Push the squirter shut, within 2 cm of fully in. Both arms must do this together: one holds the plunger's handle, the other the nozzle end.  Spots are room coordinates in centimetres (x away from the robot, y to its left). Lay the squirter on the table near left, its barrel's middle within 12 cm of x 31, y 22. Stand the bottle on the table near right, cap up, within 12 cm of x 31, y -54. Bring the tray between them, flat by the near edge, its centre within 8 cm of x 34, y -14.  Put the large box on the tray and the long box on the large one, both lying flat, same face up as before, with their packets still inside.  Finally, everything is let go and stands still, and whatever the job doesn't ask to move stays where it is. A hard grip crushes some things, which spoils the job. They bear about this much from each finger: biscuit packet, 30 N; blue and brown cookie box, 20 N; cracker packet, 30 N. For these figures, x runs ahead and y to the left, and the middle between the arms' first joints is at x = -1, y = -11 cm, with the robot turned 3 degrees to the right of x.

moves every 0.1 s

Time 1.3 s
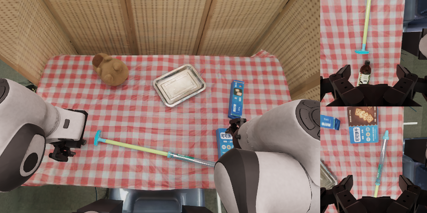C569 R557642269500600502494502400085e552559149 L433645275499600498494498400085e427559159

R506513496501501502460 L500512503500501500460
R511527493502501504460 L500524505500502500460
R514533491503502505463 L500530506500502500460
R517542488504502506472 L500540507500503500468
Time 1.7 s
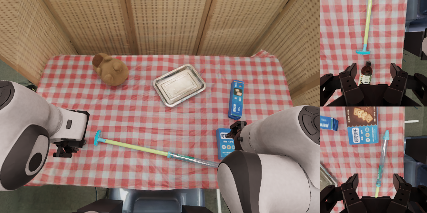C569 R560648269497600503492503400061e553559149 L433648277499600499494499400058e427558161

R518545486504502507480 L499545508499504500478
R518546486505501508489 L499547508499505500488
R518547486505501508500 L499548509499505500500
R518547487506502509500 L498548509499505500500
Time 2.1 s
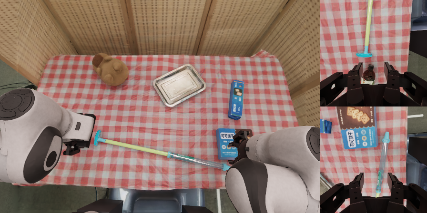C569 R566660265491599507490506401045e554559149 L434660279499600499490499400040e428555167

R517547487505502509500 L498548509500505500500
R517548488505502508500 L498548509500505500500
R518549489505502508500 L498549509499505500500
R518549489504502508500 L498548508499505500500
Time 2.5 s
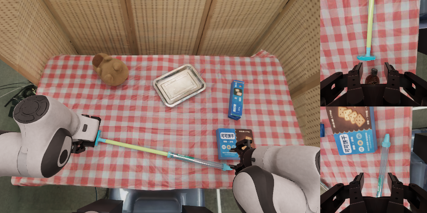C569 R571672262483598513486511402045e556558151 L433672282500600500487500401041e428553177

R519550488504502508500 L498549508499505500500
R520551487503502507500 L499549509499505500500
R519549487503502507500 L499548508499505500500
R513538491501501505500 L500537506499504500500
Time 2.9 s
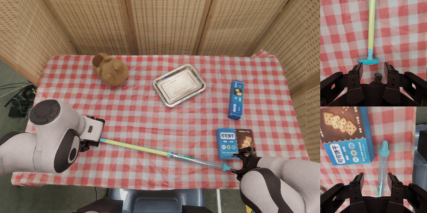C569 R577685259476595518482514403045e561556158 L433684284500600500484500401041e429551190

R509534491501500504500 L500533505499504500500
R507530492501500503500 L500529505499503500500
R506528492501500503500 L500527505500503500500
R505527491501500502500 L500525505
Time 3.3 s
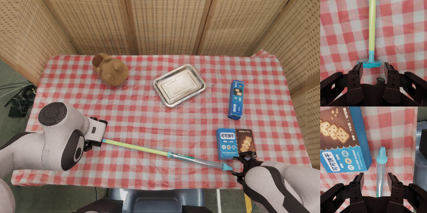C569 R580692257472594520480515403045e565554166 L433691285500600500482500402041e429551198

R505524491 L500522504
R504521492500499501500 L500520504
R503519493 L500517504499503500500
R503517494500500501500 L500515504
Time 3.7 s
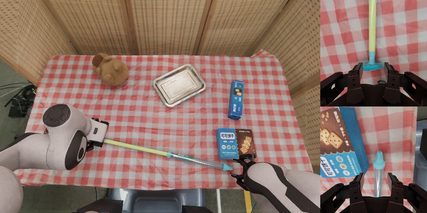C569 R581696255470593521480516403045e567553172 L433695286500600500481500402041e429551203

R503515495 L500514504
R504514495 L500514504
R504513496500499500500 L500513504
R503510497 L500511504
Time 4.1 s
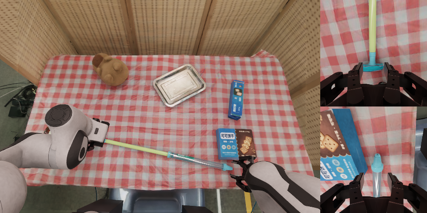C569 R581699254469592522479516404045e569553174 L433697286500600500480500402041e430552206

R503508498 L501509503
R503506499 L501508503
R503505500 L501507503
R502505500 L500506503
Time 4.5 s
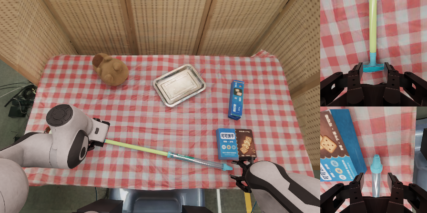C569 R581700254469592523479517404045e569553175 L433698286500600500480500402041e430552207

R502505500 L500506502
R502504499 L500504501
R502503499 L501503501
R501502500 L501501500
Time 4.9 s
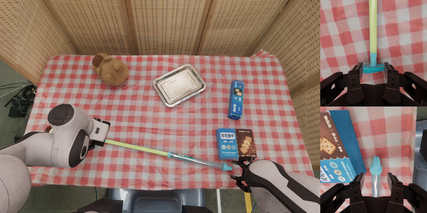C569 R582701253470593522480516403045e570553177 L433699287500600499479499402041e430552209

R501500500
hold
hold
hold
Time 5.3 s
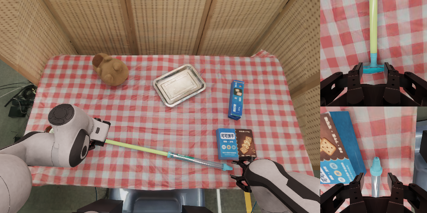C569 R582701253470593521480516403045e570553178 L433699287500600499479499402041e430552209

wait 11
R498500499
R498501499
R498501499
R498501499
R493509500 L500509498
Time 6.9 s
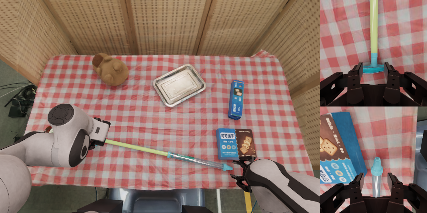C569 R582701254470593522480516403045e570553178 L433699287500600500479500402041e430552210

R488517502 L500517498
R485530506 L500531499
R487542507 L500544500
R496538506497500496500e455503601 L500541501
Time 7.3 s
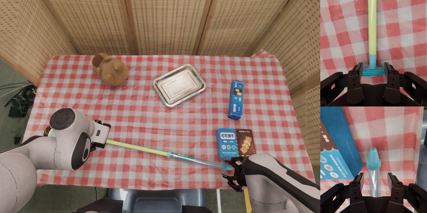C569 R574706254463590524477517404045e572553187 L433705286500600501480501402041e430553214

R507533509497499492500e438505599 L500537502
R513527513497498492500e431509589 L501530504
R515520512497498493500 L502520506
R516513509498499494500 L503513508
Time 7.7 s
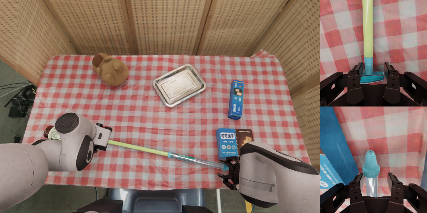C569 R573713255466591522479515403045e561554205 L432712284500600500480500402041e431556222

R514508507499500495500 L504509509
R511504507500500497500 L504507508
R500500500500500500500 L500500500
L500500500
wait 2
R503500501 L501502502
R505500503500500499500 L502504504
R505500503 L502504504
R508499504501501498500 L503505506
R511499506501501497500 L503507508
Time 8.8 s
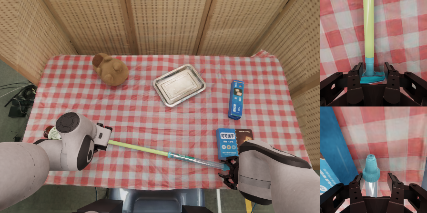C569 R574714255467592521480515403045e558554209 L432712285500600500479500402041e431556223

R511499506501501497500 L503507507
R510499506501501497500 L503507506
R510499505501501497460 L502506505500500500460
R510499505501501497460 L502506505500500500460
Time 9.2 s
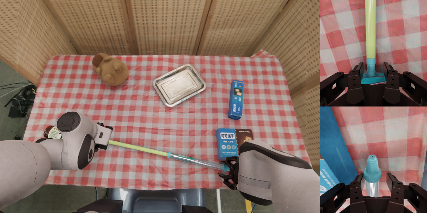C569 R574714254467592521480515403038e558554208 L432712286500600500479500402033e431557224

R511496506501501497460e504499496 L502505505500500500462
R510497506501501497467 L502505505500500500472
R510497505501501497471 L502505503500500500481
R509497505501501497471 L501505502500500500483
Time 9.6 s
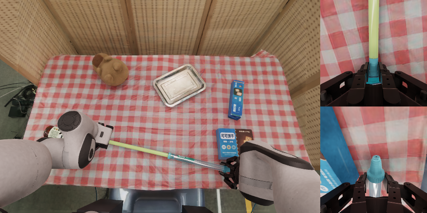C569 R574714255467592521480515403029e559554208 L433712287500600500479500402017e432557224

R508498505501501497471 L500505501500500500483
R508498504 L499505500500500500483
R508498504 L499505500
R507498504 L499505500
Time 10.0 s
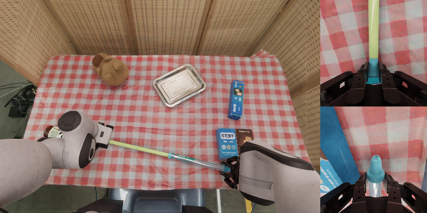C569 R575713255468592522480516403029e559554207 L433712287500600501479501402017e432557224

R506499504 L499505499
R505499503 L498505499
R505500502 L498505498
R504500501 L497505498
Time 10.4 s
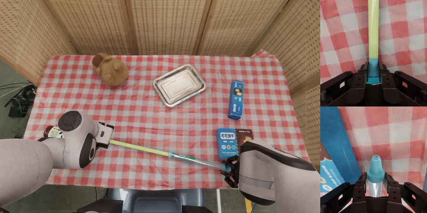C569 R575713256469592522480516403029e560554207 L434712287500600501479501402017e432557224

R504500500 L497505498
R503501500 L497505498
R503501500 L496505498
R503501500 L496505497
R503501499 L496505497
R502501499 L496505497
R498485500 L495489497
R493468500 L494472497
R479462503e536493410 L492466496
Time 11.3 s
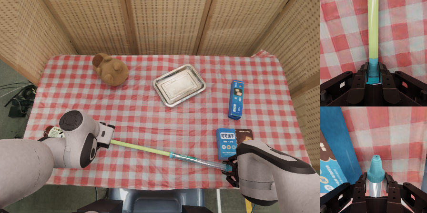C569 R577711256471594518481513403029e562553202 L435712288501600501479501402017e432556223

R464459506503501502490e502491420 L490460497
R452460506505502503490e469492433 L490460496
R441465504503501503490e440494449 L491464492
R433470502500500503490e416498458 L492468489
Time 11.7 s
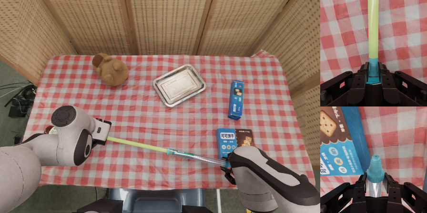C569 R572702260473593523480518404029e562551188 L433704290501600502479502402017e431554216

R426475500499500504490e398505462 L493472487
R420478499498500504490e386512459 L492475486
R430484496497500504490e394514464 L493480486
R427485494497500503490e398519458 L493481485
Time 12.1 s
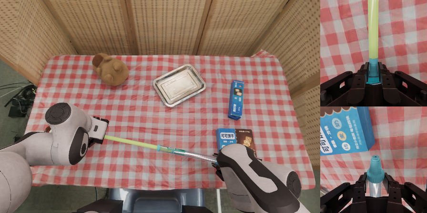C569 R560697263471593525480519404029e549551183 L432699290501600502480502402017e430553211

R428487493496500503490e410521454 L493481485
R427489492496500502490e424522451 L492481484
R428489492497500501490e442522450 L491480484
R435489493 L490480484
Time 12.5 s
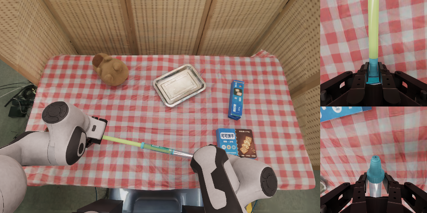C569 R542693265472593524479518404029e532555174 L431697289501600501479501402017e429552208

R442490494 L489479485
R444491495498499503490 L488479485
R444493496498498504490 L488479485
R442494496497498504490 L487480485
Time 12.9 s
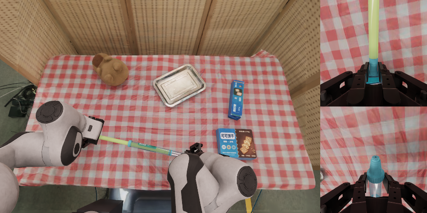C569 R529690266473593524478519404029e527558165 L428694288501600501479501402017e429552204

R440494497497498504490 L487481484
R441495496498498503490 L487482484
R455497495498498503490 L490484485
R460498494498498503490 L490485485
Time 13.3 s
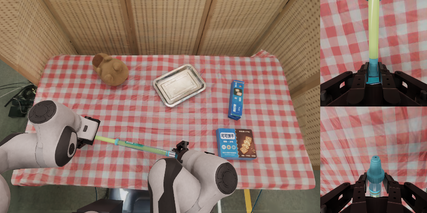C569 R516688267472593524479518404029e527559163 L426692288501600501479501402017e428551201

R464499493498498503490 L490486485
R465499493498498502490 L490487486
R466500493498499502490 L490488486
R469501492498498502490 L491488485
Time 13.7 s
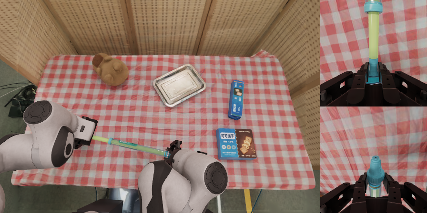C569 R509687268472593524479519404029e526559162 L424690287501600501479501402017e428551199

R473501492497498502490 L493489485
R476502492497498503490 L493489485
R477502492497498502490 L494490486
R478503491497498502490 L494490486
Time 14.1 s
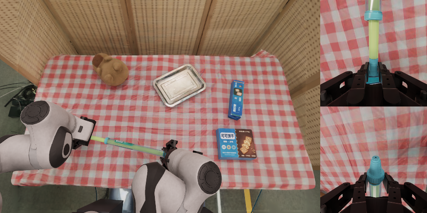C569 R506686268472593525479519404029e526560162 L423690287501600501479501402017e427551198

R477503491497499502490 L493490486
R479503491497498502490 L493490486
R482503491497498502490 L494490486
R485503491497498502490 L495491486
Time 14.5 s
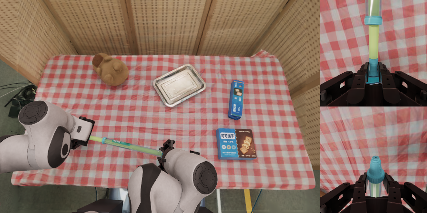C569 R503686268471593525479519404029e526560162 L422690287501600501479501402017e427551198

R487504490497498502490 L497491486
R487504490497498502490 L497491486
R487504490497498502490 L497491486
R489504492497499502490 L498491488
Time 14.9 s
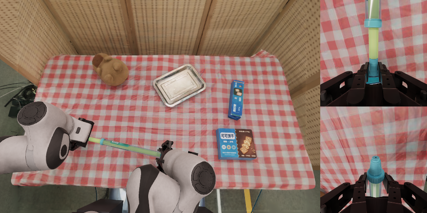C569 R501686267470593523479518404029e526560162 L421689285500600500479500402017e427551196

R493503494 L499491492
R498502496 L501493497
R501502498 L501495500
R503502499 L501498501
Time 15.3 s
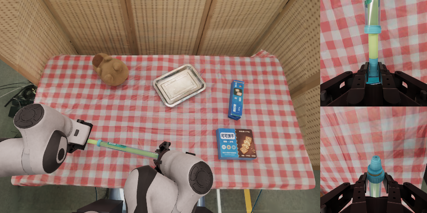C569 R499686266469593522480516403029e527559162 L421687283500600500478500402017e427551192

R503501499
R503501500 L501501502
R503501500 L501501502
R503501500 L501501502
R503501500 L501501502
R503500500 L501501502
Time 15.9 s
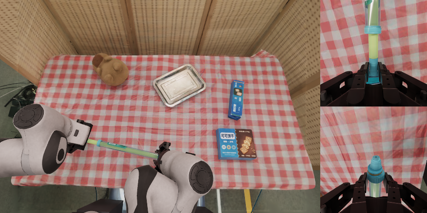C569 R499687266469593521480515403029e527559163 L421687283500600500478500402017e427551192

R503500501 L500501502
R503500501 L500501502
R503500501 L500501502
R503499501 L500501502
R503499501 L500501502
R502499501 L499501502
R502499501 L499501502
R502499501 L499501502
R502499501 L499501501
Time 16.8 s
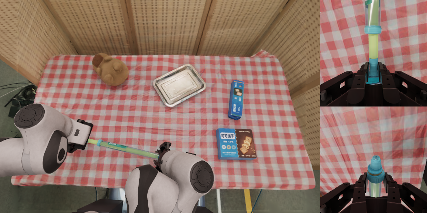C569 R500687266469593521479515403029e527559163 L421687283500600501478500402017e427551192

R502499501 L499501501
hold
hold
hold
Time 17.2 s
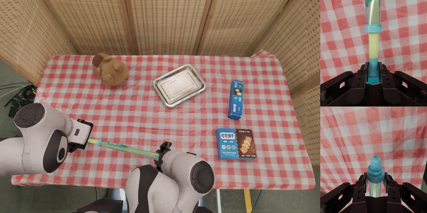C569 R500687266469593521479515403029e527559162 L421687283500600500479500402017e427551192

hold
hold
hold
hold
R499500500500499500531
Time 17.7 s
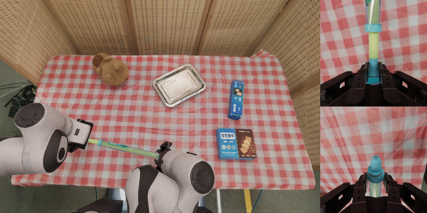C569 R500687266469593522479516404029e527559162 L421687283500600500479500402017e427551193

R499500500500499500531
R499500500500499500531
R499501499500499500524
R498501498500499500515
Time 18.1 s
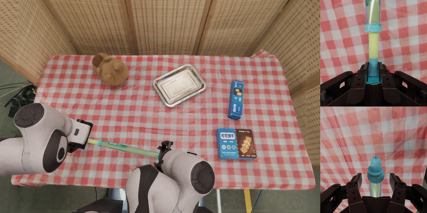C569 R501686266470593522479516404057e526559162 L421688283500600500480500402017e427551193

R498501498500499500508
R498501498
R498501498
R498501498
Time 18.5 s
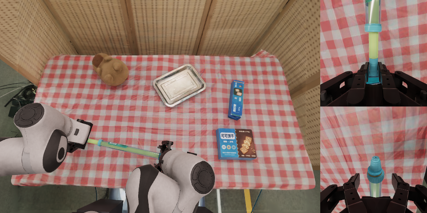C569 R501686266470593522479516404060e526559162 L421688283500600500480500402017e427551193

R498501498
R498501498
R498501498
hold
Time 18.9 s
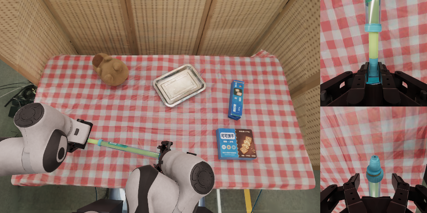C569 R500686266469593522480516403060e527560161 L421687283500600500479500402017e427551193

R505487499
R511473498
R514468498
R521470510500497497492 L491500498
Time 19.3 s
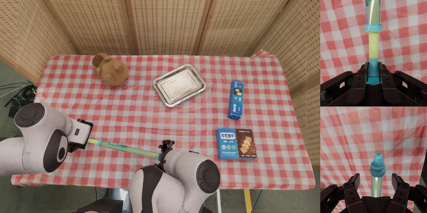C569 R502681266467592521481516403059e527561157 L421687283500600500479500402017e427551193

R525475521499494494492 L483500497
R526482527498493493494 L478501496
R525492536497492493500 L467501493
R523500543496490494500 L458502491
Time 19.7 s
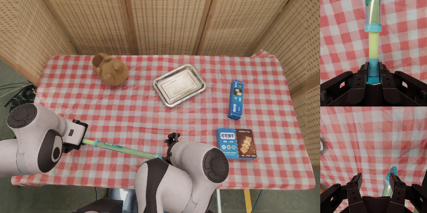C569 R509677273473594521489518402052e525561158 L415688282500600500479500402017e426551193

R520507546495489495500 L452502490
R517512549495489496500 L449503489
R516514552496489496500 L449503490
R514514553497488497500 L451503491
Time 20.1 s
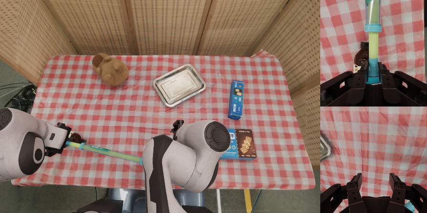C569 R516680284479597515501515401052e527557176 L401688279501600500479500402017e425551192

R513514554497488497500 L450504492
R513513555497488498500 L450505492
R513512555498490498500 L449507492
R510510554498492500500 L448508492
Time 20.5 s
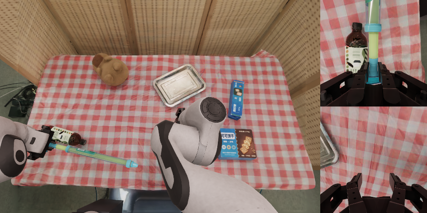C569 R523684296487599509516511402052e539554197 L387687276501600501479502402017e423551192

R504506544499495503500 L462508495
R503506545499495504500 L461508495
R506508546499494502500 L460508495
R512510550499493500500 L454513494
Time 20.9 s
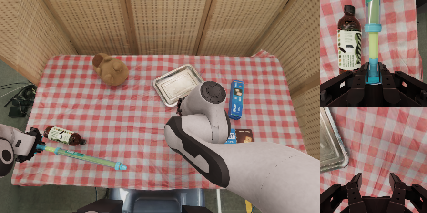C569 R525686307487599508524511404052e559556212 L377688274501600501478501402017e421551195

R515513551498493498500 L450517493
R517515550496492497500 L450521493
R519515551496492495500 L462533495
R521514553496492494500 L473543497
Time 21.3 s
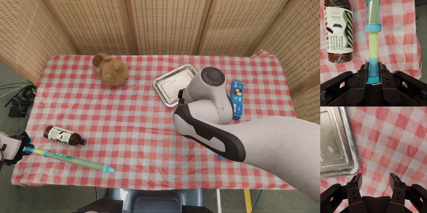C569 R529690319489599505534508406052e569563224 L365692272501600502478503402017e418552203

R523514554497492494500 L481550498
R524513553497492494500 L487543499497499501490
R524512550498492494500 L491532500497499502490
R523511545498493494500 L494520503
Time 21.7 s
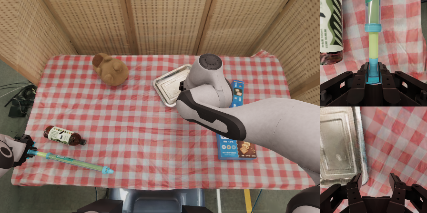C569 R533694331492600502543505410052e572570234 L362702271501600501479501402017e415555215

R521509540499494494500 L496512504
R520507535499495494500 L497508504
R517504527499497495500 L497507503
R517502524500498495500 L497506502
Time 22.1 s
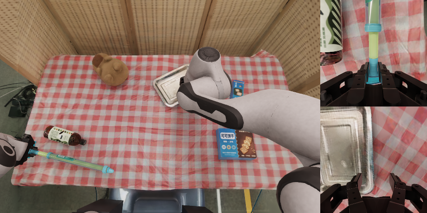C569 R535696337494600500547503412052e573575240 L361704271500600500479500402017e415556217

R517501522500498495500 L497506502
R518500522500498495500 L498506502
R519500522500498495500 L498506501
R519500522500498495500 L498506501
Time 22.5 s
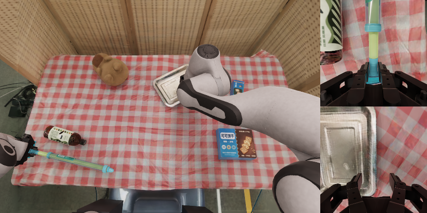C569 R536697340495600500549502413052e573577242 L361704272500600500479500402017e415556218

R519501522500498495500 L499504501
R518500519500499495500 L499502501
R517499517501500495500
R516498514501500496500
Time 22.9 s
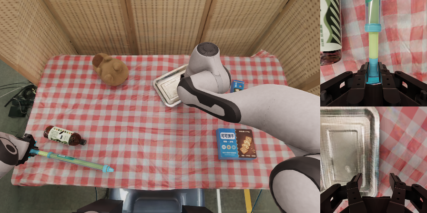C569 R536698342496600499551501414052e573579244 L361706272500600500479500402017e415557220

R515498513501500496500
R515497512501500496500
R515497512501500496500
R513498510500501497500
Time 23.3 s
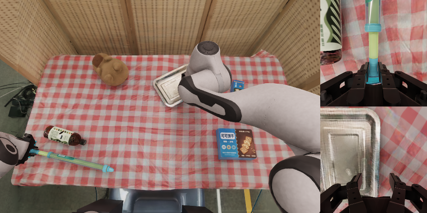C569 R539698344498600500551501414052e574579244 L361706272499600500479500402017e415557220

R509499507
R504500504
hold
R498500499
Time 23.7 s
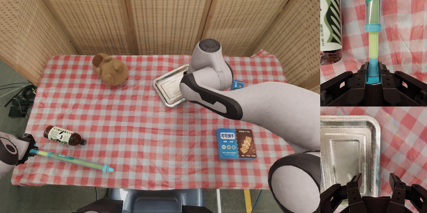C569 R541698345499600500551500414052e574580245 L361706272499600500479500402017e415557220

R498500498
R499499498
hold
hold
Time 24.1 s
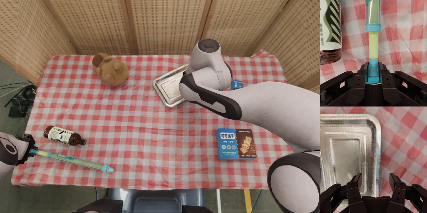C569 R540698345499600499551500414052e574581245 L360705272499600500479500402017e415557220

hold
hold
hold
hold
L502500499
L502500499
L502501499
L502500499
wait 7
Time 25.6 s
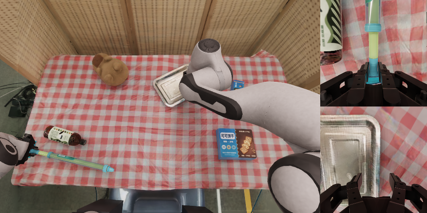C569 R540697345499600499551500414052e574580245 L361705272500600500479500402017e415556219

hold
hold
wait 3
R500509500 L500508500
R500519499 L500516500
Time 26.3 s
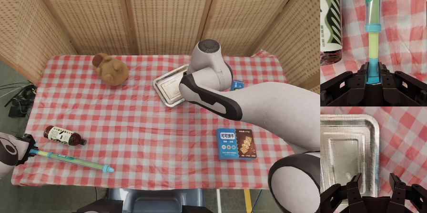C569 R541698344500600499551499414052e574580245 L361705272500600500480500402017e415557220

R500533499 L499521500
R499546501 L498525501
R496542504 L496523501
R493537506 L494519501
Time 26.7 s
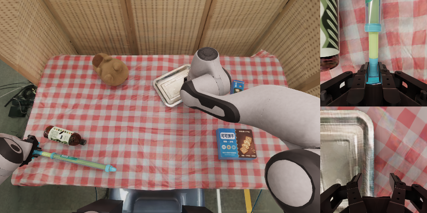C569 R542707342501600498551498414052e574583247 L363709271501600500480500402017e414558223

R492529508 L493516502
R493518510 L492512503
R494511511 L492509504
R495507512 L492508505
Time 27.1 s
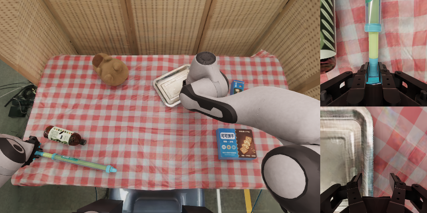C569 R542711341500600498551498414052e574585248 L363711271501600499480500402017e414559225

R495506512 L492507505
R495506512503500500460 L492507505501502501523
R495506510502500500460 L492507505501502501523
R496506508501500500460 L493507504500501501523
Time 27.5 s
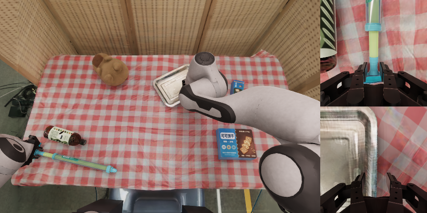C569 R541712343500600500551499414036e574586249 L362711271501600500479500402029e413559225

R498505505500500501460 L494506502500500501515
R500503504500500501469 L497504502499500501506
R501501502500500500477 L499502501
R502501499500500500483
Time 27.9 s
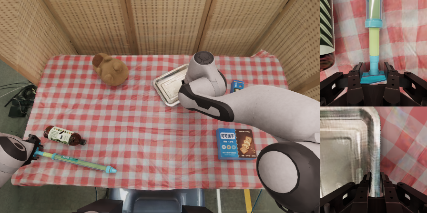C569 R540712345500600500550500414017e574587250 L361713272500600500479500402040e413560228

R501501497500500500483
R501501497499500500483 L501498500
R501501497 L501498500
R501501497 L501498500
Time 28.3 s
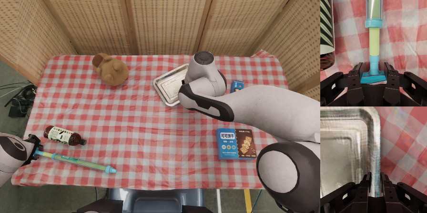C569 R540713345500600500550501414017e574587250 L360713272500600500479500402040e413560228

R501501497 L501498500
R501501497 L501498500
R498494491 L502483500
R495486485499502500490 L502468500
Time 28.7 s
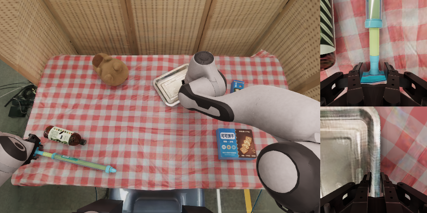C569 R540712345500600500550501414017e573587250 L360712272498600499478499402040e413560227

R494484482 L504463499
R488483469499505500490 L514457500501498496500
R483484457499507500490 L522455500501497494500
R479485449500508500490 L528455500501497493500
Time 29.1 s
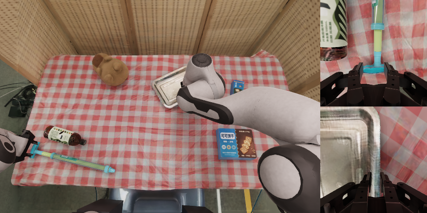C569 R537711340500600500547500412017e572584248 L361701275499600499479499402040e416556217

R478486443500508500490 L537461503500496492500
R478487440500509500490 L544467506500495491500
R479487440500509500490 L548474507499495490500
R480488441500509500490 L551480508498495491500
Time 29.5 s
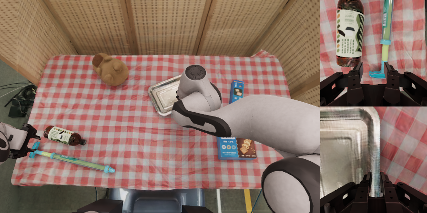C569 R531711327500600500540500408016e569577243 L370692279505600500483501401040e418553207

R480488441500509500490 L552483510498495491500
R481489442500510500490 L552485511499495491500
R481490442500510500490 L552486512499495491500
R481490442500510499490 L552486512499495491500
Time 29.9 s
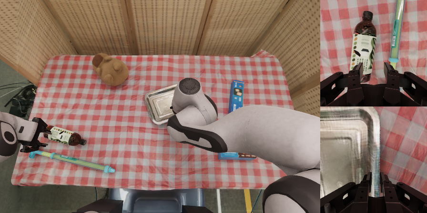C569 R524710314499600500533500405016e565570237 L384688284511599499487501401040e420552204

R482490443500510499490 L551487512499495491500
R482490443500510499490 L551488513499495491500
R483491443500510499490 L551489513499495491500
R484491444501510499490 L550490514498495491500
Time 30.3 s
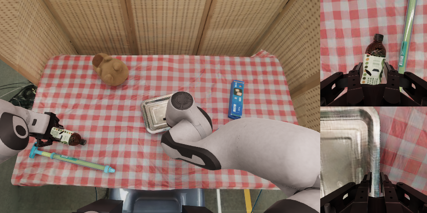C569 R517710300499600499525499403016e560565231 L397686289517599500491502400040e422552203

R484492444501510499490 L550491515498495491500
R485492444501510499490 L550493516498495491500
R486492445501510499490 L549495516498495491500
R486493445501510499490 L541497513498496492500
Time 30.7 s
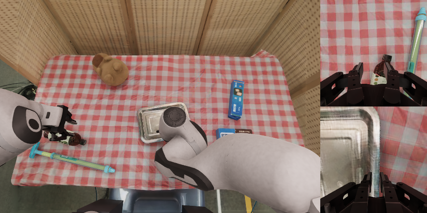C569 R510709287498600499517499401015e555561225 L411685294523597501495502400040e423552204

R487493445501510498490 L533499511497497493500
R487494447501510498490 L526501509497497493500
R489494450502510498490 L518502506497498495500
R492495455502509498490 L511502503497498496500
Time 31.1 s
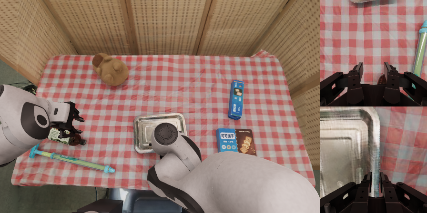C569 R504709273499600498509498400015e550558218 L417685297527596501497502400040e424552206

R495495461502508498490 L507501501498499497500
R498496467502507498490 L506500501498499497500
R501496473502506499490 L506499501498499497500
R502497478502505499490 L506499501498499497500
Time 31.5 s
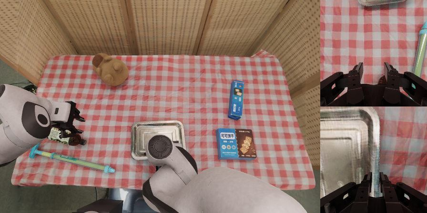C569 R501708265499600499504499400015e547556213 L418685297528596501498501400040e424552206

R504498481501505499490 L505499501498500497500
R504499483501505499490 L503500500
R503499483501504499490
R503500483501504499490
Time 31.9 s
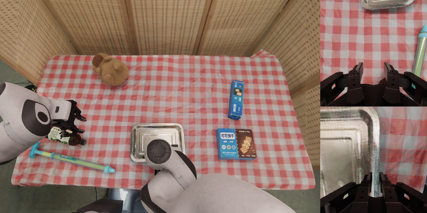C569 R500708262499600499502499400015e546556211 L419685297530595499499500400040e425552207

R503500482501504499490
R504500484501504499490
R505500486501503499490
R506500489501503499490
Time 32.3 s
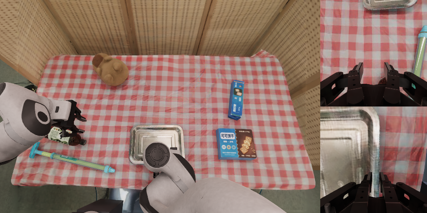C569 R499708260499600499501499400015e545555210 L419685297530595499499499400040e425552207

R507500490501503499490
R507500491501503499490
R507500491501503499490
R507499492
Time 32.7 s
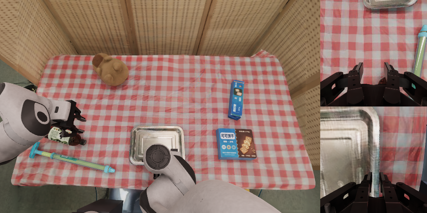C569 R499708259499600499499499400015e545555209 L419685297530595499498500400040e424552207

R506499494
R504499498
R502499501
R500499502
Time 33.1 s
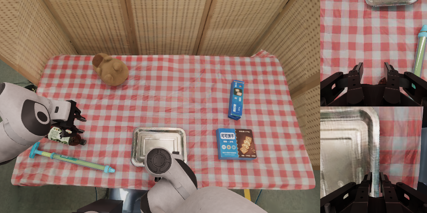C569 R501708257500600500498500400015e544554206 L419685297530595499498500400040e424552207

R498499503
R498499503
R498499503
R498499502
R498499502
R498500502
R498500502
R498500502
R498500502
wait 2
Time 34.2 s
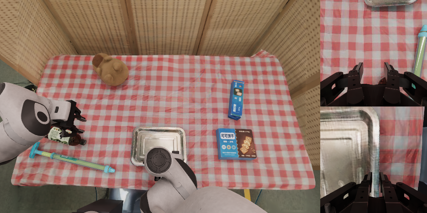C569 R500708258500600500498500400014e544554206 L419685297530595499498500400040e424552207

hold
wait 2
R500505499
R500509499
R500509499
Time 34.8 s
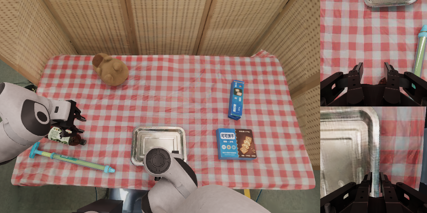C569 R501708259500600501499501400014e544555207 L419685297530595499498500400040e424552207

R499508498
R499507498498501501522
R499505498499500500522
R499504498499500500522
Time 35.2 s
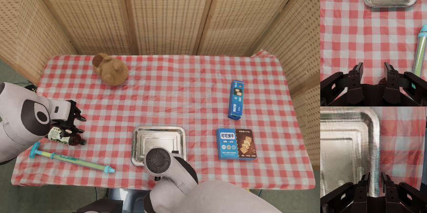C569 R501709258500600501499501400026e545555209 L419685297530595499498500400040e424552207

R499504498499500500514
R499502499499500501506
hold
hold
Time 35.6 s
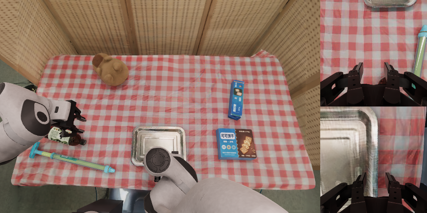C569 R500710258500600500499500400036e545556211 L419685297530595499498500400040e424552207

hold
hold
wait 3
R502487500 L515501499500500500484
R503474500 L529502498500500500484
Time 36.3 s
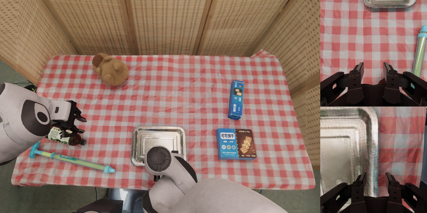C569 R499709258497600498498498400036e545555209 L420685297530595499498500400032e425552207

R506469501 L535503498500500500487
R518464501503499496540 L542503498
R528462501503498496540 L545504499
R532461500503498497540 L546505499502498501500
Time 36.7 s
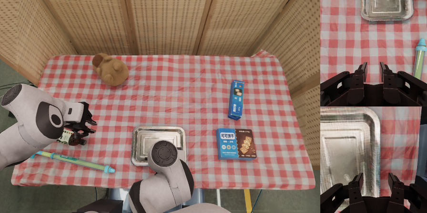C569 R501701260495600498498498400051e541553195 L433685295532595497496498400024e426552206

R539468500503499498538 L548505498502498501500
R544475500502499500530 L548505498502498501500
R546481499501499502521 L547505498502498501500
R547487499500499503513 L547505499502498501500
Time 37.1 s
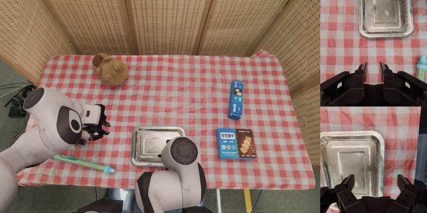C569 R513694263493600500498500400082e540552182 L447686294533594498496499400024e429552205

R546491499500500504505 L547505499501498501500
R543493498500500504500 L547505499501498501500
R542495498500500504500 L547506499501497501500
R542495498499499504500 L548507500502497501500
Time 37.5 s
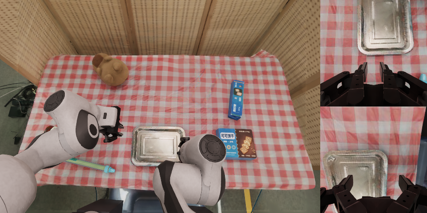C569 R526693265489599501498501400085e542552180 L462686292534594498496499400024e431552205

R542495499499499504500 L547508500502498501500
R542495500499499504500 L548510500
R542496501499500505500 L548511501
R540497501499500505500 L548512502
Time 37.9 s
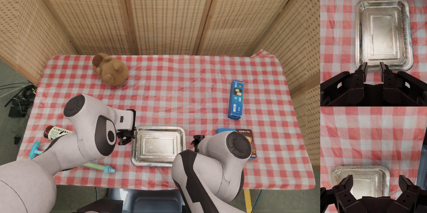C569 R539692267484599502498501400085e544552181 L476687290535594498496500400024e434552205

R540498501499500504500 L549512503
R539499502499499504500 L551511505500498501500
R537500503498499504500 L552511506
R538500504498498505500 L553511507
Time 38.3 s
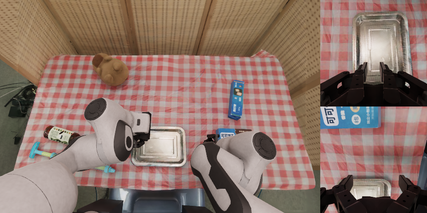C569 R552692269481598503496503400085e546551183 L489688288535594498496499400024e438553208

R538501507497498505500 L554512507501498500500
R539501508497498505500 L553512507
R539502509497498505500 L554513506
R539503509497498505500 L555513506
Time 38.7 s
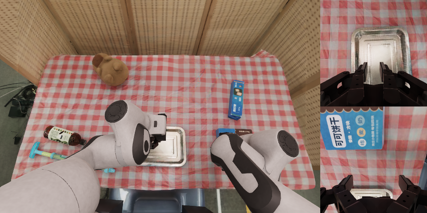C569 R565692271477597504496503400085e550551188 L503689287535594498495500400024e442554211

R538503509497498506500 L555512506500498500500
R539503509497498506500 L556512506
R540504509497498506500 L556513506
R539504509497497506500 L556513506501498500500
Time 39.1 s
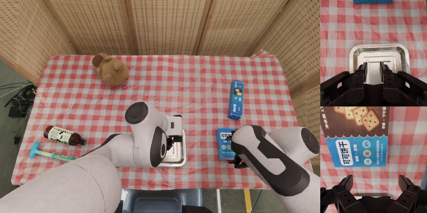C569 R577692273472596504495503400085e556551194 L517689285536593497496499400024e447556215

R539505510497497506500 L556514505
R540505510497497506500 L557514505501498500500
R539505510497498506500 L556514505
R540505510497498506500 L557514506
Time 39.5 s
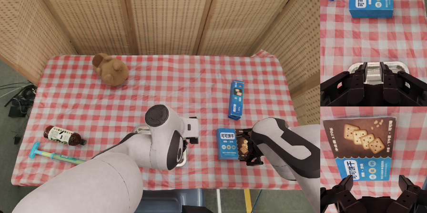C569 R589694275468595504495503400085e563553201 L532690284537593497496498400024e453559219

R540506510497497506500 L557514506502499500500
R540506510497497506500 L557514505
R540507511497497506500 L558515505
R538507511497497506500 L556515505
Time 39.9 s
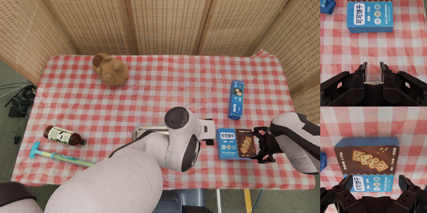C569 R602696278463593504495502400085e570556208 L546691283538593497496499400024e459562223

R535506510497497506500 L552515505502499500500
R528505508497497505500 L544514507
R523504507498497504500 L537514508
R518502506498497503500 L531513509502498500500
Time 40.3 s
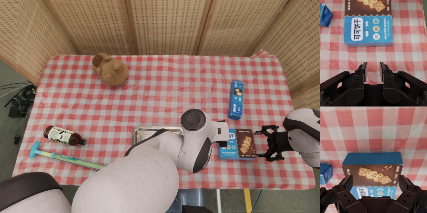C569 R611698280460592504495502400085e577559213 L557692282538592497495498400024e464565225

R514500505498497503500 L528512509
R511499504497497503500e506507512 L524511509
R509498503497497503500e504506511 L522511508
R508498503498497502500 L520511508
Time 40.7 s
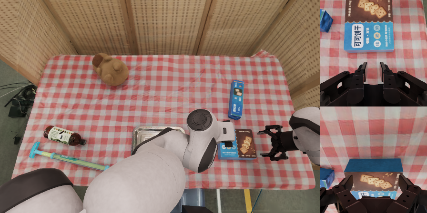C569 R615699280458591504495502400085e580561215 L561693282539592497496498400024e466567226

R506498505498497502500 L520511507
R504498505498498502500 L519511507
R503498505498498502500 L518511507
R501497505498498502500 L515511507
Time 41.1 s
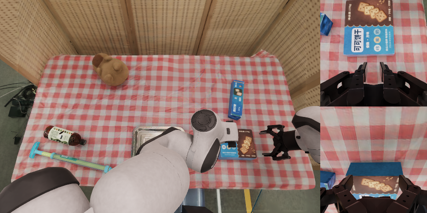C569 R618699280458591503495501400085e581562217 L564693282539592497496498400024e468568226

R499496504498498502500 L512510507
R498496504498498502500 L510510507
R497495503498497502500 L509510507
R497495503499498502500 L509509507
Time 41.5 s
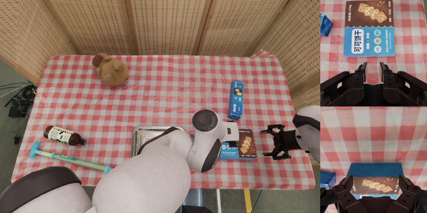C569 R618700281457590503495501400085e581562217 L565693282539592497496498400024e469569227

R497495503499498501500 L509509506
R498496502 L509509506
R498498502 L507507504
L504504503
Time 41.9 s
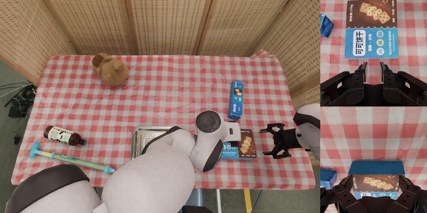C569 R617698282456590502497501400085e581562218 L567696283538592499497500400024e471571227

L501501502
R501500498 L499498501
R501500498 L498497500
L498497499
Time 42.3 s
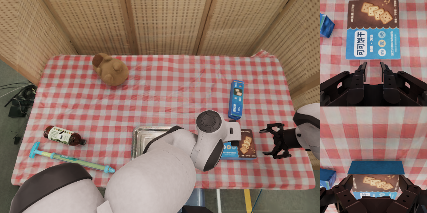C569 R617698282457590502497501400085e581562218 L568696284538592499497500400024e471571228

L498498498
L498498498
L498498498
L498498498
L498498498
L498498498
L498498498
L498498498
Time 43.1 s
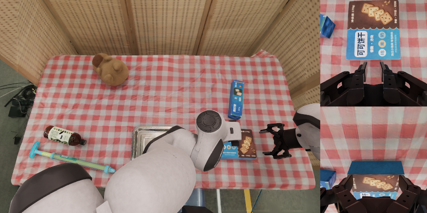C569 R617698281457590502497500400085e581562218 L568696284538592499497501400024e471571228

L497499498
L497500498
L498500498
hold
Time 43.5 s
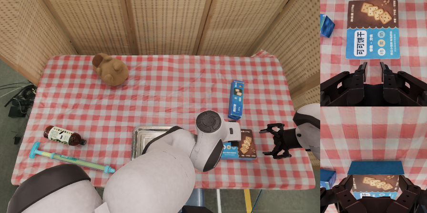C569 R617698281457590502497500400085e581563218 L567696284538592499497501400024e471571228

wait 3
R499509501 L501509501
R499518503 L501518502499501499500
R499533503 L502533503
R500546504 L504546505
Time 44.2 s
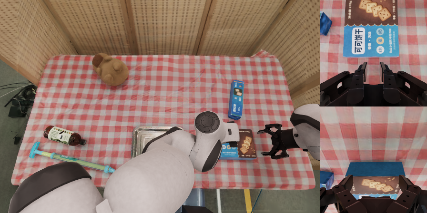C569 R616702281456590500497499400085e582564219 L566699283538593498497500400024e471572229

R501541504 L506542506
R501536505 L508537506
R503528507503501501500 L512529507
R503517509504501500500 L515518507501501497500
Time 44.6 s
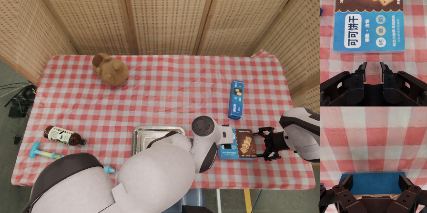C569 R615712280456590498497496400085e585568224 L565708282537593498497499400024e474576233

R503510510504501500500 L516512508501501497500
R501505509504501500500 L516508508
R499503509504501500500 L517506508
R498503508504501500500 L517506507
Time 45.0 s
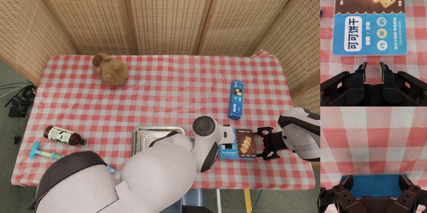C569 R615713281456590498498496400085e586569225 L567709283537593498497499400024e475577233

R496503508504501500500 L517507506
R493503508504501500500 L519508505
R491503507504501499500 L520509504
R486503506504500499500 L524509504
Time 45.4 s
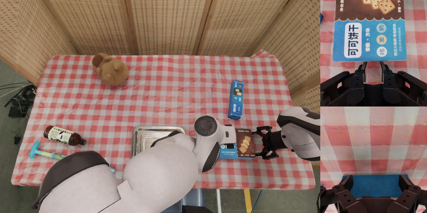C569 R614713282456590498498497400085e586569225 L569708283538592498496500400024e476578233

R481503505504500500500 L527509504
R477503504503500500500 L530509503500501499500
R473502503503500501500 L533509502
R472495502503500501500 L532501501
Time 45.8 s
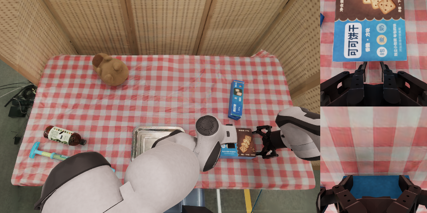C569 R615714282458591499498498400085e585568225 L569709284537593499496500400024e476578233

R472487501502500502500 L531493501
R470471500502500503500 L529475500
R468456500502500503500 L527458500
R454455498501500504500 L513454498500502497500
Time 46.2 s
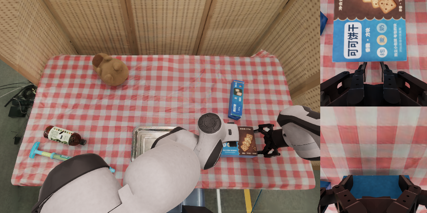C569 R615708284460592501498500400085e583566223 L569705285537593499496500400024e476577232

R440459495500500504500 L498456495500502497500
R432469492499499505500 L490464491499501497500
R422481490498499505500 L480475489499502498500
R419489489498499506500 L476482488499502497500
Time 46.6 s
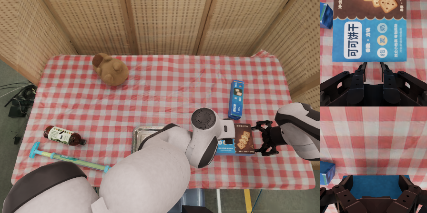C569 R605700285460592502498501400085e576560217 L560698286535594499497500400024e469570228

R418495489499499505500 L475485489499502496500
R419497489499500505500 L476486490500502495500
R420498490500500504500 L476485491501502495500
R422497490500501504500 L478484492502502494500
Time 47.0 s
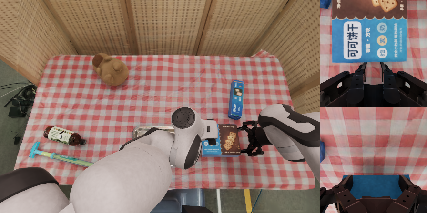C569 R590700284459591500499499400085e571558214 L544698284534594497497498400024e462565226

R423497490501501503500 L478483493502502494500
R424496490501501503500 L479482493502502494500
R425496491501501503500 L480482493502502495500
R426496491500501503500 L480483493503502495500
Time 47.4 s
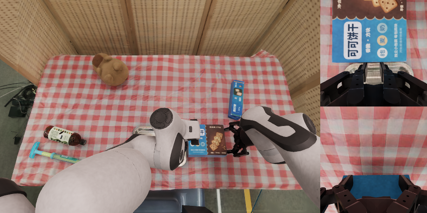C569 R575700283458591500499500400085e565556211 L529698284535594497498498400024e455561223

R427497490 L480483493502503495500
R427497490 L481483493502503495500
R428497490 L481484493502503495500
R428497490 L481483493502503495500
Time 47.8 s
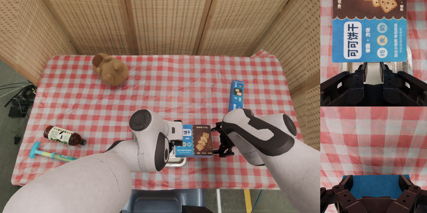C569 R560699283458591500499500400085e561555209 L514697283534594499498499400024e449557219

R429497490 L482483493501503495500
R429498490 L482484493501503494500
R429499490 L482485493500503494500
R430500490 L483486493500503494500
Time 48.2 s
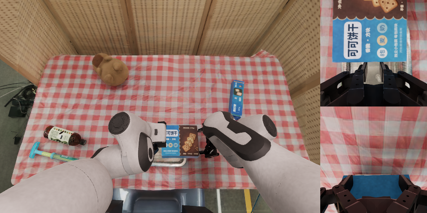C569 R545700282458591501499500400085e556554208 L499697282534594500499501400024e444555215

R433502490 L485488494499504494500
R438503491 L490489495499504494500
R444504492 L496490496499504494500
R451504493 L503490496499504494500
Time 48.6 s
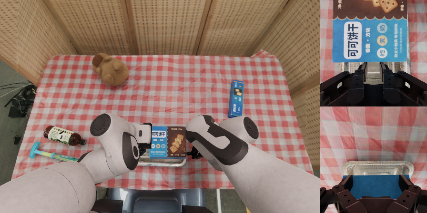C569 R532701281458591501499500400085e553554208 L487698281534594500499501400024e441554212

R457505494 L509490497499503493500
R465504495 L517490498499503493500
R467505495 L519490498499503493500
R468505496 L520490499499504493500
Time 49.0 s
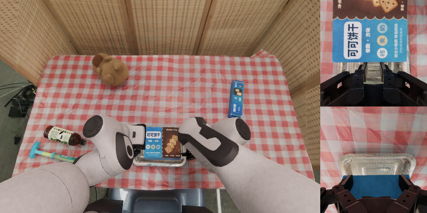C569 R527701281458591501499501400085e552554208 L482699281534594500499501400024e440553211

R468505496 L520490500499504493500
R468505497 L520490500499503493500
R468505497 L520490500499503494500
R468505497 L520490500499503494500
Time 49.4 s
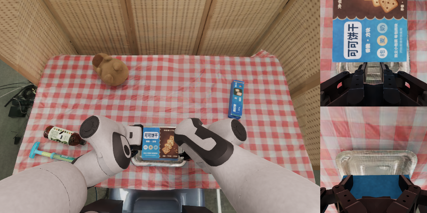C569 R524702280458591501499500400085e551555209 L479700280534594500498501400024e439553212

R469504498 L521489501499503493500
R472503498 L524489501499503493500
R474502499 L526488502499503493500
R476501499 L528487502499503493500
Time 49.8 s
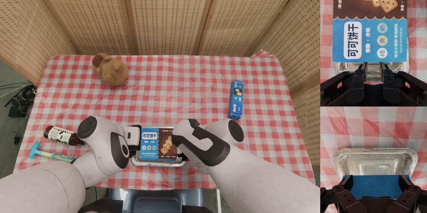C569 R523703280459591501498500400085e551555210 L478701280534594500498500400024e439553212

R476501500 L528487502499503493500
R476501500 L528487502499503493500
R476501500 L528487502499503493500
R476501500 L528487502499503493500
R476501500 L528487502499503493500
R477509499 L529494501499503493500
R477517498 L529501500499503493500
R477521497 L529505499499503494500
R477522498500499503500 L529509499499503494500
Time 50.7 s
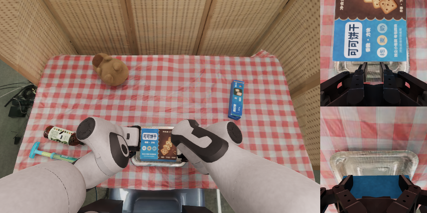C569 R523706279459591501498500400085e551556213 L478702279535594500498501400024e439554212

R477520500500499503500 L529509501499503495500
R478516502500499503500 L530509503499503496500
R478514504501499503500 L530509505500503496500
R479512505501499503500 L531509507500502496500
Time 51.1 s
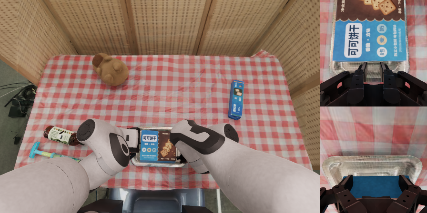C569 R522711278459591500498499400085e552558218 L477704278536593499498500400024e440554215

R480508505501499503500 L531507506500502496500
R480505505 L531504506500503496500
R495502504 L517501506500503496500
R510499504 L503498507500503496500
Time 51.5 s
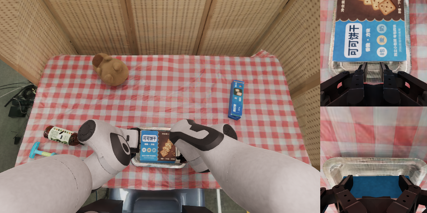C569 R522712278458591500499499400085e552559220 L477706278535593499498500400024e441555216

R512498504 L500497507500503496500
R519478505 L493478507500502496500
R525459505 L487459507500502496500
R532454511503495499500 L476455507501502502540
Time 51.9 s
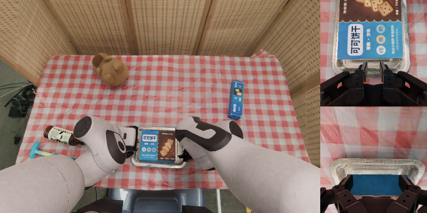C569 R526708280456590498501498400085e553557217 L474702280536593498495499400025e438554213

R537455515505490497500 L467457505502502507540
R540467519505487495500 L460470501503502512540
R541480522504485495500 L457483499503503514540
R541490526504484495500 L455494499502503515540
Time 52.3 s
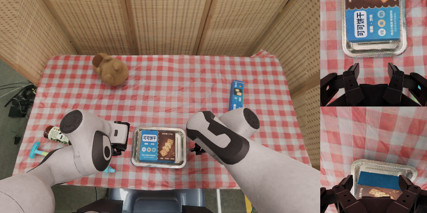C569 R536698286462592497515503401085e554554209 L462693282524597500492502400058e434551201

R541497529504483496500 L454500501502503516531
R541501532504481496500 L454502504502503518522
R541504533504480496500 L454503506503503518513
R541506534503480497500 L455503508504503518500
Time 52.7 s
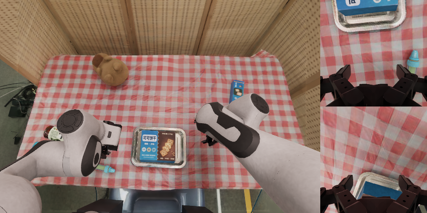C569 R548696294469595495533506406085e558556212 L447694282505600500487501401085e433551199

R540506535503480497500 L455503508505503518500
R541506535503479497500 L455504509505503518500
R541505536504479496500 L456504509505504518500
R541504536504479496500 L456504509505504518500
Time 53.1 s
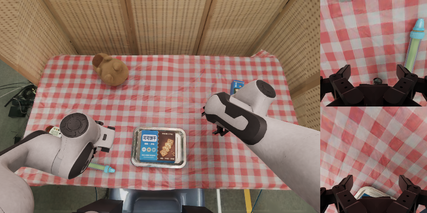C569 R560696304475597493551507414085e562559219 L432695283484599505482502402085e434551200

R540504536504479496500 L457505510504504517500
R540504536503479497500 L458506510504503517500
R541504536503479497500 L458507511504503516500
R541504536503479496500 L458508513503503516500
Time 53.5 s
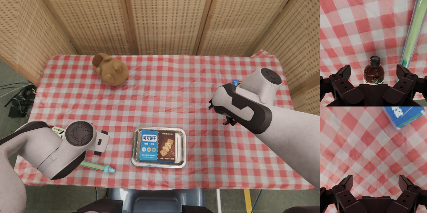C569 R571695313482598493567507427085e565562225 L417696283465593510477502403085e434551202

R542504536504479496500 L458508515503503516500
R541504536504479496500 L457508516502503517500
R541503536503478496500 L457508517502503517500
R542503536503478496500 L467507517502502513500
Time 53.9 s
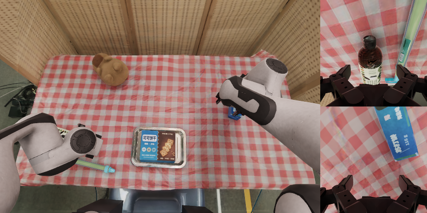C569 R582695323489599494581506442085e568566230 L404697283449585515473501404085e431552206

R542503537503479496500 L477506516501501509500
R541503536503480496500 L487505515501500505500
R537503533503481496500 L493504513
R531504528502484497500 L496504512
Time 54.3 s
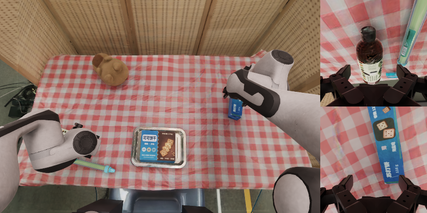C569 R593695332495600497591503458085e572570235 L400698285445582517472500404085e429552210

R526504524502486498500 L497503511
R522503520502488499500 L497503511
R520502517501490499500 L497503510
R518502515501491499500 L498503509
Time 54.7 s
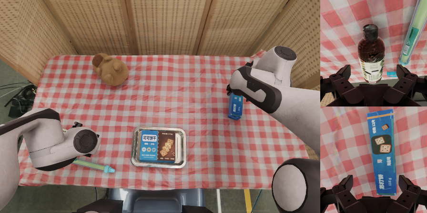C569 R598695336498600498595502467085e574573238 L400698286444581517472500404085e429553211

R515502513501492499500 L499504506
R514502511501493499500 L500503503
R513502510501493499500
R513501510501494499500
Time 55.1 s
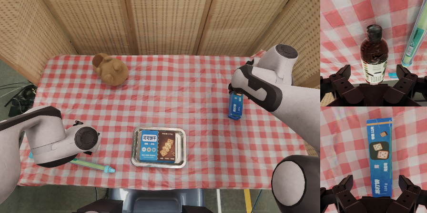C569 R600695339499600499596501472085e575574239 L400699288444581516472500404085e427553213

R513501510501494499500 L500498499
R511502509500495500500 L500498499
R509502507500496500500 L500498499
R507502505 L500498499
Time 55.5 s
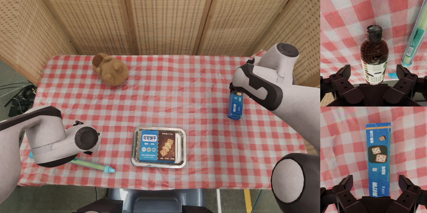C569 R602695340500600500597500475085e575575240 L400699288444581516472500404085e427553213

R507502504 L499498499
R506502503 L499498499
R506501503 L499498499
R505501503 L500498499
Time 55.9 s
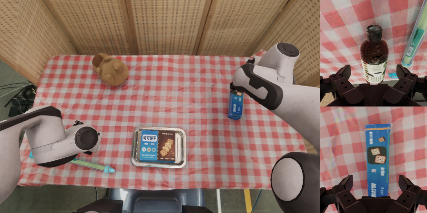C569 R603696341500600500597500477085e575576240 L400699288444581516472500404085e427553213

R504501502 L500498499
R502501501 L500498499
L500498499
L500499498
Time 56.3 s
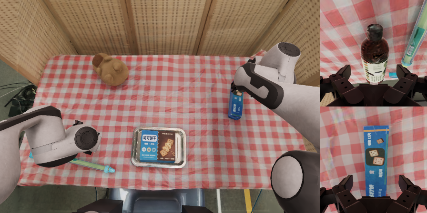C569 R604696341500600500597500477085e576577241 L400698288444581516472500404085e427553213

R498499500 L500499498
R498499500 L500500498
R498499500 L500500498
R498499500
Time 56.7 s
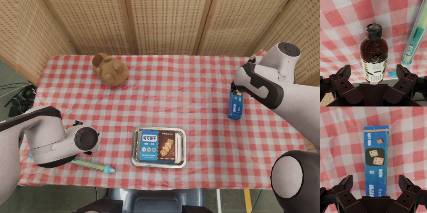C569 R604696341500600500597500477085e576577241 L399698287444581516472500404085e428553213

R498499500
R498499500
R498499500
R498499500
R498499500
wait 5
R500514497 L494511502
R501529495 L486521504
R501532495 L485524504
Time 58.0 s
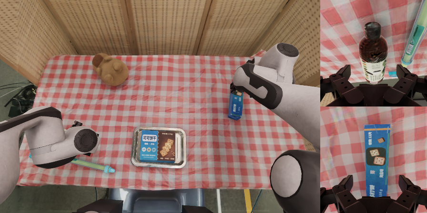C569 R603698341500600499597500478085e576578241 L398699287443580518471500404085e427554214

R502543497 L480534506
R503549499 L478541510499498498500
R504542500 L481537512499498498500
R504532501 L484534511499498498500
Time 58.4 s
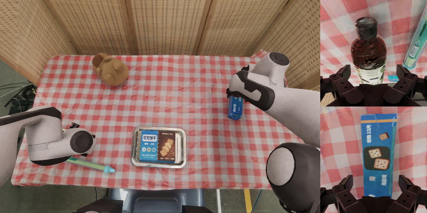C569 R603710339498600497597501477085e578582245 L392706287444581517471500404085e421556221

R504520502 L487530511
R504510503503500498500 L491522510
R505504504503500498500 L494516509
R505503504503500498500 L496511507
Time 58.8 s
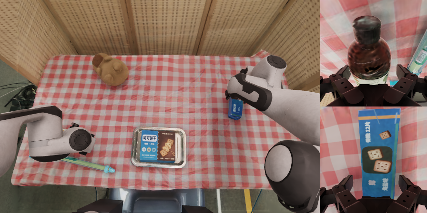C569 R603712339498600498597501477085e578584246 L390711288444581516472500404085e417559226

R505503503502500498500 L497509506
R505503503 L498507505
R504504502 L499506503
R503504501501500499460 L500504501499500500460
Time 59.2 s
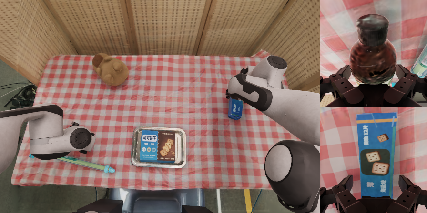C569 R604712340499600499597501477083e578584246 L390713290444581516473500404083e416560229

R501504500501500499460 L500501500499500500460
R500503499500500499460 L500499500500500500460
R500502498500500499460 L500499500500500500460
R500500498500500499460 L500499500500500500460
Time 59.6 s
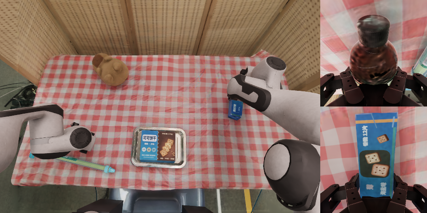C569 R604713340499600500597501477054e578584247 L390713290444581516473500404061e415560229

R500499498500500500460 L500499499500500500460
R500499498500500500460 L500499499500500500460
R500499498500500500460 L500499499500500500460
R500499498500500500460
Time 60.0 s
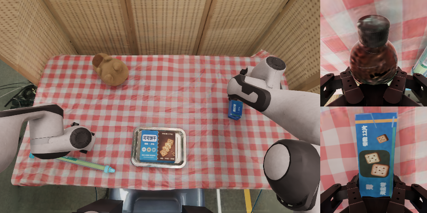C569 R604713340500600500597500477051e578584246 L390713290444581516473500404061e415560229

R500499498
R500499498
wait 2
R500481498 L501487500
R500463498 L501475500
R493444495 L503460500
R486430490 L506445500
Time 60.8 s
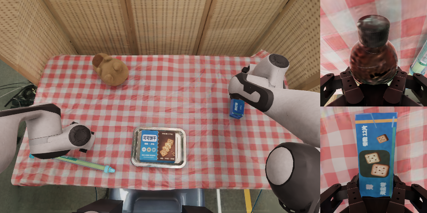C569 R604707341501600501597500477051e577580244 L390710290445582513475499403061e417559227

R473439482498499501490 L507442500500503498490
R461453475498498501490 L509445499499504495490
R456470471498498502490 L509453497498504493490
R453484469498498502490 L508462495497505490490
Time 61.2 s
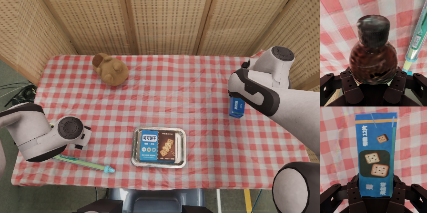C569 R595694336501600501598499480051e572571236 L392699291451586511474497404061e423554216

R454491469498498502490 L507469495495505487490
R455493471 L507473495494506485490
R455493473500498501490 L507475497494506484490
R455492474 L509475499495506484490
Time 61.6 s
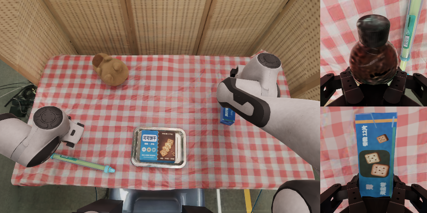C569 R582694327500600499598500482051e568566230 L394694289466594504471494404061e426552209

R455491475501498501490 L510475500496507484490
R456490475 L511475499495507484490
R456490475501498501490 L511475497494506484490
R457490475 L511475498494506484490
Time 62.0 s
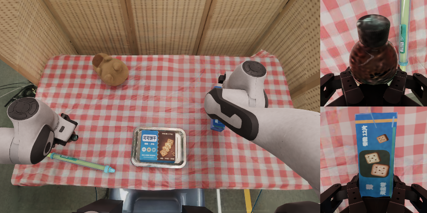C569 R570694320500600499599499485051e563562225 L397691288484599499466493406061e427552205

R456491476501498501490 L511474501494506484490
R456491476 L511474503494506483490
R456491476501499501490 L512474504493506483490
R456491477501499501490 L512474505493506482490
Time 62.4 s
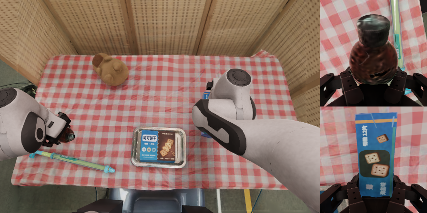C569 R557693312501600499599499488051e559559220 L400686287500600491462491408061e427552204

R456491477501499501490 L513475505494506482490
R456491477501499502490 L513476506494505481490
R456491477501499502490 L513478507493505481490
R456492477501499502490 L513479507493505480490
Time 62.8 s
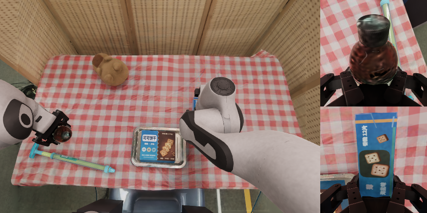C569 R545693305502600499600498491051e555557215 L403681286517597483457491410061e426552205

R455492477 L513480508493505480490
R454492477501499502490 L514481509493505480490
R454492477 L513480509493505480490
R454492478501499502490 L513480509493505480490
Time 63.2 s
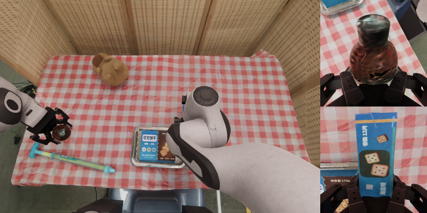C569 R533693297502600499600498493051e551555211 L406677286533590474453492412061e423553210

R455492478 L513479509493505479490
R455493478501499502490 L513478509493505479490
R455494478 L512478508493505479490
R455496478500499503490 L512478508493504479490
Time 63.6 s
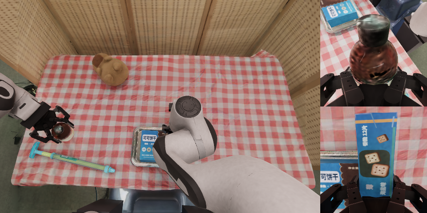C569 R520693290502600500600498496051e548554207 L410673285547581464448493415061e420555217

R456497479 L511478508494504479490
R467497485 L508481508496503483490
R470497488500500502490 L507482508497502485490
R473497490 L507482508497502486490
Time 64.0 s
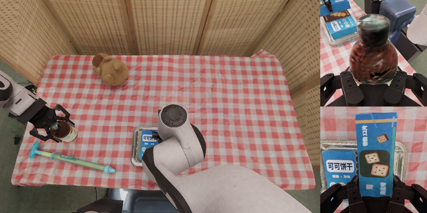C569 R511694284502600499600498498051e546554205 L411671286557571458446494416061e417557223

R474497491 L508482507498502486490
R475497492 L507482507498502487490
R478497493500500502490 L506483507499502489490
R481496495 L506484506499501490490
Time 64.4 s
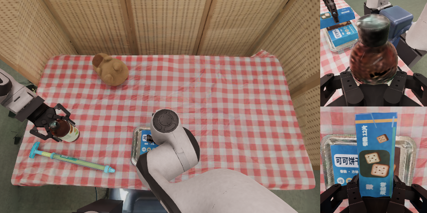C569 R506694281502600500600498499051e545554205 L412669286561565455444495417061e416559227

R483496496 L506484506500501491490
R484496497 L506484506500501491490
R484496497 L505484505500501491490
R484497497 L505484505500501491490
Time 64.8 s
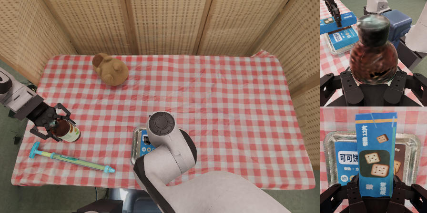C569 R504695280502600500600498499051e545554204 L413668286563562453443496418061e415560228

R485497498 L505485505500501492490
R487496500 L504486506501500493490
R490496501 L504486506501500494490
R491496502 L504486506502500494490
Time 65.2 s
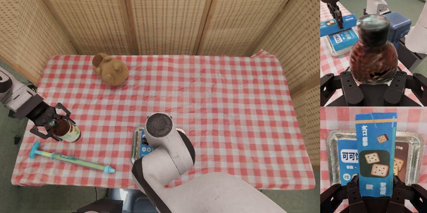C569 R502695279502600500600498499051e544554204 L413668286564560453443496418061e414561229

R491496502 L504486505502500494490
R491496502 L503488504502500495490
R492496502 L503492503501500497490
R493496502 L502496501
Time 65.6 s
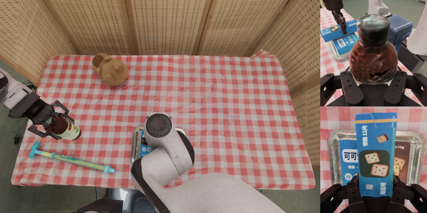C569 R501694279501600500600499498051e544554204 L414665287567558454443500418061e414561229

R495497503 L503499500
R497497502 L502501500
R499499501
hold
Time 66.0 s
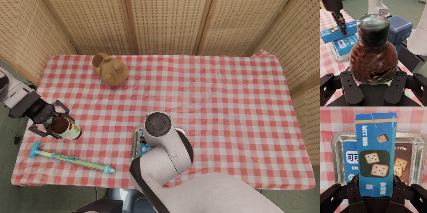C569 R500694279500600500600500497051e544554204 L414664287567558454443500418061e414561229

hold
hold
hold
hold
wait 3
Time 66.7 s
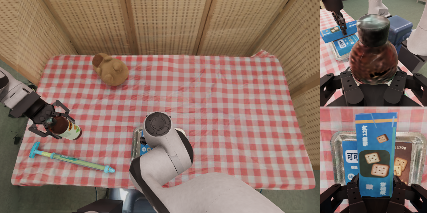C569 R500694279500600500600500498051e544554204 L414665287567558454443500418061e414561229

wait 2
R500508501
R500516501
R500520501
R500522502
R500520504
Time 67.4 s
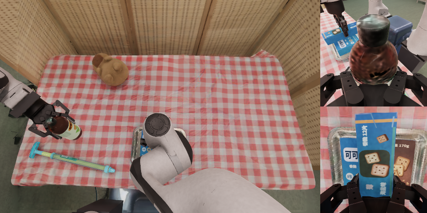C569 R500697278500600498600500499051e544555207 L414665287567558454443500418061e414561229

R501518506
R501513506
R500509507503501500490
R500506507503501500490
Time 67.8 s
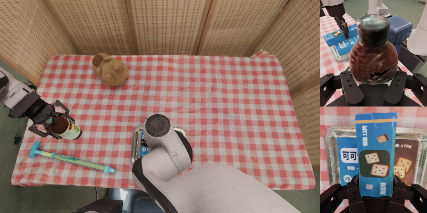C569 R500700278500600497600500499051e544555210 L414665287567558454443500418061e414561229

R500505506503501500490
R500505506503501501534
R500505506503501501534
R500505504502501500534
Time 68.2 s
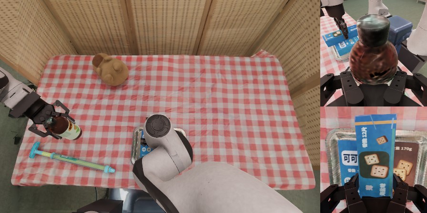C569 R500700279500600499600500499062e544556211 L414665287567558454443500418061e414561229

R501505501501500500527
R500503500500500500519
R500502499500500500511
hold
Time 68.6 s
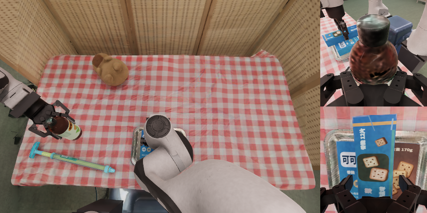C569 R500701279500600500600500498085e544556212 L414665287567558454443500418061e414561229

hold
hold
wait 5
R502484499 L515497498
R503469499 L529495496
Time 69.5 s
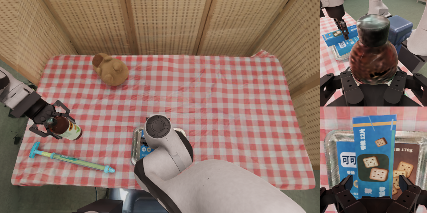C569 R500701280500600500600500498085e544556211 L415665287567558453443500418061e414561229

R503463499 L533494496
R513457497500499500500 L541491494
R522457494499499501500 L544489493
R530458492499499502500 L546489492
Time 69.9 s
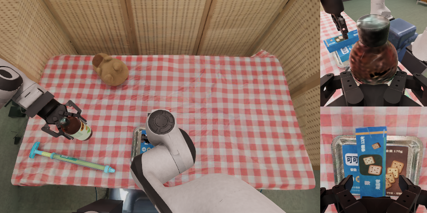C569 R502690281499600501600501498085e545553201 L427664287567557452442499418061e418559226

R542468490499499503500 L548489491
R550477489499499504500 L548490491
R554485487498499504500 L548491491
R554490486498499504500 L548492491
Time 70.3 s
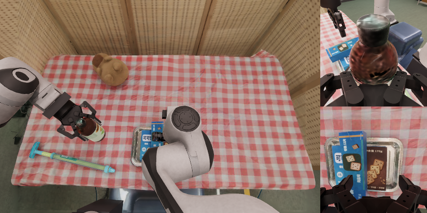C569 R515684281496600501600504498085e547551191 L442662285567557452442499418061e422556222

R552492487498499505500 L548493491
R550492487498499505500 L547494491
R549491487499498505500 L547494492
R548491487499498506500 L547495492
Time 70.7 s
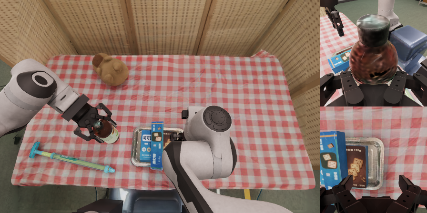C569 R531682281493600501600507498085e549551186 L457661283567557452442499418061e426555218

R546491487499499506500 L546495493
R546491488499499506500 L547495493
R545491488499499506500 L547496493
R544491488499498507500 L547496494
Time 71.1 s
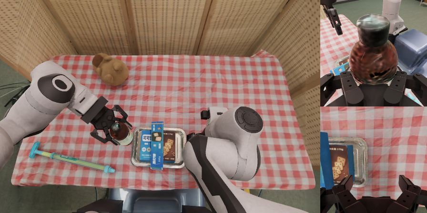C569 R546681280489599501599511497085e551551183 L471660281567557452442499418061e429554215

R544491489499498507500 L547496494
R543491489499498507500 L547496494
R542491490499499507500 L546496495
R542490492500498507500 L546496495
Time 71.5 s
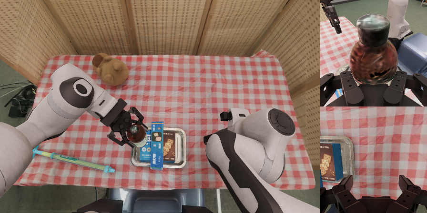C569 R561680278485599501599515497085e553551181 L486660279567557452442499418061e432553213

R542489494500498507500 L547496496
R542488495500498507500 L547496496
R543488496499498507500 L547497496
R544489497499498507500 L548497496
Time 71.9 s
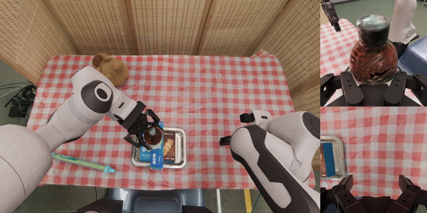C569 R575677276480598502598520496085e555551181 L500660277567558453442499418061e435553213

R544491498499497507500 L547497497
R546493499498497507500 L548498498
R546494499498497506500 L549498499
R546494500498497506500 L550498501
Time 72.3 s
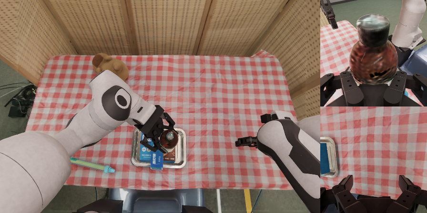C569 R589675275476597503597524496085e558551184 L514660274566559453443500418061e438553212

R547494500498496506500 L551498503
R547494500498496507500 L553498504
R547494500498496507500 L553498505
R547494500498497507500 L554499506
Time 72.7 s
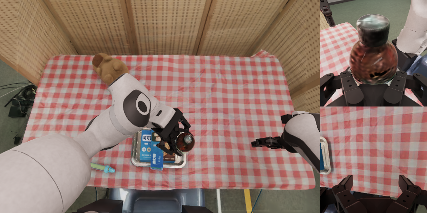C569 R604673274473596502596528496085e562551189 L528660272566559454443500418061e440554214

R547494501499497507500 L555501506
R546494502499497507500 L555501506
R545494503500497508500 L556503506
R545493504500497508500 L557504506
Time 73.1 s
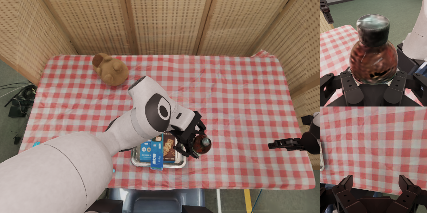C569 R619672273470595500595530496085e567553196 L542661270566560454443500418061e444556219

R544493506501497509500 L557505506
R541493507501497509500 L557508506
R538494508502497509500 L557510506
R536494509502498509500 L556511506
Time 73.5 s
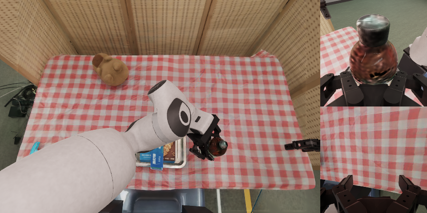C569 R632671271467594499594533496085e572555203 L555664269565560454442500418061e449559225

R523495510502498508500 L556514507
R511496510502498507500 L556516507
R501496510503497506500 L556518507
R495495510503497506500 L555520507
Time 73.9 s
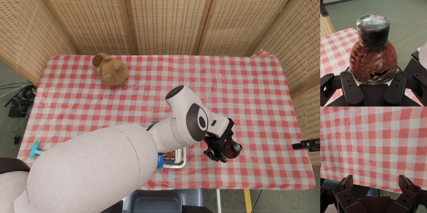C569 R638671272465594498594535496085e575557208 L569669267566560454443499418061e455565231

R494494509504498505500 L555522507
R494494509504498505500 L554523507
R496495507503498504500 L550525507
R498497504502499503500 L543525508
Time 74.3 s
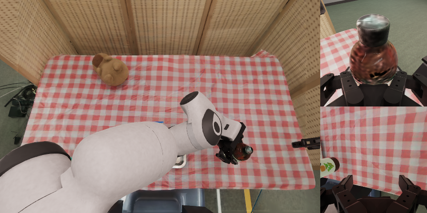C569 R637670274462592500592538498085e576557208 L581676266566559454443499418061e462572238

R499500502 L536523509
L531520510
L526516511
L522511510
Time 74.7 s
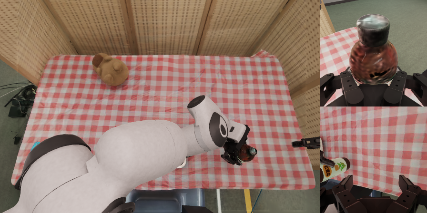C569 R637670274460592501592540499085e576557209 L587682266566558453443499418061e466578242

L518509510
L514509509
L512509509
L511510509
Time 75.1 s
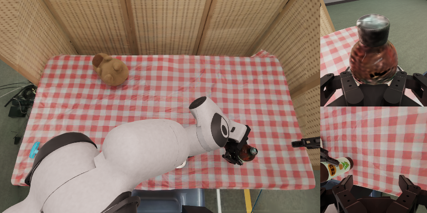C569 R637670274460592501592540499085e576558209 L589685266567558453443498418061e468580243

L510510508
L510509508
L510507508
L510504508
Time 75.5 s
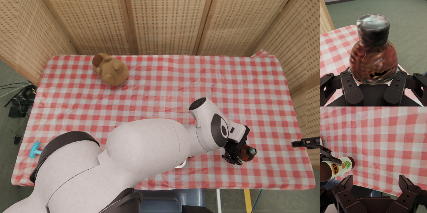C569 R637670274460592501592540499085e576558209 L589687266567558453444497417061e469581244

L509502508502501498490
L509501508502501498490
L508501508503501498490
L507501507
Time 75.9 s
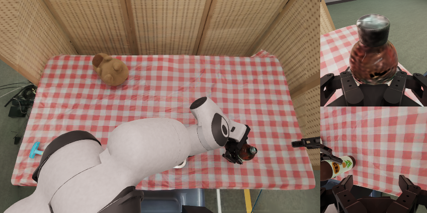C569 R637670274460592501592540499085e576558209 L591688268567558454444499417061e469582245

L506501504
L504501501
hold
hold
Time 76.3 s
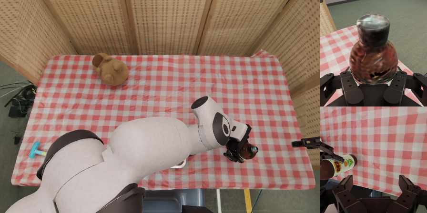C569 R637670274460592501592540499085e576558209 L592688268567558454443500418061e470584245

hold
L498498500
L498498500
L498499500
L498498500
L498498500
L498506500
L498514500
L498518500
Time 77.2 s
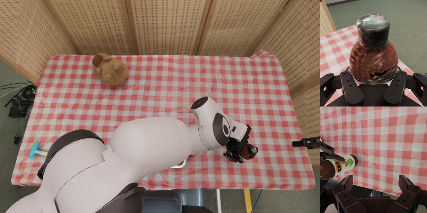C569 R637670274460592501592540499085e576557209 L592689268567558454443501418061e470584246

L498520499
L499518499
L500515500
L501510501
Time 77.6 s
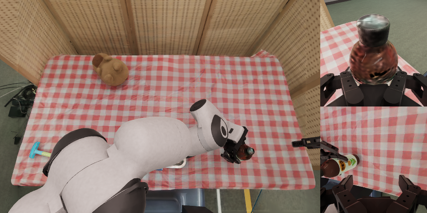C569 R637670274460592501592540499085e576557209 L591694268567559454443501418061e471586247

L502507501
L503505502
L503504501
L502504501499500500524
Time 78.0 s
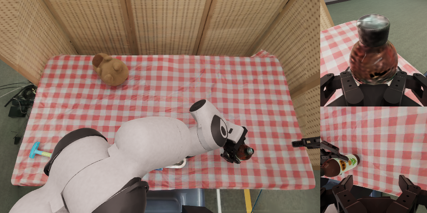C569 R637670274460592501592540499085e576557209 L591695268567559454443501418061e471587247

L502504501499500500524
L502504501499500500524
L501505500499500500518
L500508498498500500509
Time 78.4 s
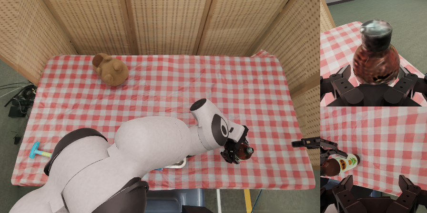C569 R637670274460592501592540499085e576557209 L592693269567558455443502418085e471587247

L499508497
L499508497
L499507497
L500504498
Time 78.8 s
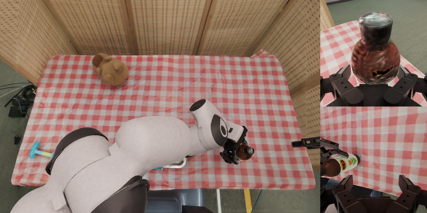C569 R637670274460592501592540499085e576557209 L592695269567558454443500418085e471588248

L500502498
hold
hold
L489488507
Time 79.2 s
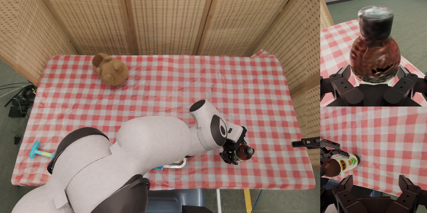C569 R637670274460592501592540499085e576557209 L592696268567558454443500418085e471588248

L477478516
L465464524
L455454529
L455443524
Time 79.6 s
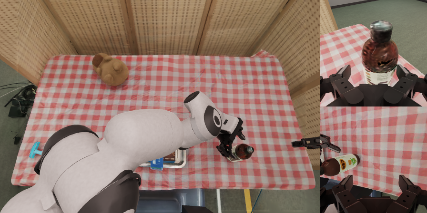C569 R637670274460592501592540499085e576557209 L587688276569555453444500417085e466585248

L457437517503501503500
L465444507503501505500
L471453500502501506500
L477473495502500506500
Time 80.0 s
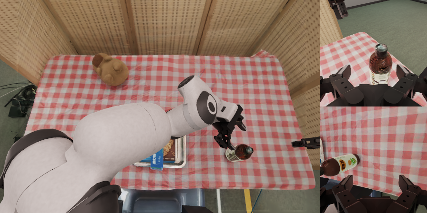C569 R637670274460592501592540499085e576557209 L581671281570554453443502418085e460576244

L480489494501500506500
L482499494501500506500
L483503495500500505500
L484502497500500505500
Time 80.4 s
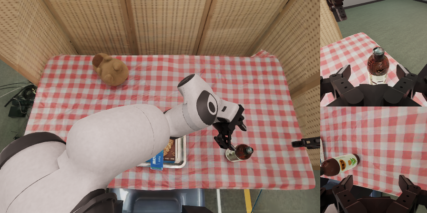C569 R637670274460592501592540499085e576557209 L580669280569555453443502418085e459574242

L485501498501500505500
L487499498501499504500
L491497498
L495497498
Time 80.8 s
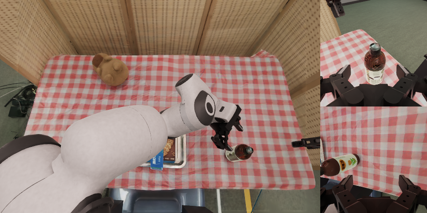C569 R637670274460592501592540499085e576557209 L576670279567558453443500418085e458572241

L498499498
hold
L502502501
L502502502
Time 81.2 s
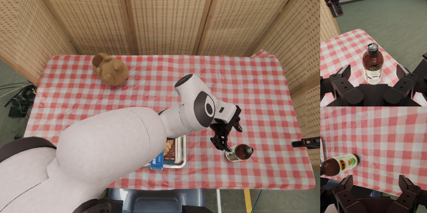C569 R637670274460592501592540499085e576557209 L575669279567558454443500418085e458571240

L503502502
L503502502
L503502501
L503502501
L503502501
L503502501
L503501502
L503501502
L503500502
L503500502
L503499502
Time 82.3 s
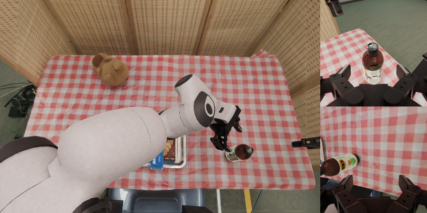C569 R637670274460592501592540499085e576557209 L576669279567558453443499418085e458571240

L503499502
L502500502
hold
hold
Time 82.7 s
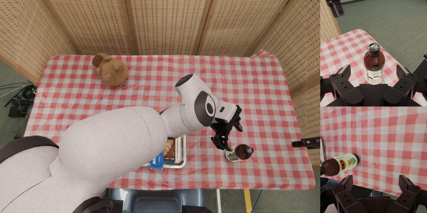C569 R637670274460592501592540499085e576557209 L576669279567558454443500418085e458572240

hold
hold
hold
hold
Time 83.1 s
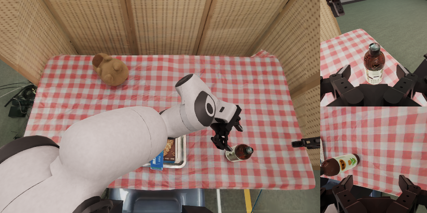C569 R637670274460592501592540499085e576557209 L576670279567558454443500418085e458572240

hold
hold
hold
hold
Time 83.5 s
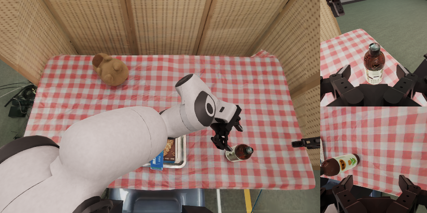C569 R637670274460592501592540499085e576557209 L576670279567558454443500418085e458572240

hold
hold
hold
hold
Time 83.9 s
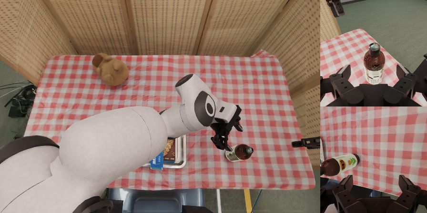C569 R637670274460592501592540499085e576557209 L576670279567558454443500418085e458572240

done
